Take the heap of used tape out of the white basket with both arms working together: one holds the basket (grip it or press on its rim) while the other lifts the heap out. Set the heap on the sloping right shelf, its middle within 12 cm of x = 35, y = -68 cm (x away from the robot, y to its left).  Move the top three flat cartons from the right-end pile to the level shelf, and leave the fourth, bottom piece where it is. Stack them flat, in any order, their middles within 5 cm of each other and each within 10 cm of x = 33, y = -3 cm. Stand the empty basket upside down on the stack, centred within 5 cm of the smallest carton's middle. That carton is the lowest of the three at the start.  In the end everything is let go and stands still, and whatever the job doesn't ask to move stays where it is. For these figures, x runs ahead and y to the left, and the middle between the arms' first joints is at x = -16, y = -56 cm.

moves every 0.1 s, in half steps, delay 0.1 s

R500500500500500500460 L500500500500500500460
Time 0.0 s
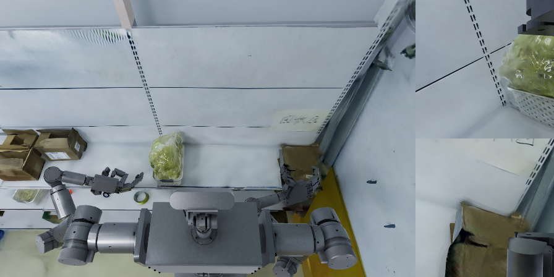C558 R601788381500533594405470511124e580789288 L386786386499536593600503500129e350773311

R500502500500500500460 L503496500502500499460
R500504500498500501513 L503496500
L502496499502502499493
L501496502502502499493
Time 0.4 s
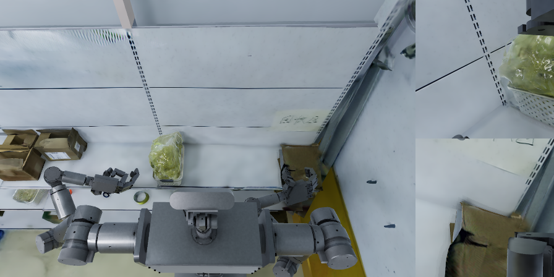C558 R601788381500533594405470511080e580789288 L386786386499536593600503500085e350773311

hold
hold
hold
hold
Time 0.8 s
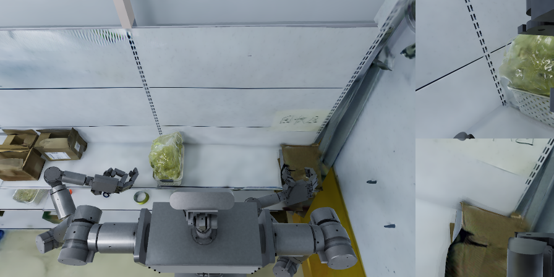C558 R601788381500533594405470511080e580789288 L386786386499535594600502500077e350773311

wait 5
R504502499e501500502
R516514501496504501500e502500503
R532530503488508504500e505500506
R548546501483510508500e508500507
R562558498480512510500e512500506
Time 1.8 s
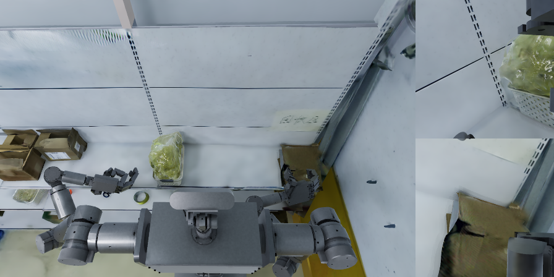C558 R607794381504541591407468518080e582789289 L386786386499535594600502500077e350773311

R572566493477516513500e514500509
R582572486478518517500e516500511
R587578479476520521500e516500508
R588580471477522525500e516498511
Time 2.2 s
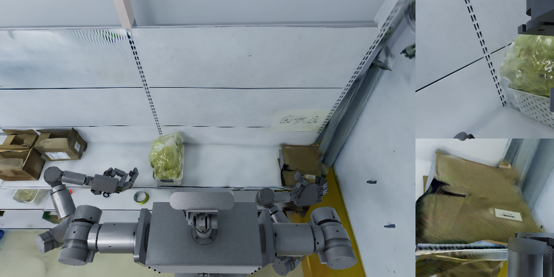C558 R624810378509557582415462536080e584789291 L386786386499535594600502500077e350773311

R586578465482524529500e516498511
R581576458484524532500e516498511
R573570454487524535500e516498511
R563564454493526538500e514496512
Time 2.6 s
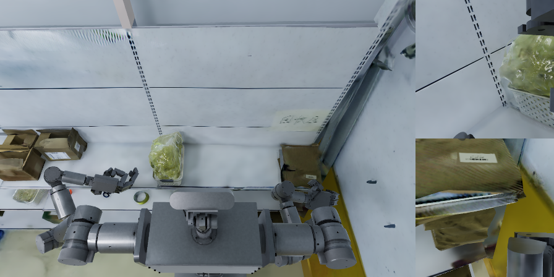C558 R641826369508569572434450556080e588788293 L386786386499535594600502500077e350773311

R551556459499526538500e512496513
R541548464505524539500e511496512
R534538472511522537500e510496510
R527528479514522535500e507496510
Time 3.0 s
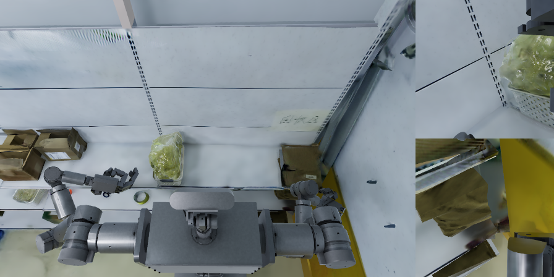C558 R650836362502570572458436564080e590787295 L386786386499535594600502500077e350773311

R520518487517520532500e507496512
R516508495520518530500e504496509
R514502499522516526500e503496510
R512496503521514521500e502496509
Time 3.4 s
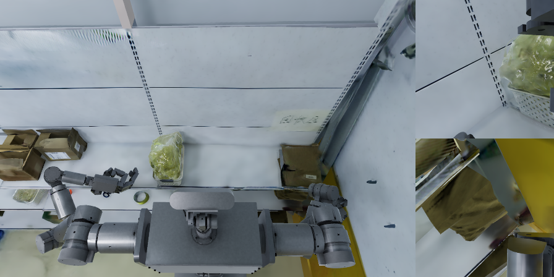C558 R655839359497558581486419557080e591786297 L386786386499535594600502500077e350773311

R510494507518512517500e502498509
R509492508515510514500e502498509
R506492505512506509500e501498504
R502494503508504504500e500500500
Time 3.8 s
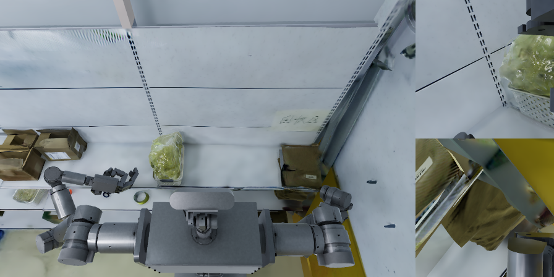C558 R657838360498549587498413549080e591786299 L386786386499535594600502500077e350773311

R501498502e500500500
hold
hold
hold
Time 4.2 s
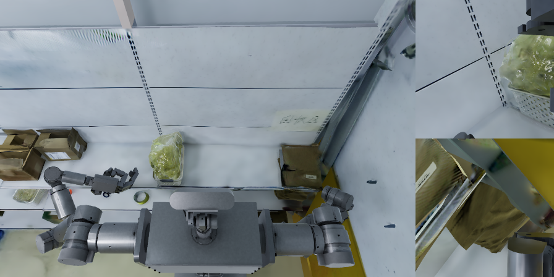C558 R657837360498547588499412547080e592786299 L386786386499535594600502500077e350773311

hold
R500504507e504500505
R504516522e508498517
R506528541498498501500e515496534
R505536556e522492546
R507540565497498500500e525488553
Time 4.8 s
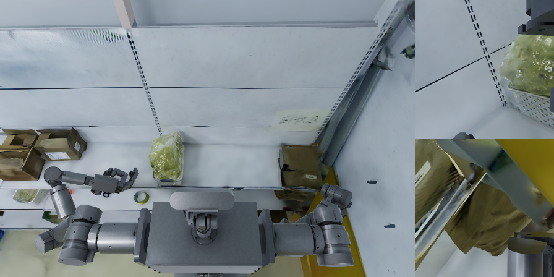C558 R658843368498548588500412548080e594785305 L386786386499535594600502500077e350773311

R508538567497496500500e528484557
R507534562497496500500e527482555
R505528554e523482547
R506520541497496500500e519484538
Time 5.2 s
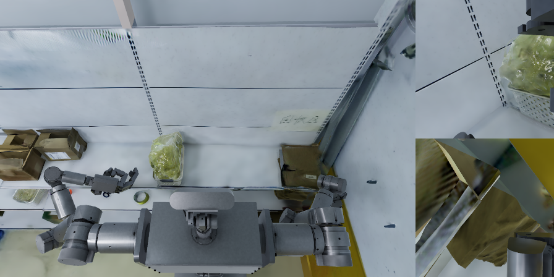C558 R659850379496549587499413549080e598782314 L386786386499535594600502500077e350773311

R504510525e513490523
R502502509e503496508
hold
hold
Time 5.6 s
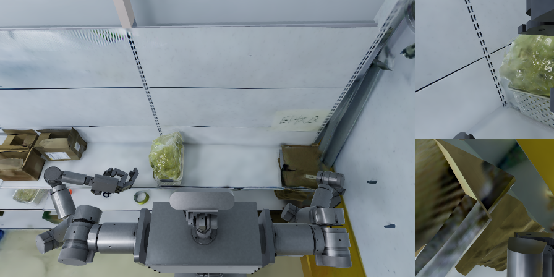C558 R660852383495550586498414550080e601780318 L386786386499535594600502500077e350773311

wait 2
R497504500
R496510498
R496510498
R493504498
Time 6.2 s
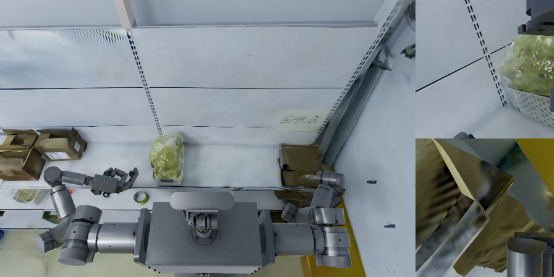C558 R660852384495550586498413550080e601780318 L386786386499535594600502500077e350773311

R493500498
R493500498
R492502496
R493500498
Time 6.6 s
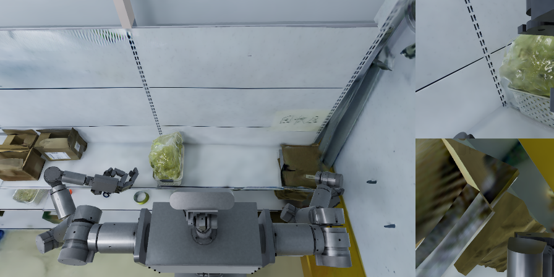C558 R658852384495550587497413549080e600781318 L386786386499535594600502500077e350773311

R495500496
R495500496
R495500496
R494500499500498500500
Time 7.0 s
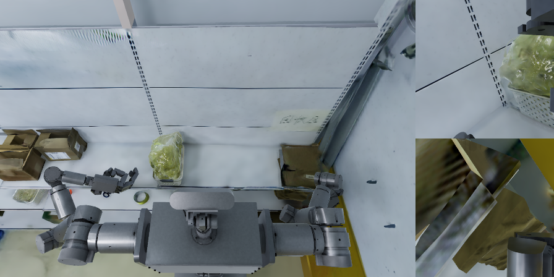C558 R657852383495549587497413549080e599781317 L386786386499535594600502500077e350773311

R496500498
R496500498
R496500498
R496502498
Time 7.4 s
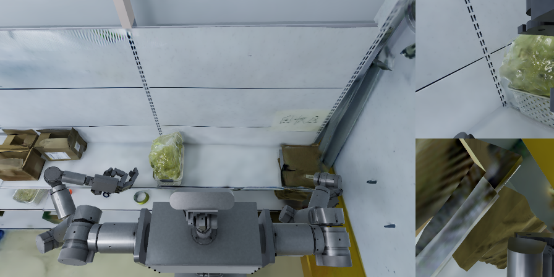C558 R657852383495549587497413549080e598781316 L386786386499535594600502500077e350773311

R494502499
R493500498
R495500496
hold
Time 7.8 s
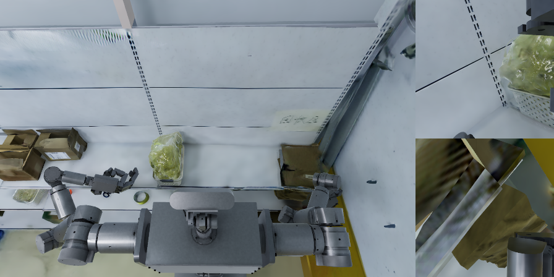C558 R656852382495549587497413549080e597782316 L386786386499535594600502500077e350773311

hold
hold
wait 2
R489500496500498500500
R477500493
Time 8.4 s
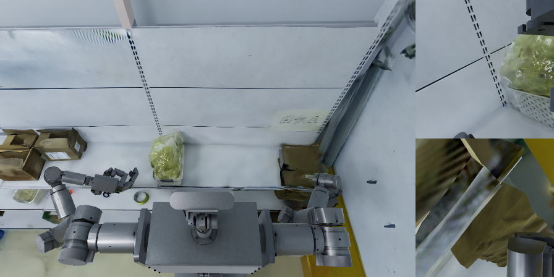C558 R655852382494549587497413549080e596782315 L386786386499535594600502500077e350773311

R476502491500496500500
R479500486
R480500480500496500500
R479500479
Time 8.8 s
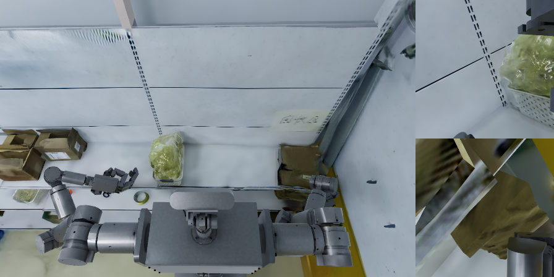C558 R650852379492549587495413549080e593783311 L386786386499535594600502500077e350773311

R479500479500496500500
R488500487
R488500487500498500500
R481500484500496500500
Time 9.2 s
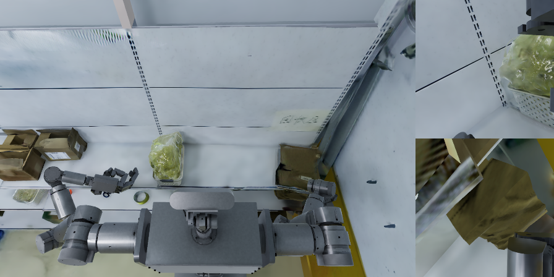C558 R647852376490549587494413549079e589785306 L386786386499535594600502500077e350773311

R477500483
R478500481500496500500
R487500490
R487500490500496500500
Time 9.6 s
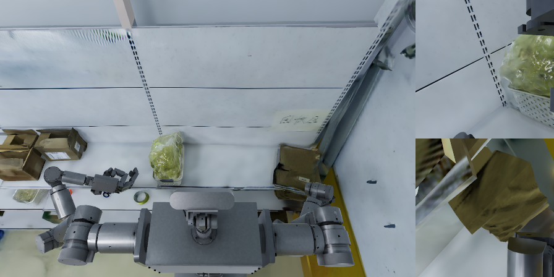C558 R643852372488550586493413549081e586785302 L386786386499535594600502500077e350773311

R479498486
R474500482498496501500
R475500484
R476500485500496500500
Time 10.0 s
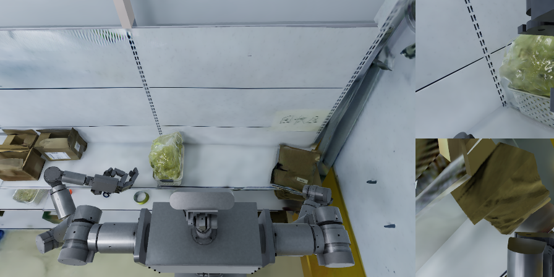C558 R639852370486549586492413549079e583786299 L386786386499535594600502500077e350773311

R476500485
R476500485500496500500
R479498489
R484500489500496500500
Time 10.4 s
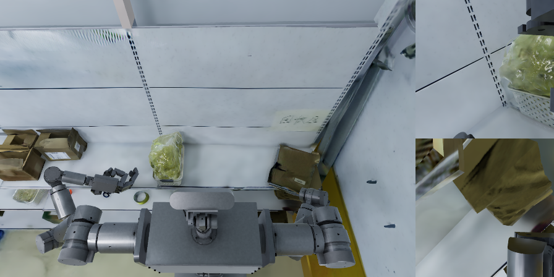C558 R633852366483550585491413549080e580785295 L386786386499535594600502500077e350773311

R498494494503498500500
R509486496508500501500
R507478500512498503500
R502474499514498502500
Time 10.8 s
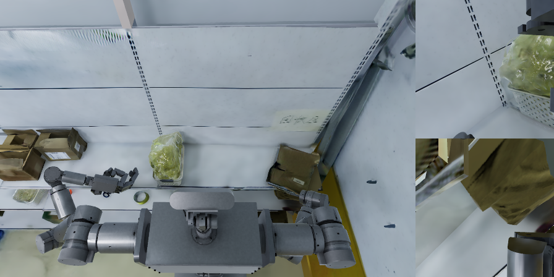C558 R633849366480545587491411544079e578785291 L386786386499535594600502500077e350773311

R498478501511500502500
R501478502512498503500
R500476503514498505500
R501480502511498502500
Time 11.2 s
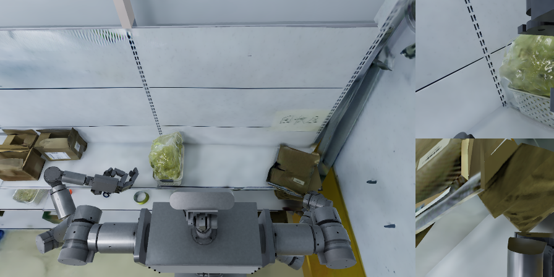C558 R633844366479536591492407535079e578785287 L386786386499535594600502500077e350773311

R501490502
hold
hold
hold
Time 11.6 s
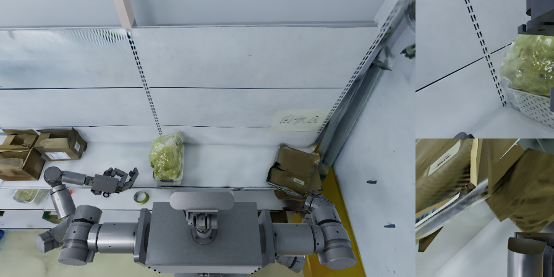C558 R633843366478534592492406533079e576785284 L386786386499535594600502500077e350773311

R478500511507502502500e482496496
R442498529522506506500e451486485
R433496531525508506500e444484479
R462498513512504503500e469490489
R493500500
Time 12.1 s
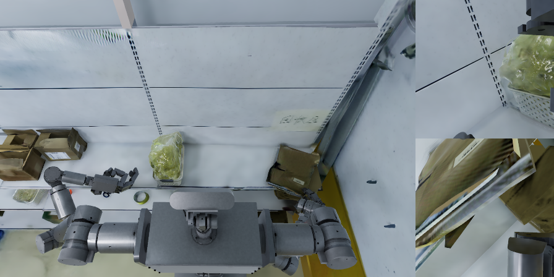C558 R622842372481520596497402520079e570783282 L386786386499535594600502500077e350773311

hold
hold
hold
R500500503500500500495
R501500504500500500495
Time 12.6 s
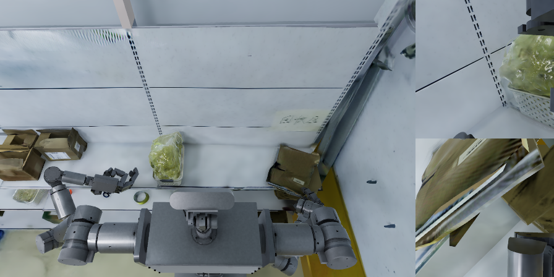C558 R623842371481520596496402520076e570783282 L386786386499535594600502500077e350773311

R500500503500500500491
R501500502500500500491
R500500500500500500491
R500500500500500500491
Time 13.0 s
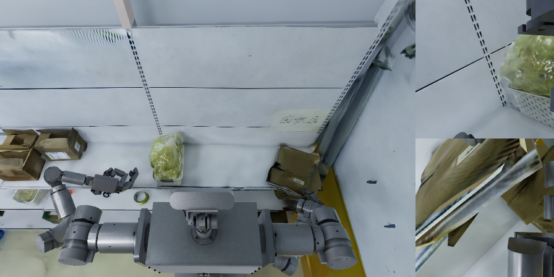C558 R623842371481521596496402520053e570783282 L386786386499535594600502500077e350773311

R500500500500500500491
R500500500500500500491
R500500500500500500491
R500500500500500500491
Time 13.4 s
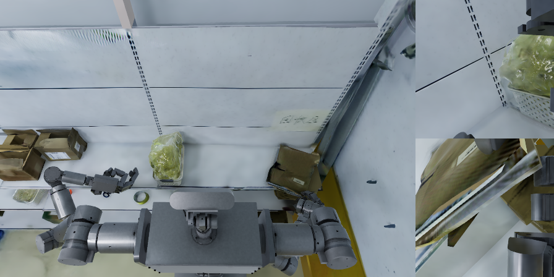C558 R623842371481521596496402520029e570783282 L386786386499535594600502500077e350773311

R500500500500500500491
R500500500500500500491
R500500500500500500493
R500500500500500500495
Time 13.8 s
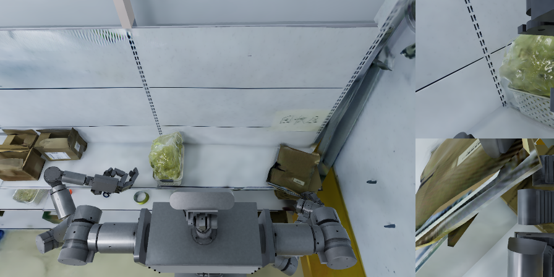C558 R623842371481521596496402520014e570783282 L386786386499535594600502500077e350773311

R500500500500500500495
hold
hold
hold
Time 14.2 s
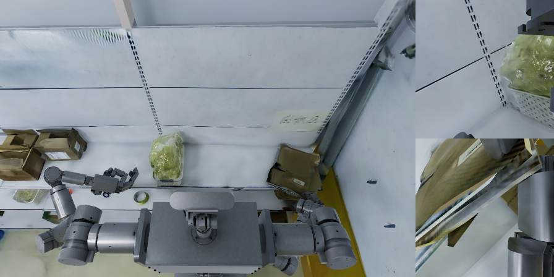C558 R623842371481521596496402520001e570783282 L386786386499535594600502500077e350773311

hold
R497502472500500500505e494494472
R493500418e480480424
R495498404e477472417
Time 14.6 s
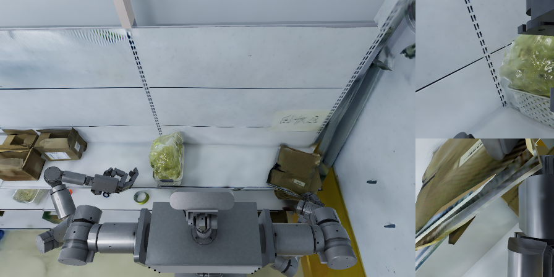C558 R623842365481520596495402519004e569782278 L386786386499535594600502500077e350773311

R496500448e487484457
R499500488
hold
hold
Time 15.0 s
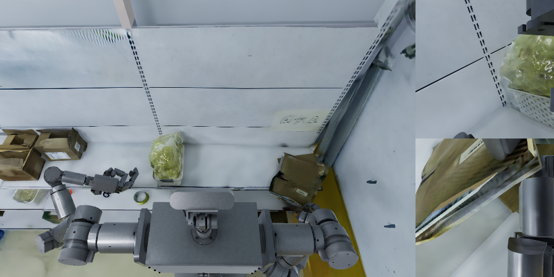C558 R623842356482522596496402521003e567779270 L386786386499535594600502500077e350773311

hold
R498500501500500500540
R498500501500500500540
R500500500500500500538
R500500500500500500523
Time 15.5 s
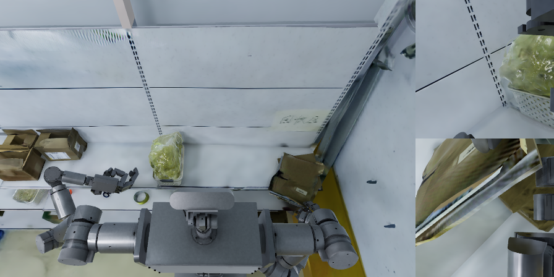C558 R623842356482521596496402521043e567779270 L386786386499535594600502500077e350773311

R500500500500500500510
hold
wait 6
R499502508504498502500e508502494
R497504525514494502500e522504486
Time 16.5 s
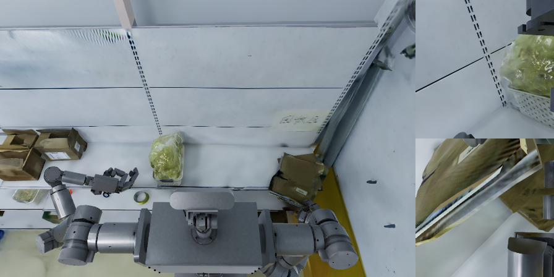C558 R622842357481520596496402520058e568779269 L386786386499535594600502500077e350773311

R496504541525490503500e536504478
R495504544530490507500e542504476
R497500535528492507500e539504478
R500498520516496505500e528502484
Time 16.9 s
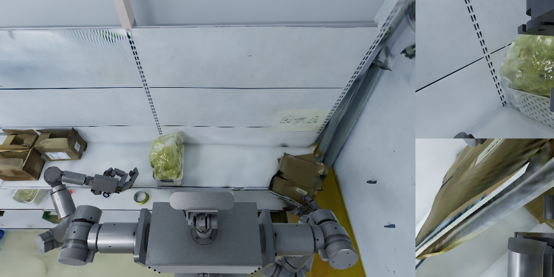C558 R621842367474499596500400499058e574780266 L386786386499535594600502500077e350773311

R500498507507498502500e512502493
hold
hold
hold
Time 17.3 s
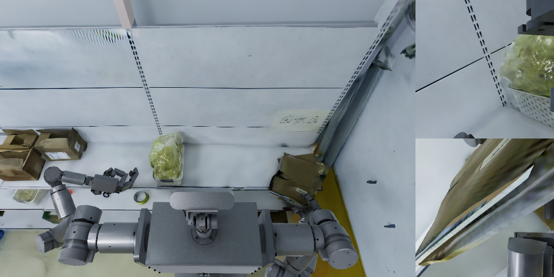C558 R621842368473496596501400496058e577780264 L386786386499535594600502500077e350773311

hold
R500500500500500500460
R500500500500500500460
R500500500500500500496
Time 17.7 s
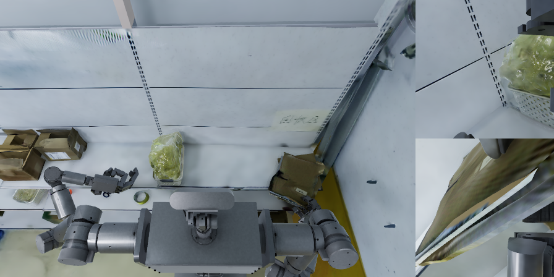C558 R621842368473496596501400496019e577780264 L386786386499535594600502500077e350773311

hold
hold
hold
hold
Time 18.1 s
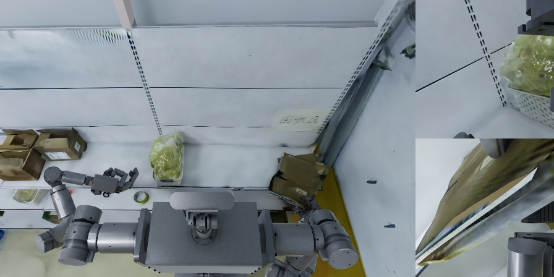C558 R621842368473496596501400496018e576780264 L386786386499535594600502500077e350773311

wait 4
R499480496e494496495
R496442488e485490486
R495434486e484490485
R498466494e491494492
R499492498
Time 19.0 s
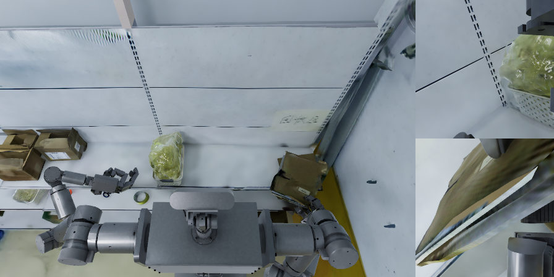C558 R621833365473497596500400497018e574779262 L386786386499535594600502500077e350773311

hold
hold
hold
R492498506e500502503
R469496516498494501500e504504502
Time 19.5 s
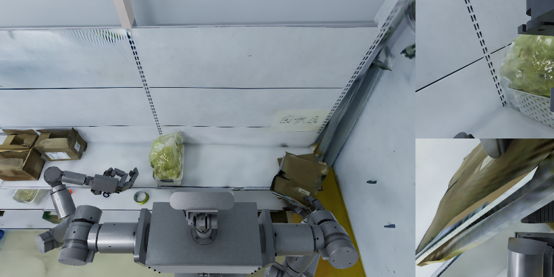C558 R620833365473498596500400498018e574779261 L386786386499535594600502500078e350773311

R442494526498486501500e508506501
R424488532498484501500e511508502
R414480532499484498500e512508503
R412474529500484497500e511508502
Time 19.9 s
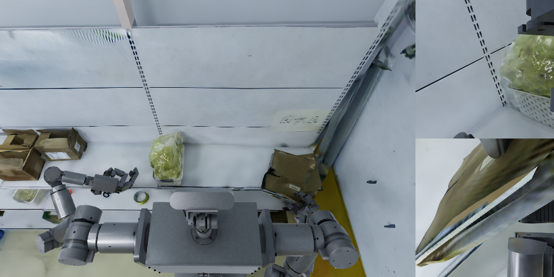C558 R607831370465498594502400498018e576780262 L386786386499535594600502500078e350773311

R417470523502484499500e511508502
R429470516502488499500e510506503
R447474510502492499500e507506502
R471484505e503502500
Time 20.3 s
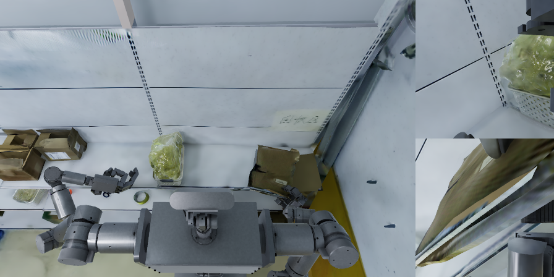C558 R591824375456497590501400497018e578782263 L386786386499535594600502500078e350773311

R491494502e500500500
hold
hold
hold
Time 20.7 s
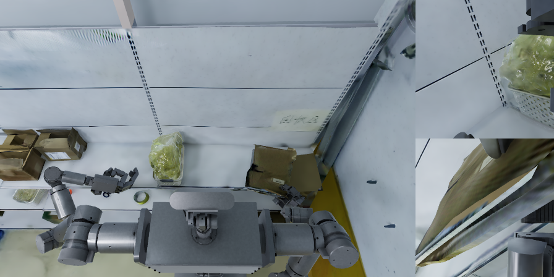C558 R588823375455497589501400497018e578782263 L386786386499535594600502500078e350773311

hold
R485498506501498502500e501502504
R446492518500492503500e496508518
R406482531498484501500e491514537
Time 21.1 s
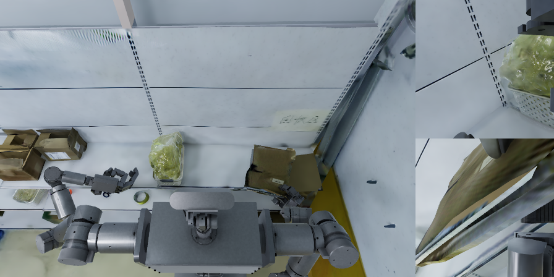C558 R584823377452497588501400498018e577783265 L386786386499535594600502500078e350773311

R383468538500480500500e486516548
R384456535503482498500e486514551
R403454528505486496500e487510542
R441468515505490496500e491506527
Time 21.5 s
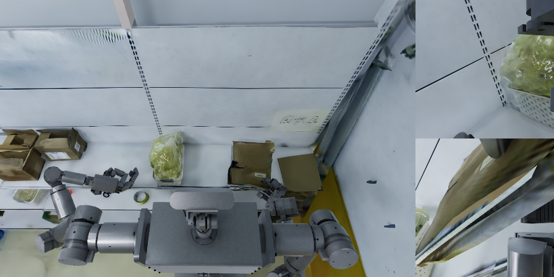C558 R560815384441496581501400496018e575785273 L386786386499535594600502500078e350773311

R478486507e497502510
R496498501
hold
hold
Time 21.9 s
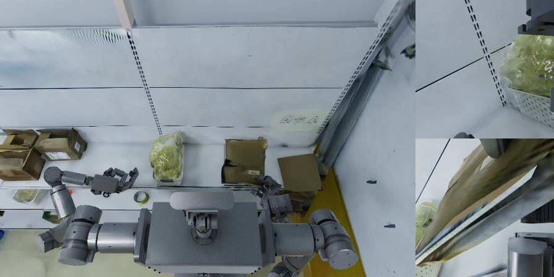C558 R557813384439496580501400495018e574786276 L386786386499535594600502500078e350773311

hold
hold
hold
L508506497500502503500e503502500
L533518490499510508500e512506503
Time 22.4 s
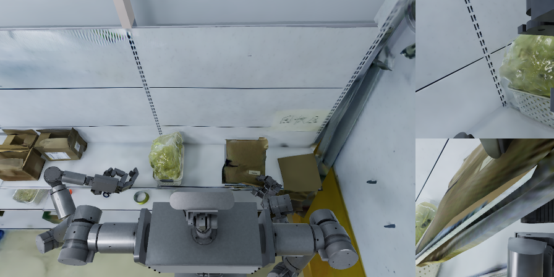C558 R557813384440496580501400495018e574786275 L387786386499535594600503500078e351773311

L563534480498520514500e522512509
L589544472502528519500e532514513
L608546463505536524500e540516517
L620542457511542527500e545516523
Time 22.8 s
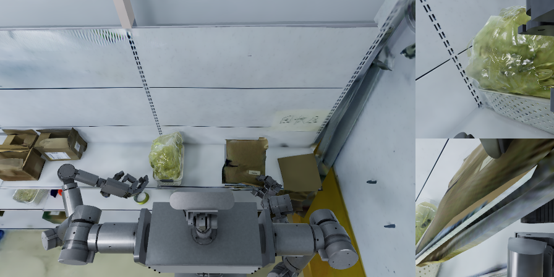C558 R557813384440496580501400495018e574786275 L402793381511536593598514483078e355775313

L625532453517546530500e551514527
L624520451525548529500e553512530
L617506452531548527500e554508532
L606492455537546525500e553504530
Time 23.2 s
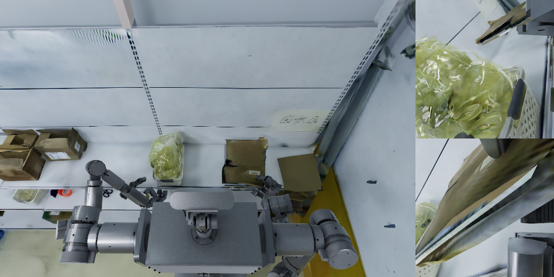C558 R557813384440496580501400495018e574786275 L431799370539526588578542453078e367778319

L595480460540542520500e549502528
L580474467538536514500e542500526
L562472473534528509500e534498522
L546474481528520507500e526496518
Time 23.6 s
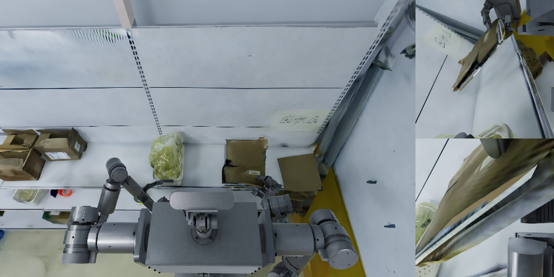C558 R557813384440496580501400495018e574786275 L448795362560508579559563449078e375779323

L527484489516512505500e517498512
L510494497507506502500e508498507
hold
hold
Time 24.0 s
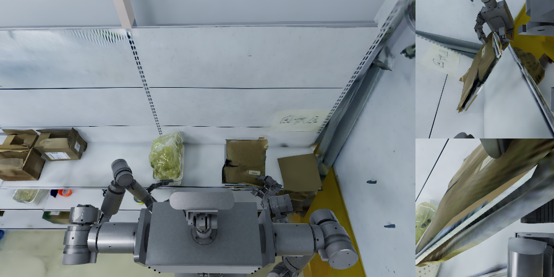C558 R557813384440496580501400495018e574786275 L451793361565503576554568451078e378778326

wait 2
L508498504e504500502
L530498517504504495500e512498509
L558496534511510492500e519494516
L583500547518514491500e529490525
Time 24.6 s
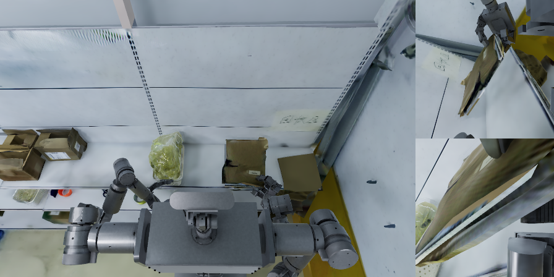C558 R557813384440496580501400495018e574786275 L456792363567500574554568451078e380778327

L602504555525520493500e537484532
L611514557533526497500e542478539
L614524554544532505500e544474542
L610534549552540513500e547468542
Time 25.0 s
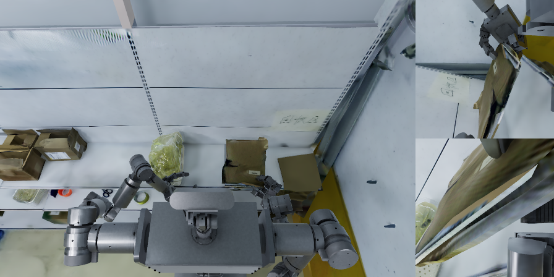C558 R557813384440496580501400495018e574786275 L481796375581482556546579459078e389773335

L603542543557546519500e547464542
L589546538561548524500e543462540
L571546534565550529500e538462537
L553544530562550528500e533464530
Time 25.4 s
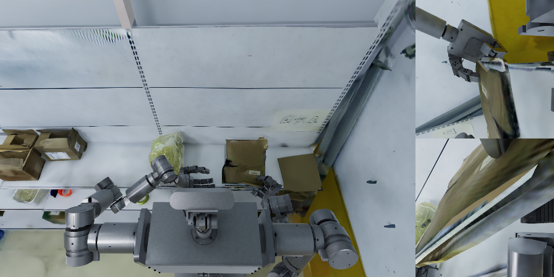C558 R557813384440496580501400495018e574786275 L499806383597482514520597487078e397766343

L537536525553544527500e527470525
L523526520540534523500e520476517
L514514515524520512500e511486512
L505504506510508503500e504494505
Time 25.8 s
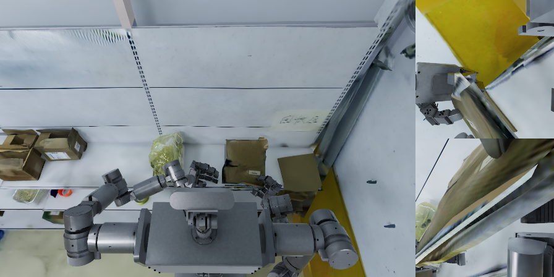C558 R557813384440496580501400495018e574786275 L505812387599497486505599512078e402761347

hold
hold
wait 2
L524500499e528498497
L576498495e579492488
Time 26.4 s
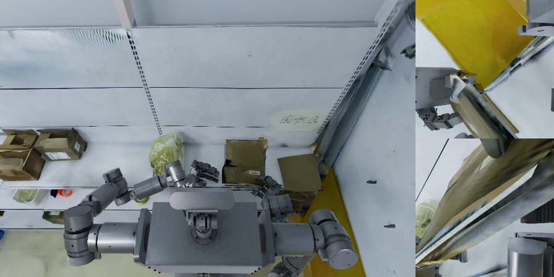C558 R557813384440496580501400495018e574786275 L506813388599499484504599514078e407760347

L616492480e616482477
L596488475e596480478
L544492485e543490487
L512496496
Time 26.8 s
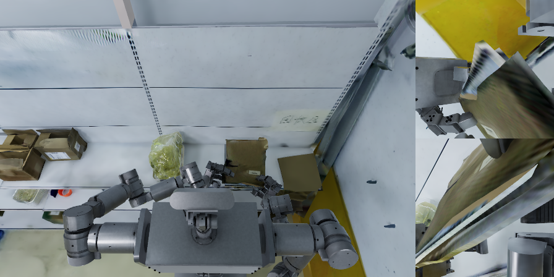C558 R557813384440496580501400495018e574786275 L525810384599498483505599515078e420758344

hold
hold
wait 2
L500502500500500500460
L500500500500500500460
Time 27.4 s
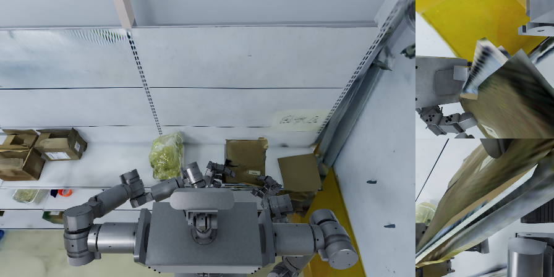C558 R557813384440496580501400495017e574786275 L524810384599498483504599515025e421758344

L500500500500500500487
L500500500500500500475
hold
hold
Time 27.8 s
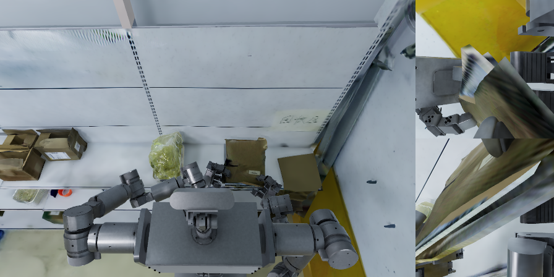C558 R557813384440496580501400495017e574786275 L524810384599498483504599515017e421758344

hold
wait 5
R500500500500500500540
R501500502500500500540
R500500500500500500540
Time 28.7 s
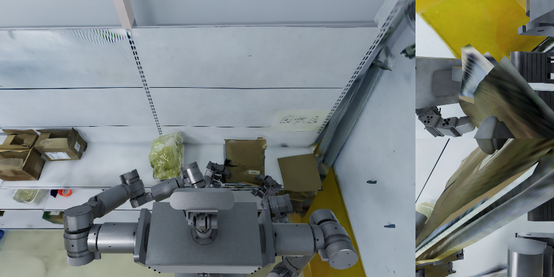C558 R557813384440496580501400495038e574786275 L524811384599499484504599515017e421758344

R500500500500500500538
R500500500500500500526
R500500500500500500509
hold
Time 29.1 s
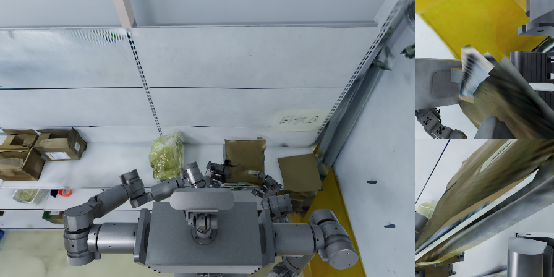C558 R557813384440495580501400495082e574786275 L524811384599499484504599515016e421758344

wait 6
R524502495501508502500e502498489
R582508476504530502500e507492462
R644512448506552501500e510484434
R676506427508560497500e514476422
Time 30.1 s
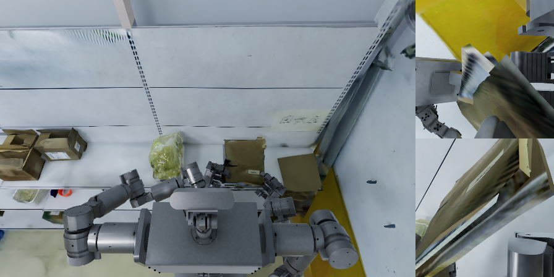C558 R573813380458491590502400491083e575784269 L524811384599499484504599515016e421758344

R663496424508554494500e513474428
R608492443505536494500e508480451
R542496476503514498500e503490480
R506500495
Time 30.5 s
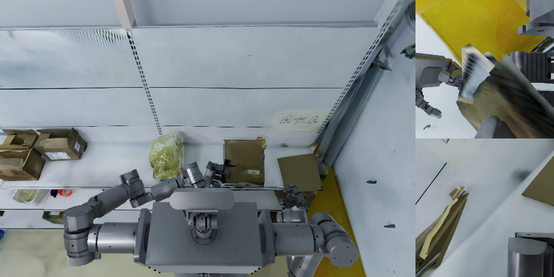C558 R598813368485489598495401488083e577780258 L524811384599499484504599515016e421758344

hold
hold
hold
L498498501e500500500
L497488502e492500503
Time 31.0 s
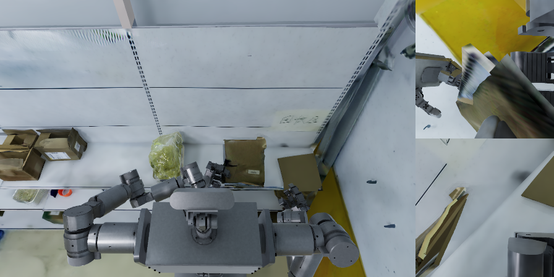C558 R597813369485488598495401487083e577780258 L524811384599499484504599515016e420758344

L492476503501502494500e480502507
L488464504503502490500e466506511
L482456503502504489500e460506513
L476446501503506488500e451506515
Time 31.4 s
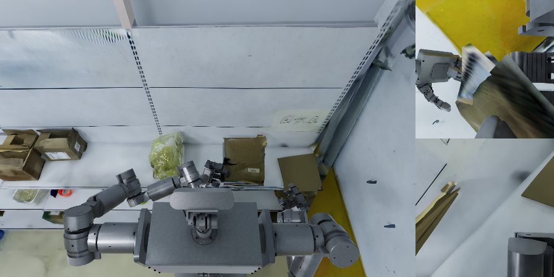C558 R597813369485488598495401487083e577780258 L522804384598493481510598515016e415759346

L468438497505506486500e442506516
L464430489505508486500e436504516
L458426481508510487500e432500514
L451424472508512487500e427498513
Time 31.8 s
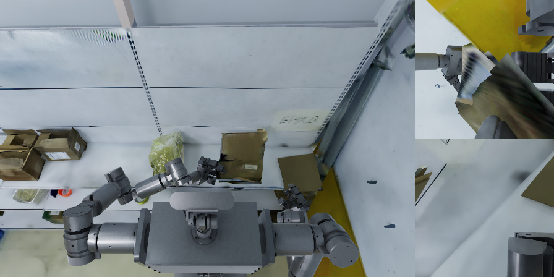C558 R597813369485488598495401487083e577780258 L516791382596485476520596518016e404759348

L445426461509514488500e424496510
L444428452510516490500e424492505
L439434443511518492500e424490502
L436440436512518493500e426486501
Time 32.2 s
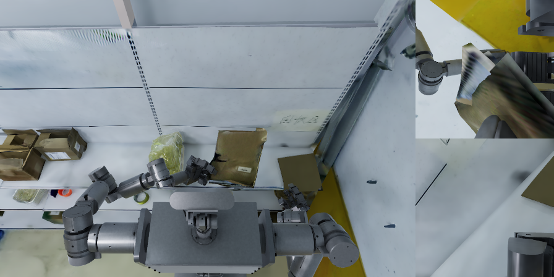C558 R597813369485488598495401487083e577780258 L505775373591478464530593521015e389758350

L437448430513518498500e430484498
L439456426512518499500e436484496
L442466426512518499500e440484493
L447476430511516502500e447482493
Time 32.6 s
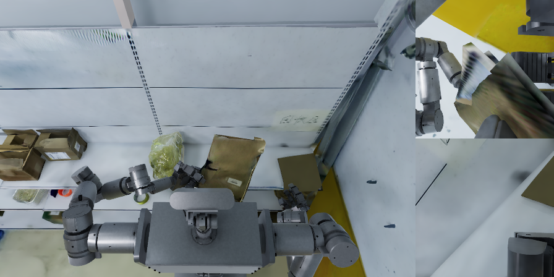C558 R597813369485488598495401487083e577780258 L491763356583480448537590525015e374755349

L453484438510514503500e457484493
L461488449508512501500e464486492
L471494462506508501500e474490495
L483496478e488494497
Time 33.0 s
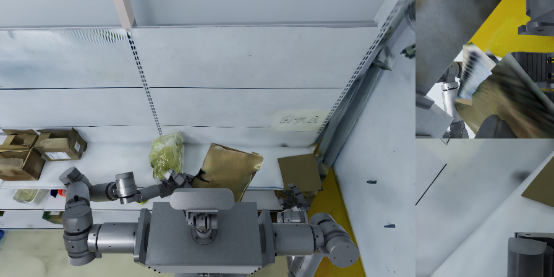C558 R597813369485488598495401487083e577780258 L483761345579484440538589526015e366752348

L492498493e497498500
hold
hold
hold
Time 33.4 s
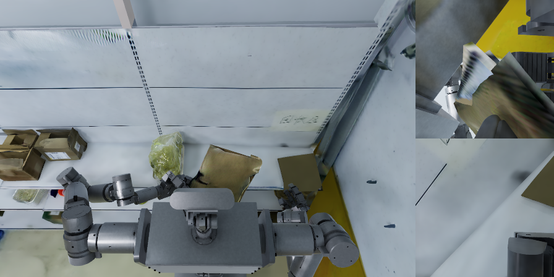C558 R597813369485488598495401487083e577780258 L482760343578484440538588527015e363751347

hold
L497502502e497496500
L488510511501496502500e486490498
L474520525502490503500e470482493
L459528536504486505500e452474486
L445534544504482505500e439464479
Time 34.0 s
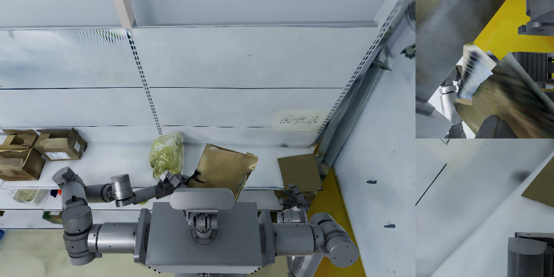C558 R597813369485488598495401487083e577780258 L477764348582487445535589530015e357747345

L430538550504480505500e427454470
L416538551506478505500e419444459
L402536549506476505500e417436447
L389532546504474505500e418430434
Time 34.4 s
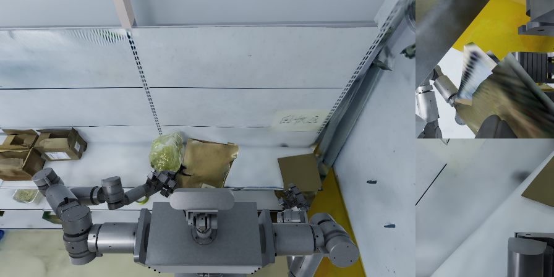C558 R597813369485488598495401487083e577780258 L462771357589490457528589537015e344738339

L381528538504474505500e422424421
L375522527502474503500e430418410
L374514515501472502500e440416398
L376506501500472500500e453418388
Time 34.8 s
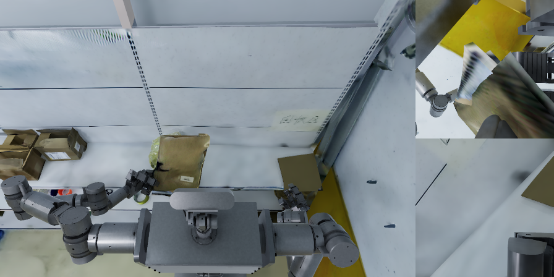C558 R597813369485488598495401487083e577780258 L434777364597492478517589543015e328720318

L382502487498474497500e467420380
L389498476496474495500e481424376
L402494467495472494500e497432377
L415496454491474492500e509440380
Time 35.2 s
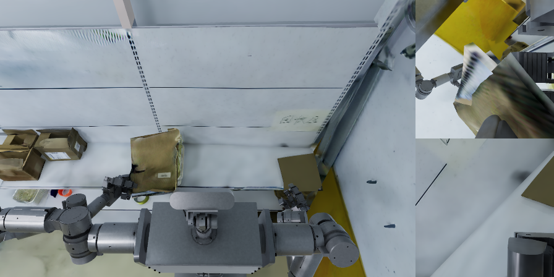C558 R597813369485488598495401487083e577780258 L413776360599488495513589543015e323706296

L432488456494474489500e519450380
L446488455495474486500e529460390
L459488456494478485500e535466401
L471490459495480486500e538472414
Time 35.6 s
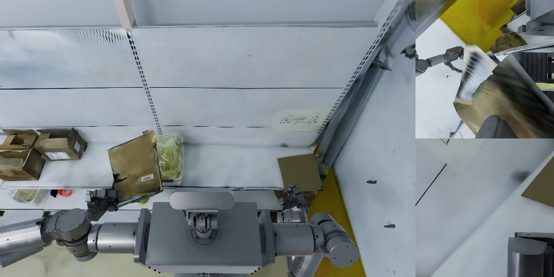C558 R597813369485488598495401487083e577780258 L399774349596477517514590540015e328696272

L481492464495482486500e537480429
L487492472496486488500e532484443
L493494480497490492500e525488461
L497496490498494497500e516494478
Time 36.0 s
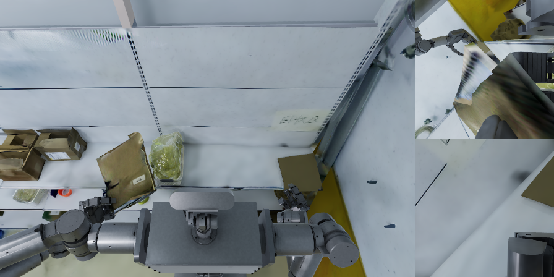C558 R597813369485488598495401487083e577780258 L396772343591470528518591539015e334692259

L499498496e506498491
hold
hold
hold
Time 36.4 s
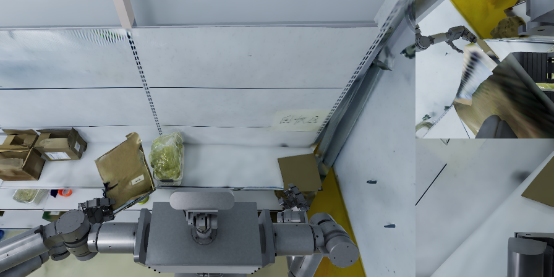C558 R597813369485488598495401487083e577780258 L396772343591470529518590539015e334691259

hold
L490508503498498501500e495502506
L464528512495496506500e481500532
L435554527488492514500e465500569
L416574541485488516500e455508602
L408588557485484516500e453524623
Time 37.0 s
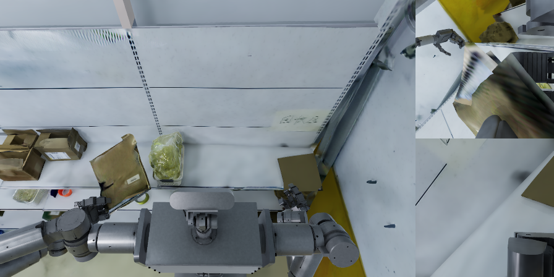C558 R597813369485488598495401487083e577780258 L384782348591479537508594533015e329693271

L415598570485480516500e458548637
L431604575487476512500e470572639
L452610569490472507500e484596625
L472614556491470502500e497612605
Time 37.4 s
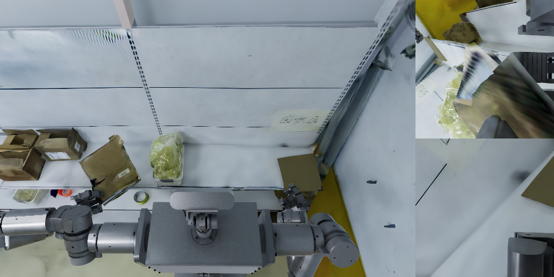C558 R597813369485488598495401487083e577780258 L368803364584492554493596525015e323706296

L487612535490468500500e510614580
L499594521492470499500e518604557
L506574505493476498500e520582533
L504546499494484499500e515552516
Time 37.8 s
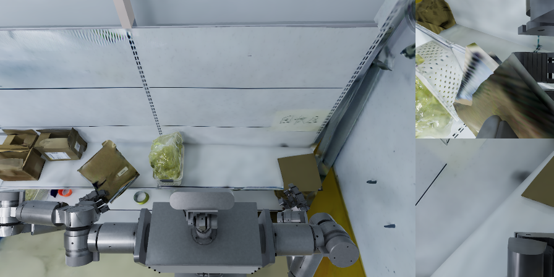C558 R597813369485488598495401487083e577780258 L366823369570495571490598517015e325725310

L502518499497494500500e506520505
L500504500
hold
hold
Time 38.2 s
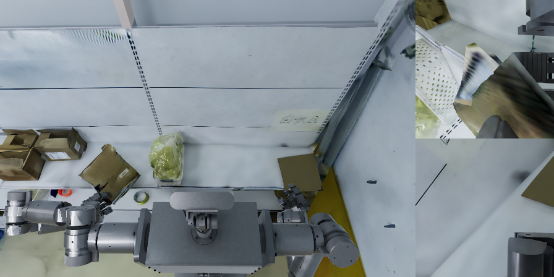C558 R597813369485488598495401487083e577780258 L367825369568496573489598516015e326730312

hold
L495518504e504512502
L483552510500496500500e512534509
L482558509e514538509
L494530502e508520504
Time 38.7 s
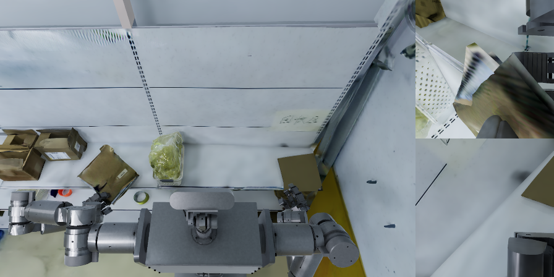C558 R597813369485488598495401487083e577780258 L363831371567496574488598516015e327733312

L500506500
hold
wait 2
L500502500500500500540
L500500500500500500540
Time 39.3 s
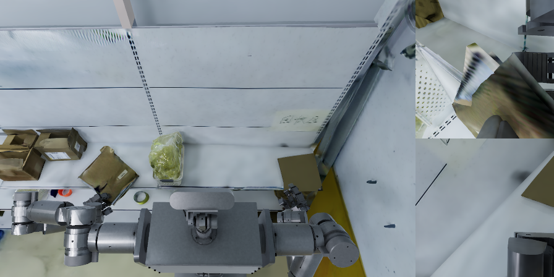C558 R597813369485488598495401487083e577780258 L363834371567496574489598516031e328735313

L500500500500500500540
L500500500500500500540
L500500500500500500540
L500500500500500500540
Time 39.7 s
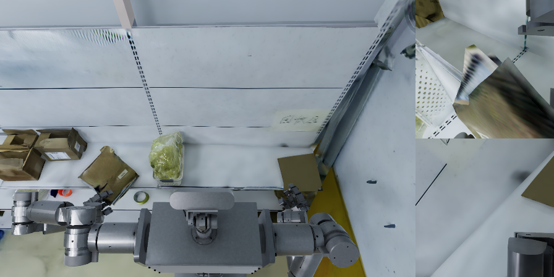C558 R597813369485488598495401487083e577780258 L363834371567496574489598516091e328735313

L500500500500500500530
L500500500500500500514
hold
hold
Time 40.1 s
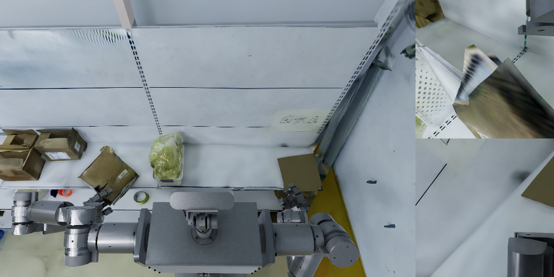C558 R597813369485488598495401487083e577780258 L363834371567496574489598516120e327734312

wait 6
L482500483e497494492
L446498445501498502500e486474475
L426496416e481458464
L440496425498502501500e484462472
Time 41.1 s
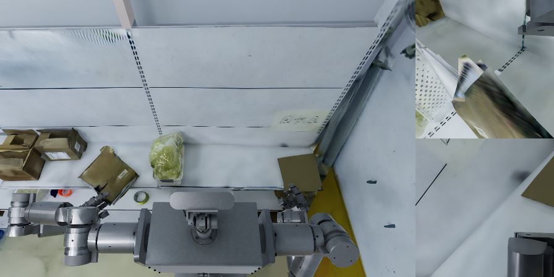C558 R597813369485488598495401487083e577780258 L354833362566495575488598517120e326731310

L475498464e493480488
L497500492
hold
hold
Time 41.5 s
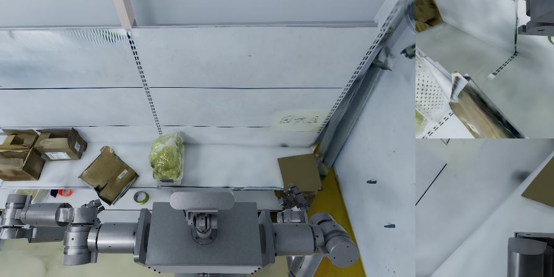C558 R597813369485488598495401487083e577780258 L350833357566496575488598516121e324728307

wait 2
R488498511502494499500e501502504
R453492541508482497500e502508516
R406484574514466495500e504516532
R358470600521450491500e506522551
R318456611530436490500e507524562
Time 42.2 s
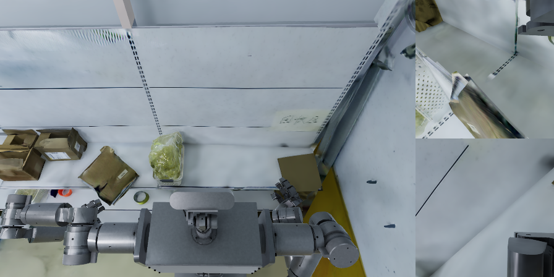C558 R579810382462480590495403477083e578783265 L350833357566496575488598516121e324728307

R282444603535426486500e508524574
R256438579538420481500e510524586
R246436549541418479500e509518591
R250444514543418475500e508512594
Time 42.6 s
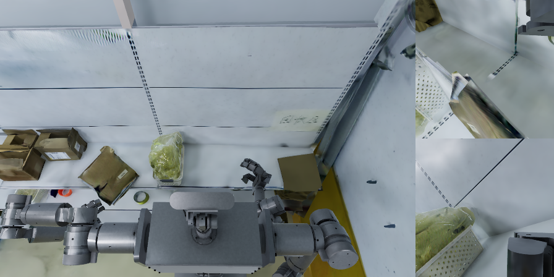C558 R529798399417469546504413451084e580787281 L350833357566496575488598516121e324728307

R266458479545420473500e508506594
R294476453542424473500e510500590
R329496436538432474500e508496584
R366510433535442476500e507492572
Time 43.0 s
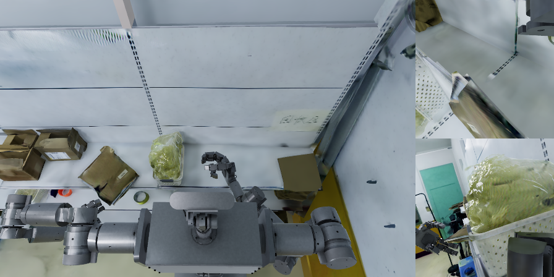C558 R484792391402483486522429433084e581788299 L350833357566496575488598516121e324728307

R404520440529452478500e505490559
R438520454521464484500e504492545
R467514473511480492500e502494526
R489506488505492496500e502498509
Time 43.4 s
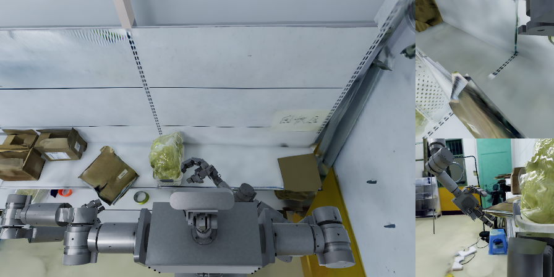C558 R469796380409499458533437430084e582787309 L350833357566496575488598516121e324728307

hold
hold
hold
hold
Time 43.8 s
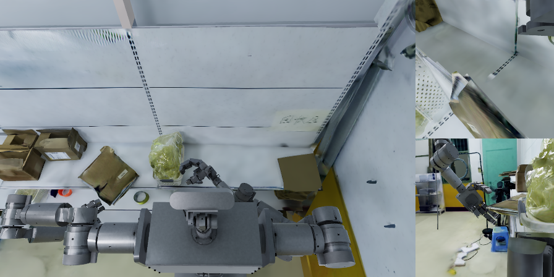C558 R469796380410500457533437430084e581786309 L350833357566496575488598516121e324728307

R490510503e484500492
R471532502e454496479
R465534494e449494476
R481520492e474496485
R496506498
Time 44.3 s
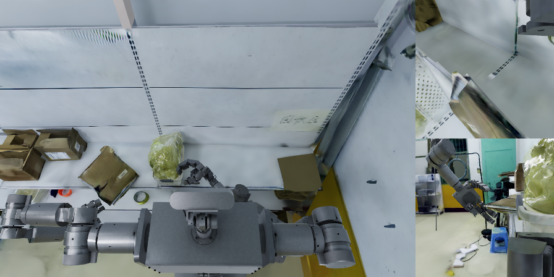C558 R463800380410499457534438430084e575786307 L350833357566496575488598516121e324728307

hold
hold
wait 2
L500498503500498500500e500498500
L497496510502492499500e500502500
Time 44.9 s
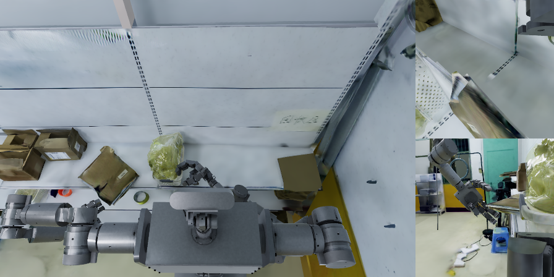C558 R463800380410499457534438430083e575786306 L351833357566496575488598516121e325728307

L498492517503482498500e501508502
L497490520502474496500e504514505
L497488520501468494500e505518504
L501488514499464496500e506522505
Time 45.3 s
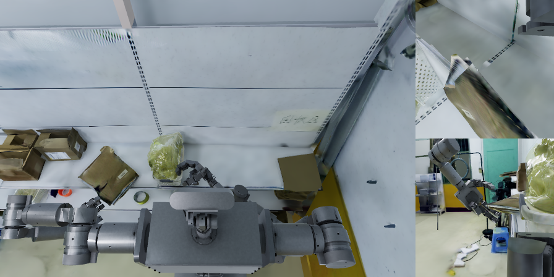C558 R463800380410499457534438430083e575786306 L350830361552492585488598516121e325731308

L505488506495460494500e509526506
L514490495491460492500e509528506
L521492484486460491500e510530507
L530494470480464490500e510530507
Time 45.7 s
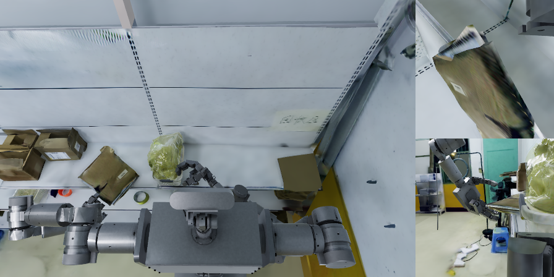C558 R463800380410499457534438430083e575786306 L352828361524496597490599507121e327736309

L540492460476468488500e512530506
L547488452472472486500e512530506
L552484446472480486500e512528506
L554480442470486487500e513526508
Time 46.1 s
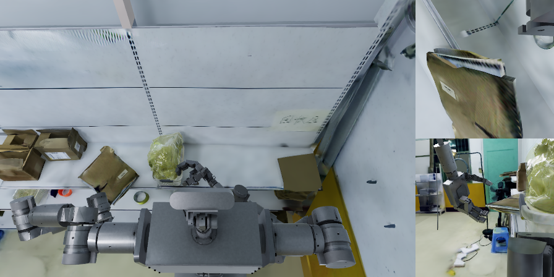C558 R463800380410499457534438430083e575786306 L362825352504514599500599486121e330742310

L552478443469492489500e513526508
L549474445472498489500e513524508
L541474449476500491500e512520506
L532474456480504493500e511518504
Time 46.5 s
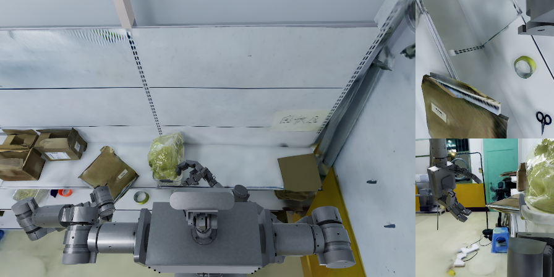C558 R463800380410499457534438430083e575786306 L371821341502531595507595468122e332747312

L523478465484506495500e508514504
L515484474488504497500e507512502
L509490486493502498500e505508504
L504496495e501502502
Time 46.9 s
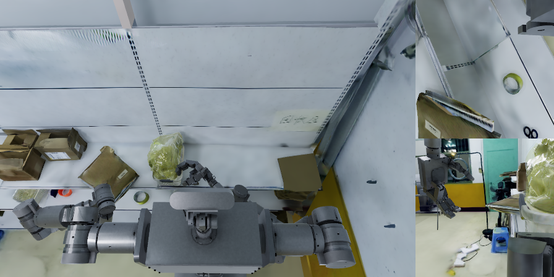C558 R463800380410499457534438430083e575786306 L375817335506541591509590458122e333749312

hold
hold
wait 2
L508502507499496498500e505506504
L525508526497488490500e514518509
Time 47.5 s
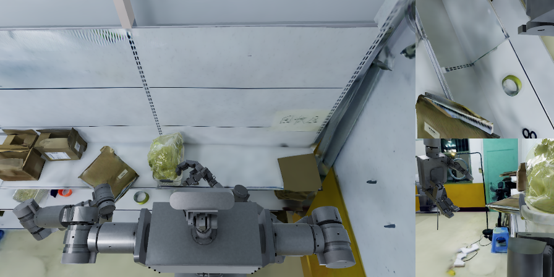C558 R463800380410499457534438430083e575786306 L376817334506542590510590457122e334750313

L551512554496474478500e526532518
L578506576495462466500e539542528
L608490599491456452500e551548537
L628464616489450436500e560550542
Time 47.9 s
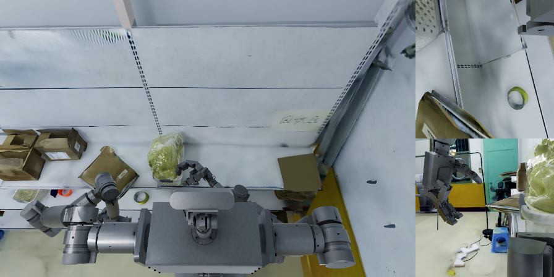C558 R463800380410499457534438430083e575786306 L391818350493547588542581459122e342758318

L639430630489448423500e565546546
L635396636490452414500e569540548
L617368635492456410500e569532545
L589354624494462412500e564524542
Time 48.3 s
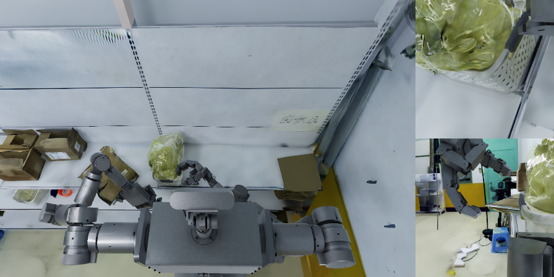C558 R463800380410499457534438430083e575786306 L415802374493557582586544476122e353766326

L557358602496470422500e555516536
L530382575497478440500e543510527
L512428546499488463500e525504516
L505472516501496484500e509502506
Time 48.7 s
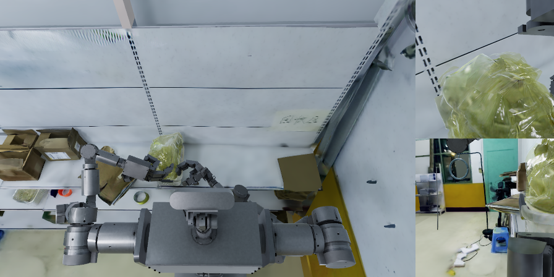C558 R463800380410499457534438430083e575786306 L426774395507559580600493496122e364770333

L501496502
hold
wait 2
L502504513e505498506
L509520541500494500500e515496516
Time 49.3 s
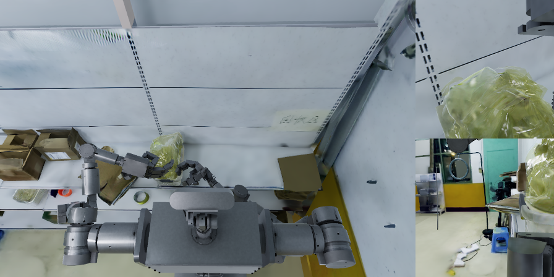C558 R463800380410499457534438430083e575786306 L427774396508559580600491497122e365770334

L516538568500492497500e525494523
L522554576499492498500e533490530
L524556562498494504500e532490529
L518540537e522492519
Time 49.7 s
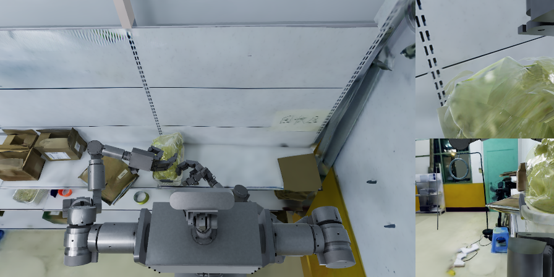C558 R463800380410499457534438430083e575786306 L431785410504559581600492502122e370768338

L507516512e509496508
hold
hold
hold
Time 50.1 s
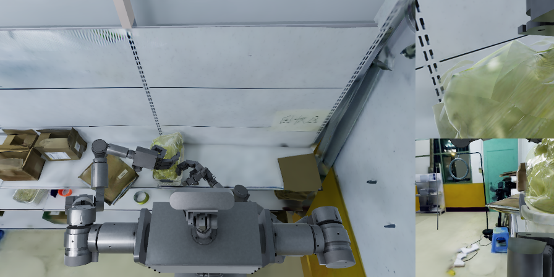C558 R463800380410499457534438430083e575786306 L431787412503559580600492502122e372768340

hold
L500500500500500500460
L500500500500500500460
L500500500500500500460
L500500500500500500460
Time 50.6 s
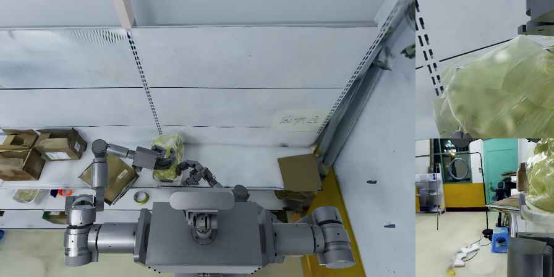C558 R463800380410499457534438430083e575786306 L431787412503560580600492502085e372768340

L500500500500500500460
L500500500500500500460
L500500500500500500460
hold
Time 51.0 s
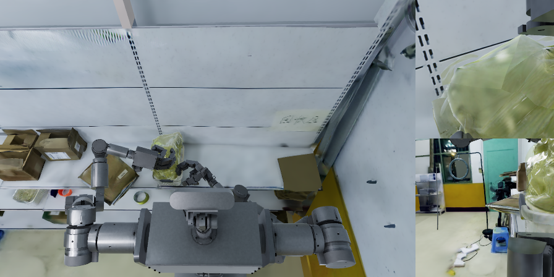C558 R463800380410499457534438430083e575786306 L431787412503560580600492502085e372767340

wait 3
L500480503500500497490e500494507
L500428507498498491490e502484519
L499376506499498486490e501472532
L498352497502502483490e501466537
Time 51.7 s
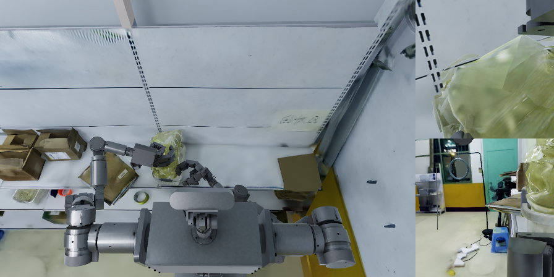C558 R463800380410499457534438430083e575786306 L431777412504561579599489503084e372766342

L497366490503502488460e500466533
L499410488502502493460e500476523
L498464494502502496460e500490510
L499492498502500499460
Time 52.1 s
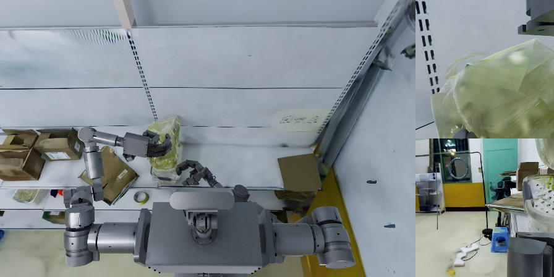C558 R463801380410500457534438430084e575786306 L431754411510559580598481502082e372760348

hold
hold
hold
hold
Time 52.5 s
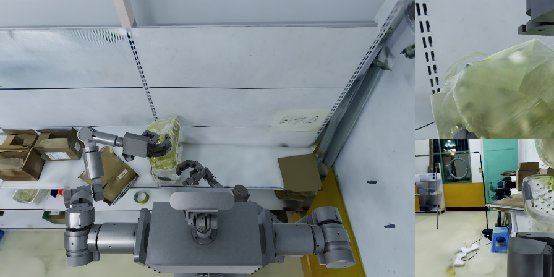C558 R463801380410499457534438430084e575786304 L431754411510559580598481502082e372760348

R507494502495504506500e500502490
R528478511484512519500e499506466
R567464525474524535500e498508431
R615460539466538551500e495506401
R665468543465550557500e493496378
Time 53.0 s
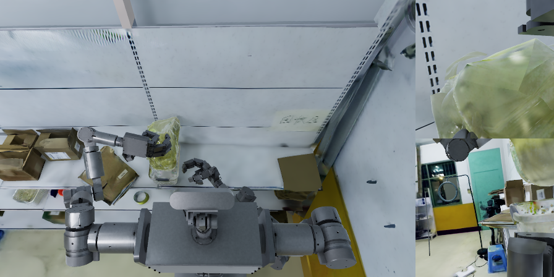C558 R478795385407472475537434435084e574786292 L431754411510559580598481502082e372760348

R717488534470558553500e490484364
R758502513477564545500e488468361
R772508482483564533500e487454367
R761504453490558520500e488446381
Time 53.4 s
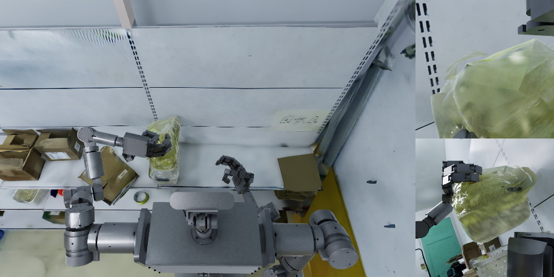C558 R522793389419443517532434432084e572782269 L431754411510559580598481502082e372760348

R726494437496550511500e489444403
R667488439498536504500e490452430
R594488459500520500500e496470458
R532496483499506498500e498488484
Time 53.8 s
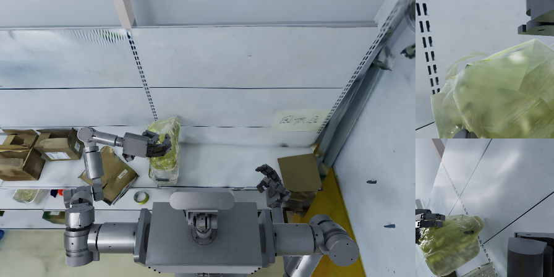C558 R564793378434439544513433427084e570773250 L431754411510559580598481502082e372760348

R508498497
hold
hold
hold
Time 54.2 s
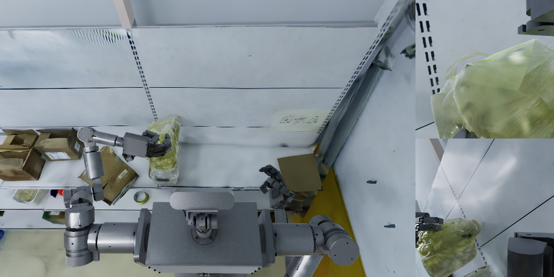C558 R567791377434439544512433426084e570772249 L431754411510559580598481502082e375761348

L545504496495502496490e521504501
L642504475483508490490e566516505
L713494449478512487490e600520502
L676482447485510486490e583514500
L578486474495504494490e536506498
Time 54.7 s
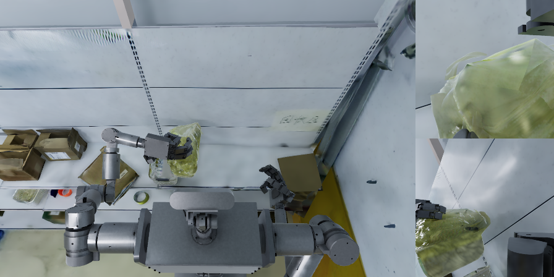C558 R567791377434439544512434426084e570772249 L465753402520567571596473499081e385763348

L515496496
hold
hold
hold
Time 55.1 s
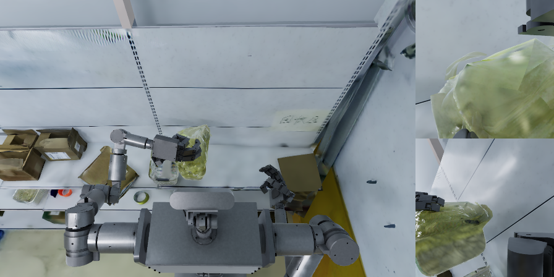C558 R567791377434439544512434426084e570772249 L467753402520568571596473499081e390764348

L514508509499498498490e509502498
L552530529496492495490e532508493
L596564548496484495490e561516484
L631598551499480498490e582518476
L651622534503482508490e594514469
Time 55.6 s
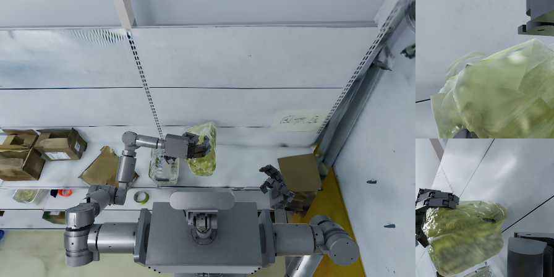C558 R567791377434439544512434426084e570772249 L484765411514567573595470509081e400766345

L653630507509486516490e596508465
L641618484514492519490e586502465
L613592470515498516490e567498469
L569552475511500512490e540498480
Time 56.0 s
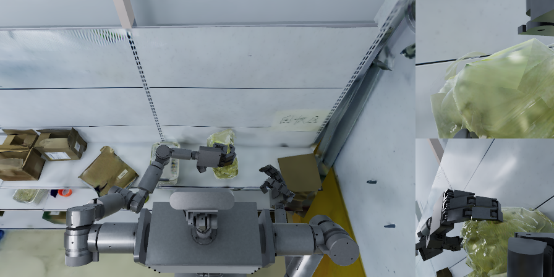C558 R567791377434439544512434426084e570772249 L510788411502561579597480513081e415767340

L526520488504500505490e516500491
L506502498
L500500500
hold
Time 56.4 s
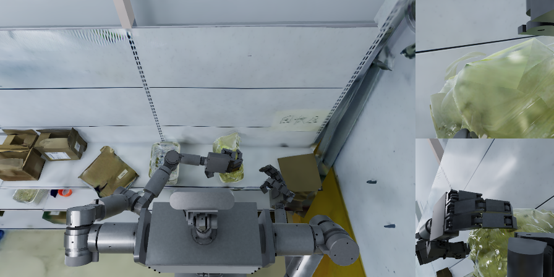C558 R567791377434439544512434426084e570772249 L516792408501559581598482512081e420767337

hold
L500500500500500500539
L500500500500500500539
L500500500500500500539
hold
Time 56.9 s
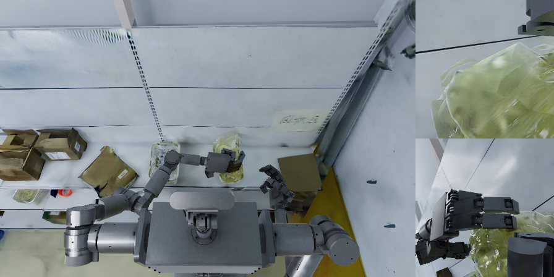C558 R567791377434439544512434426084e570772249 L516792408501559581598482512108e420767337

hold
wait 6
L500496497498498497500e501504494
L500488490490496487500e504514482
L495478484482492476500e509524463
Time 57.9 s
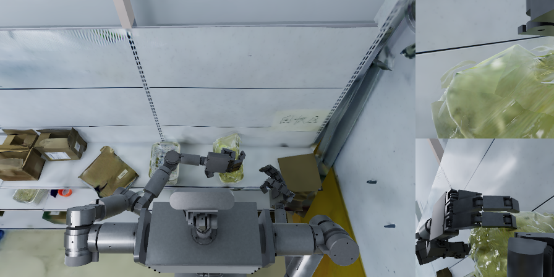C558 R567791377434439544512434426084e570772249 L516791408501560580597480514108e420768336

L484470479473486465500e513534445
L466470481469480459500e514540429
L442474486466476455500e516540418
L417484490463470455500e517536407
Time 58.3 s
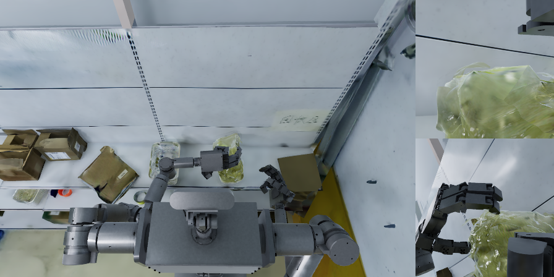C558 R567791377434439544512434426084e570772249 L511785405510573568586460531108e422774324

L393500488466468458500e518530401
L374516483469466463500e515522398
L365528474473464471500e514514399
L368536465474466479500e513506405
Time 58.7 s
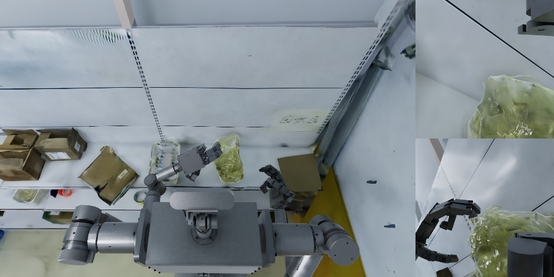C558 R567791377434439544512434426084e570772249 L484786401519584551558449563108e426780302

L382536457479472486500e510500417
L402532457486478491500e508496431
L427524463489484496500e506494448
L458514474493490498500e503496468
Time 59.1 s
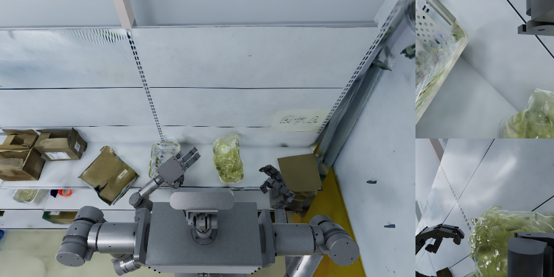C558 R567791377434439544512434426084e570772249 L462792393517588544542453578108e428780288

L484506489e502498486
hold
hold
hold
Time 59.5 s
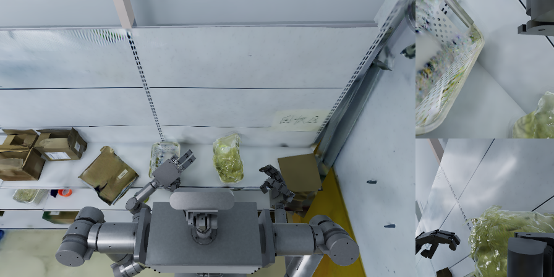C558 R567791377434439544512434426084e570772249 L461793391517589543541454579108e427780284

hold
L443530491487484500500e488504474
L335578464465458497500e463506428
L315580452463454498500e457502417
L407538470483478500500e476500455
L481508492
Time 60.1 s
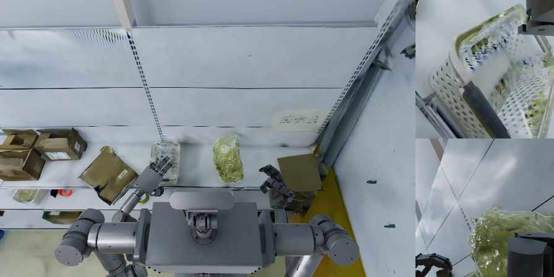C558 R567791377434439544512434426084e570772249 L434805385510595528519470594108e422780274

hold
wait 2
L502508503e502500503
L503530510e498504514
L504554519e494510525
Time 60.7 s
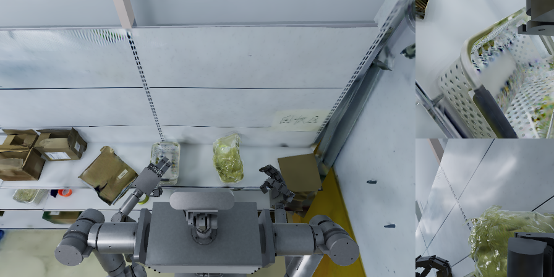C558 R567791377434439544512434426084e570772249 L433808385510596528518471594108e421781274

L507568522e491512534
L510568523e489512538
L510558520e490510533
L507536512e493508523
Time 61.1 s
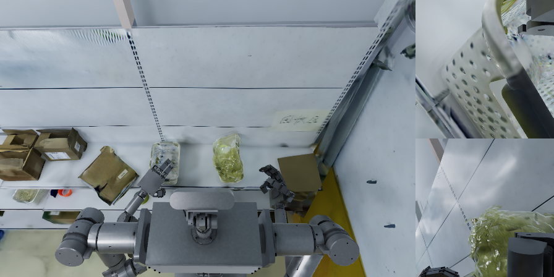C558 R567791377434439544512434426084e570772249 L435822390510596528518471594109e420783280

L504512505e496504511
hold
hold
hold
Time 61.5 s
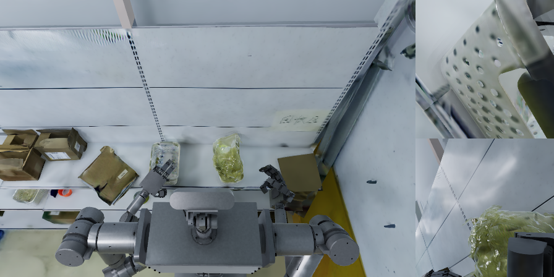C558 R567791377434439544512434426084e570772249 L435823390510596528519471594109e419783282

hold
L500502500500502500460
L500500500500502500460
L500500500500500500460
L500500500500500500460
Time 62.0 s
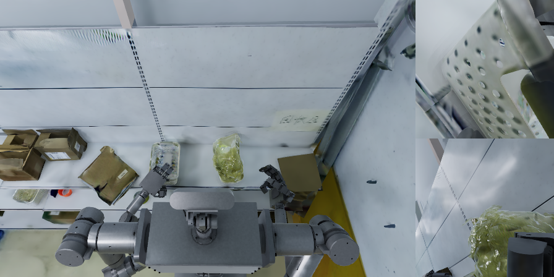C558 R567791377434439544512434426084e570772249 L435823390510596528519471594003e419783282

hold
L500500500500500500482
L500500500500500500475
hold
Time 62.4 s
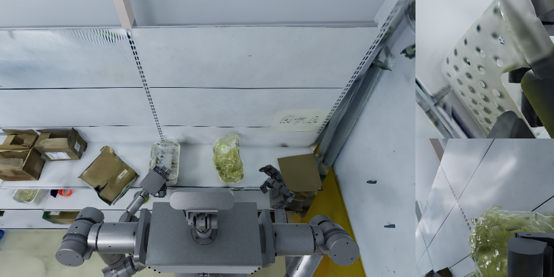C558 R567791377434439544512434426084e570772249 L435823390510596528519471594000e419783282

hold
hold
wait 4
L500494503502500503500e496502501
L497474512510504510500e486504498
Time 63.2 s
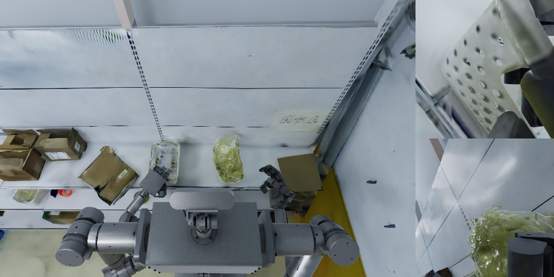C558 R567791377434439544512434426084e570772249 L435823391510595528519470594000e417784282

L497448522520508520500e470508497
L502420529529512531500e455510494
L513394528537514535500e444512492
L526374518542516536500e435510494
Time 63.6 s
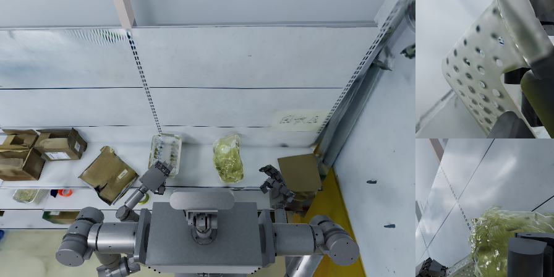C558 R567791377434439544512434426084e570772249 L436810395496590543531460586000e411785281

L541358501547518535500e426508496
L554348482551520531500e423506498
L563346457551520527500e422502499
L566352435549520521500e423498501
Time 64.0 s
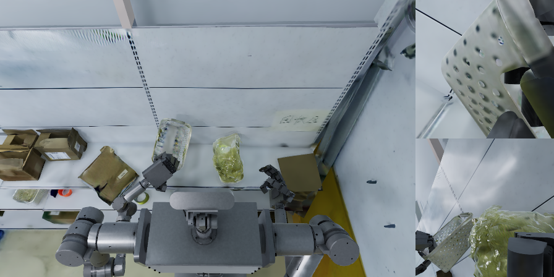C558 R567791377434439544512434426084e570772249 L445779394485566573553443563000e397787280

L562364420545520516500e428494502
L554384416538518511500e435492504
L542406420532516506500e445492504
L530432434522512503500e460492503
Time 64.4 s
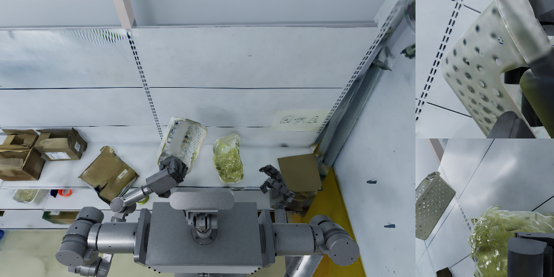C558 R567791377434439544512434426084e570772249 L457752378491539592566434535000e383785280

L517460460513508500500e477496503
L506484485e491498502
L500498497
hold
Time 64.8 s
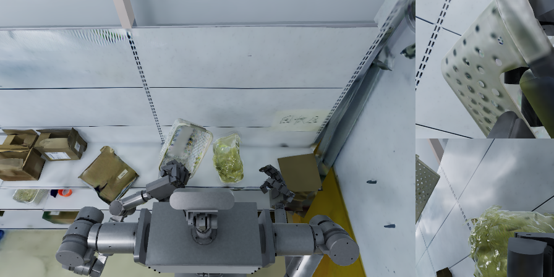C558 R567791377434439544512434426084e570772249 L460744371495531595568432526000e378785280

hold
hold
L490514513499492506500e498498497
L457552545500476517500e491496482
L406604578502454536500e482490463
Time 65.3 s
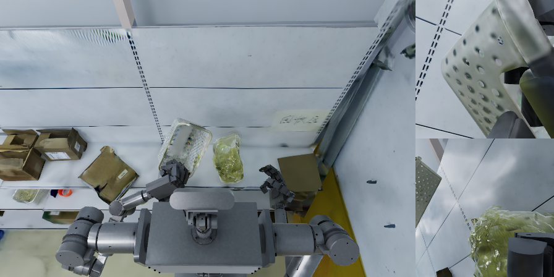C558 R567791377434439544512434426084e570772249 L457748375486530595570435530000e376784277

L352648592503438558500e475482447
L298672581508430580500e470474435
L252670550511428600500e464464427
L223648509513434616500e459456423
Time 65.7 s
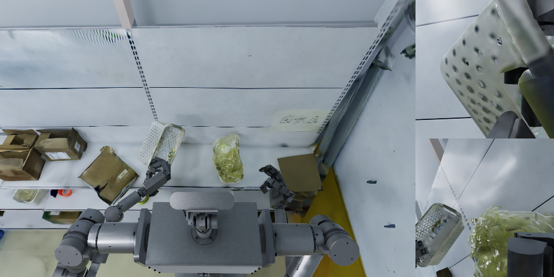C558 R567791377434439544512434426084e570772249 L415782392433499574572474564000e371778266

L220604471512448629500e458448424
L242560442508464637500e457442430
L282518427507478638500e457438437
L329492426503490630500e460438447
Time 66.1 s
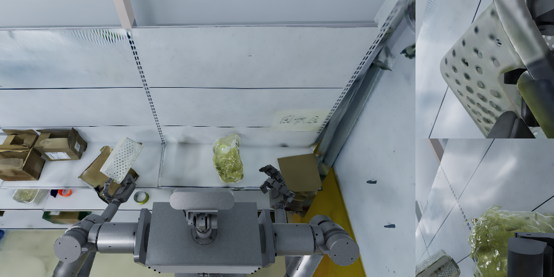C558 R567791377434439544512434426084e570772249 L367796384446435553552524582000e363769253

L376476436498502617500e466442458
L417474447497508598500e470450467
L450480460497508572500e480462477
L477488477497506542500e489478488
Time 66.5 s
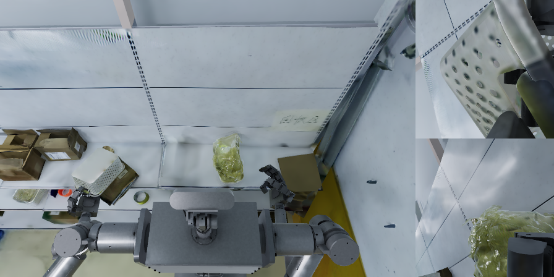C558 R567791377434439544512434426084e570772249 L342791371516417553517555581000e356758245

L491494492498502514500e495490496
L496498498
hold
hold
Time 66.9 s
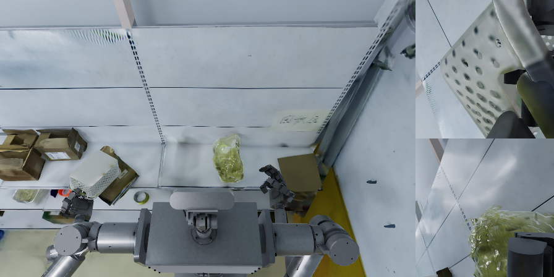C558 R567791377434439544512434426084e570772249 L341790370522419554514557581000e355756244

hold
L496506501e498502504
L484522499502498499500e491506512
L474544495e486508521
L471560492e482510529
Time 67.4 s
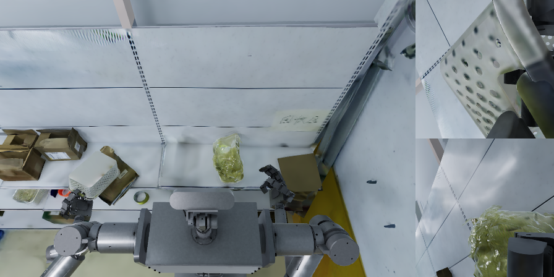C558 R567791377434439544512434426084e570772249 L337795369519418554514556581000e353756246

L479572489498504501500e480512533
L486576485497510500500e478510537
L497576482494514499500e477508535
L504570482492516499500e480506533
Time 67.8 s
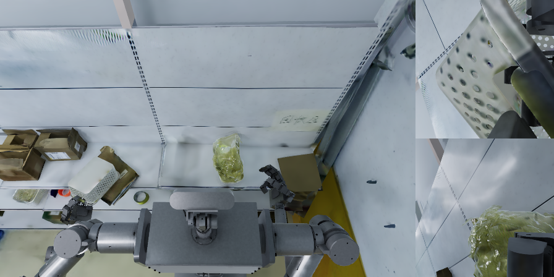C558 R567791377434439544512434426084e570772249 L333811365521419554519558579000e349758252

L505556484493514498500e483504528
L506534488494510499500e489502518
L502512496e495500506
hold
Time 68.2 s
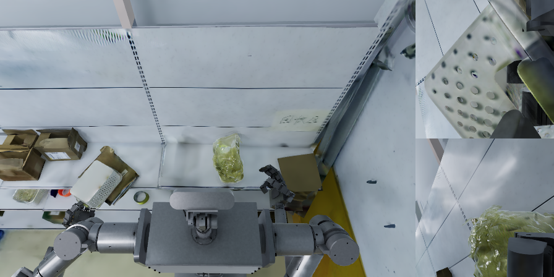C558 R567791377434439544512434426084e570772249 L334818363524420556525560576000e347759256

hold
hold
hold
L497504492500500500523
L492506486500500500523
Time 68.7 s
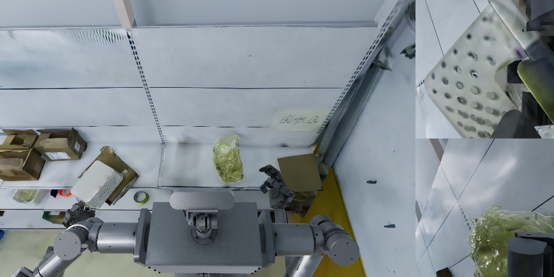C558 R567791377434439544512434426084e570772249 L334819362524420556525560576004e347759257

L492516486500500500537
L494524489500502500525
L495526494500500500511
L496520495
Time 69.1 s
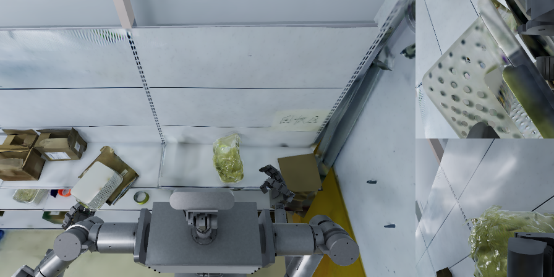C558 R567791377434439544512434426084e570772249 L332823360525421556525561575042e347760259

L495520494500500500521
L494524492500502500521
L496526491501500502509
L497522492
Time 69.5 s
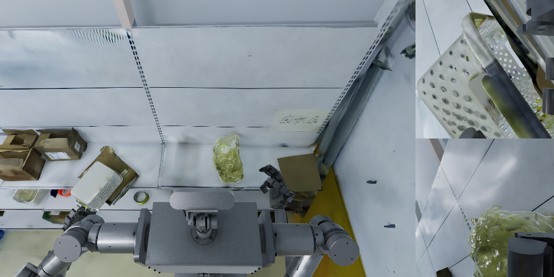C558 R567791377434439544512434426084e570772249 L331828358525421556525561575062e348763261

L492516486
L488512481
L487510480
L492506489
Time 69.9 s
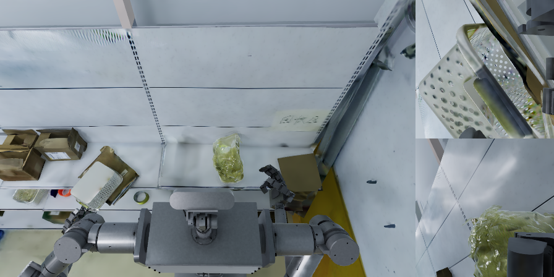C558 R567791377434439544512434426084e570772249 L329831355525421556525561575062e350766263

L492502486
L487500480
L485500476
L486500475
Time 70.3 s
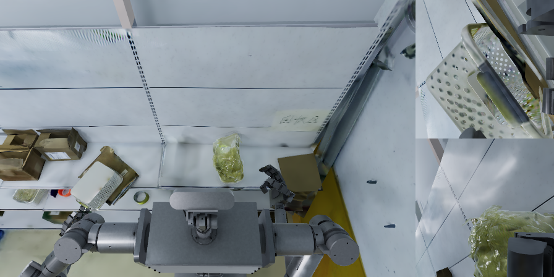C558 R567791377434439544512434426084e570772249 L327831352525420555525560576062e350766263

L489500478
L487500480
L486500478
L486500475
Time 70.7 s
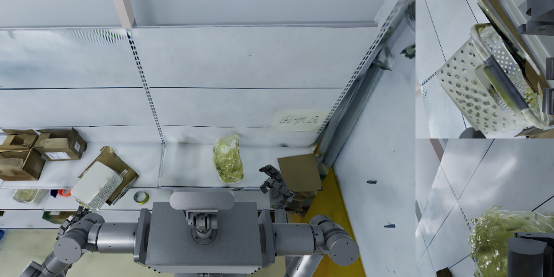C558 R567791377434439544512434426084e570772249 L324832346525420555525560576062e350766263

L485500476
L488500481
L491490484
L491480484
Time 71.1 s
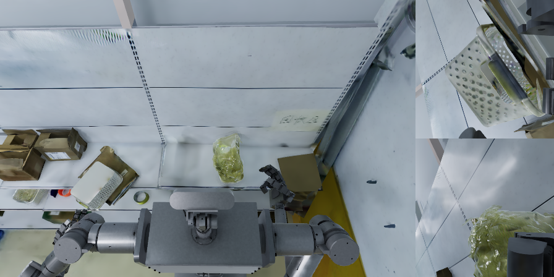C558 R567791377434439544512434426084e570772249 L321832342525421556525561575062e350766263

L492482486
L497480492
L498474497
L499472498
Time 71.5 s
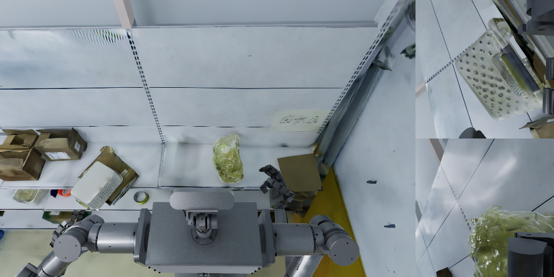C558 R567791377434439544512434426084e570772249 L320827340524420555525560576062e348761259

L499472498
L499472498
L499474498
L499474498
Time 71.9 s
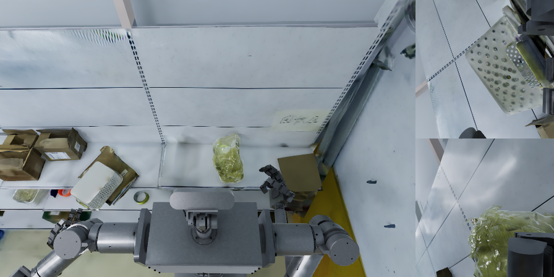C558 R567791377434439544512434426084e570772249 L320821340525420555525560576062e345756255

L499484498
L500496497
hold
hold
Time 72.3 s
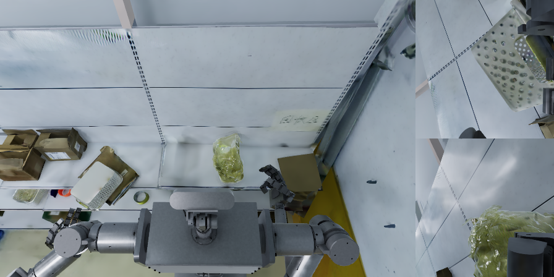C558 R567791377434439544512434426084e570772249 L320818340525420555525560576062e344753253

hold
L505502514e498502504
L523504543e500508507
L543504573e504516509
L555500589e507520512
L553496580e505518514
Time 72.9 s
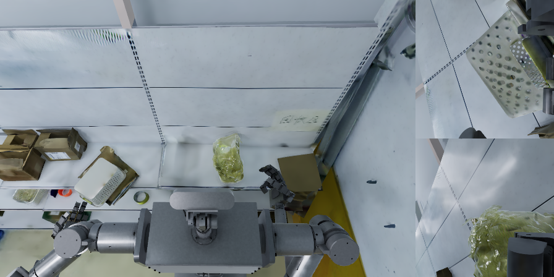C558 R567791377434439544512434426084e570772249 L328819353525421556525561575062e344755255

L538494554e504512509
L514496522e502506503
L502500503
hold
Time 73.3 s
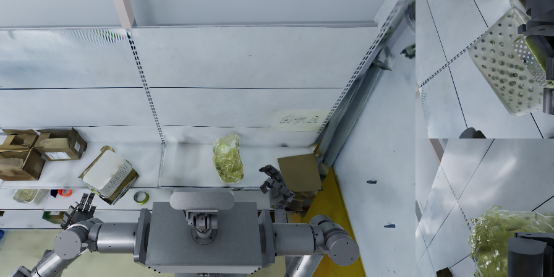C558 R567791377434439544512434426084e570772249 L333818360525421555525561575062e345756256

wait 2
L487498480e495490496
L459490436e490472483
L442484403e487458472
L456484418e489466478
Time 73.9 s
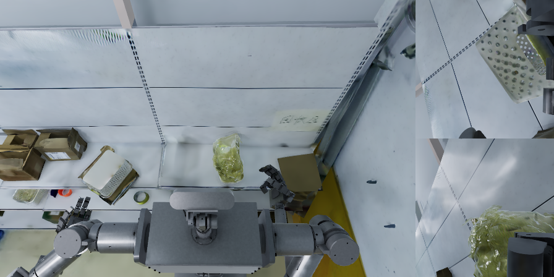C558 R567791377434439544512434426084e570772249 L327817351524420555525560576062e344754254

L482492463e496484491
L497498492
hold
hold
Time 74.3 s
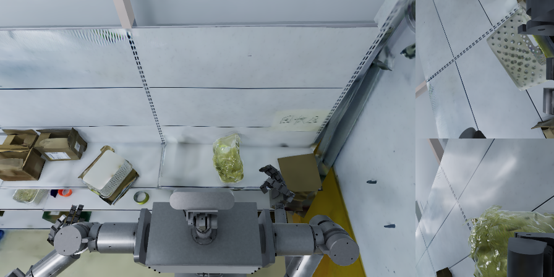C558 R567791377434439544512434426084e570772249 L323816343525421556525561575062e343750252

hold
hold
hold
hold
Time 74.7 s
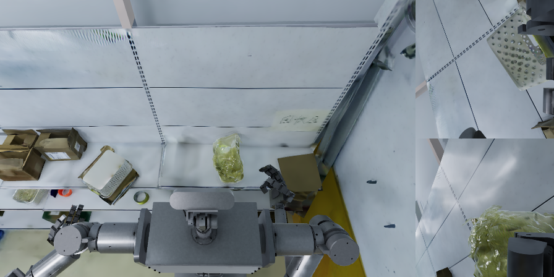C558 R567791377434439544512434426084e570772249 L323816343525421556525561575062e343750252

hold
hold
hold
hold
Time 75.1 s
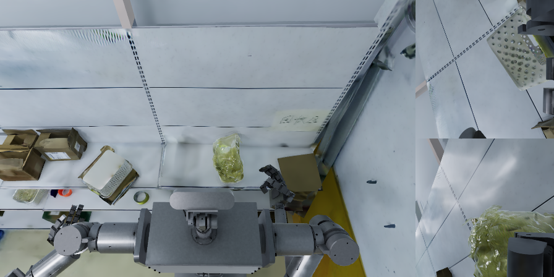C558 R567791377434439544512434426084e570772249 L323816343525421556525561575062e343750252

hold
hold
hold
hold
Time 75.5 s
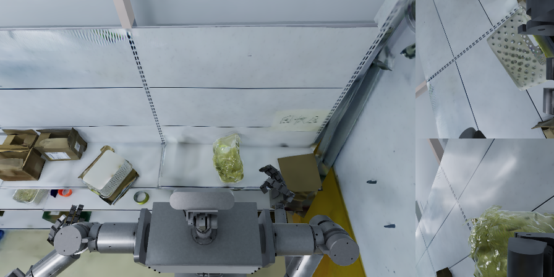C558 R567791377434439544512434426084e570772249 L323816343525421556525561575062e343750252

done
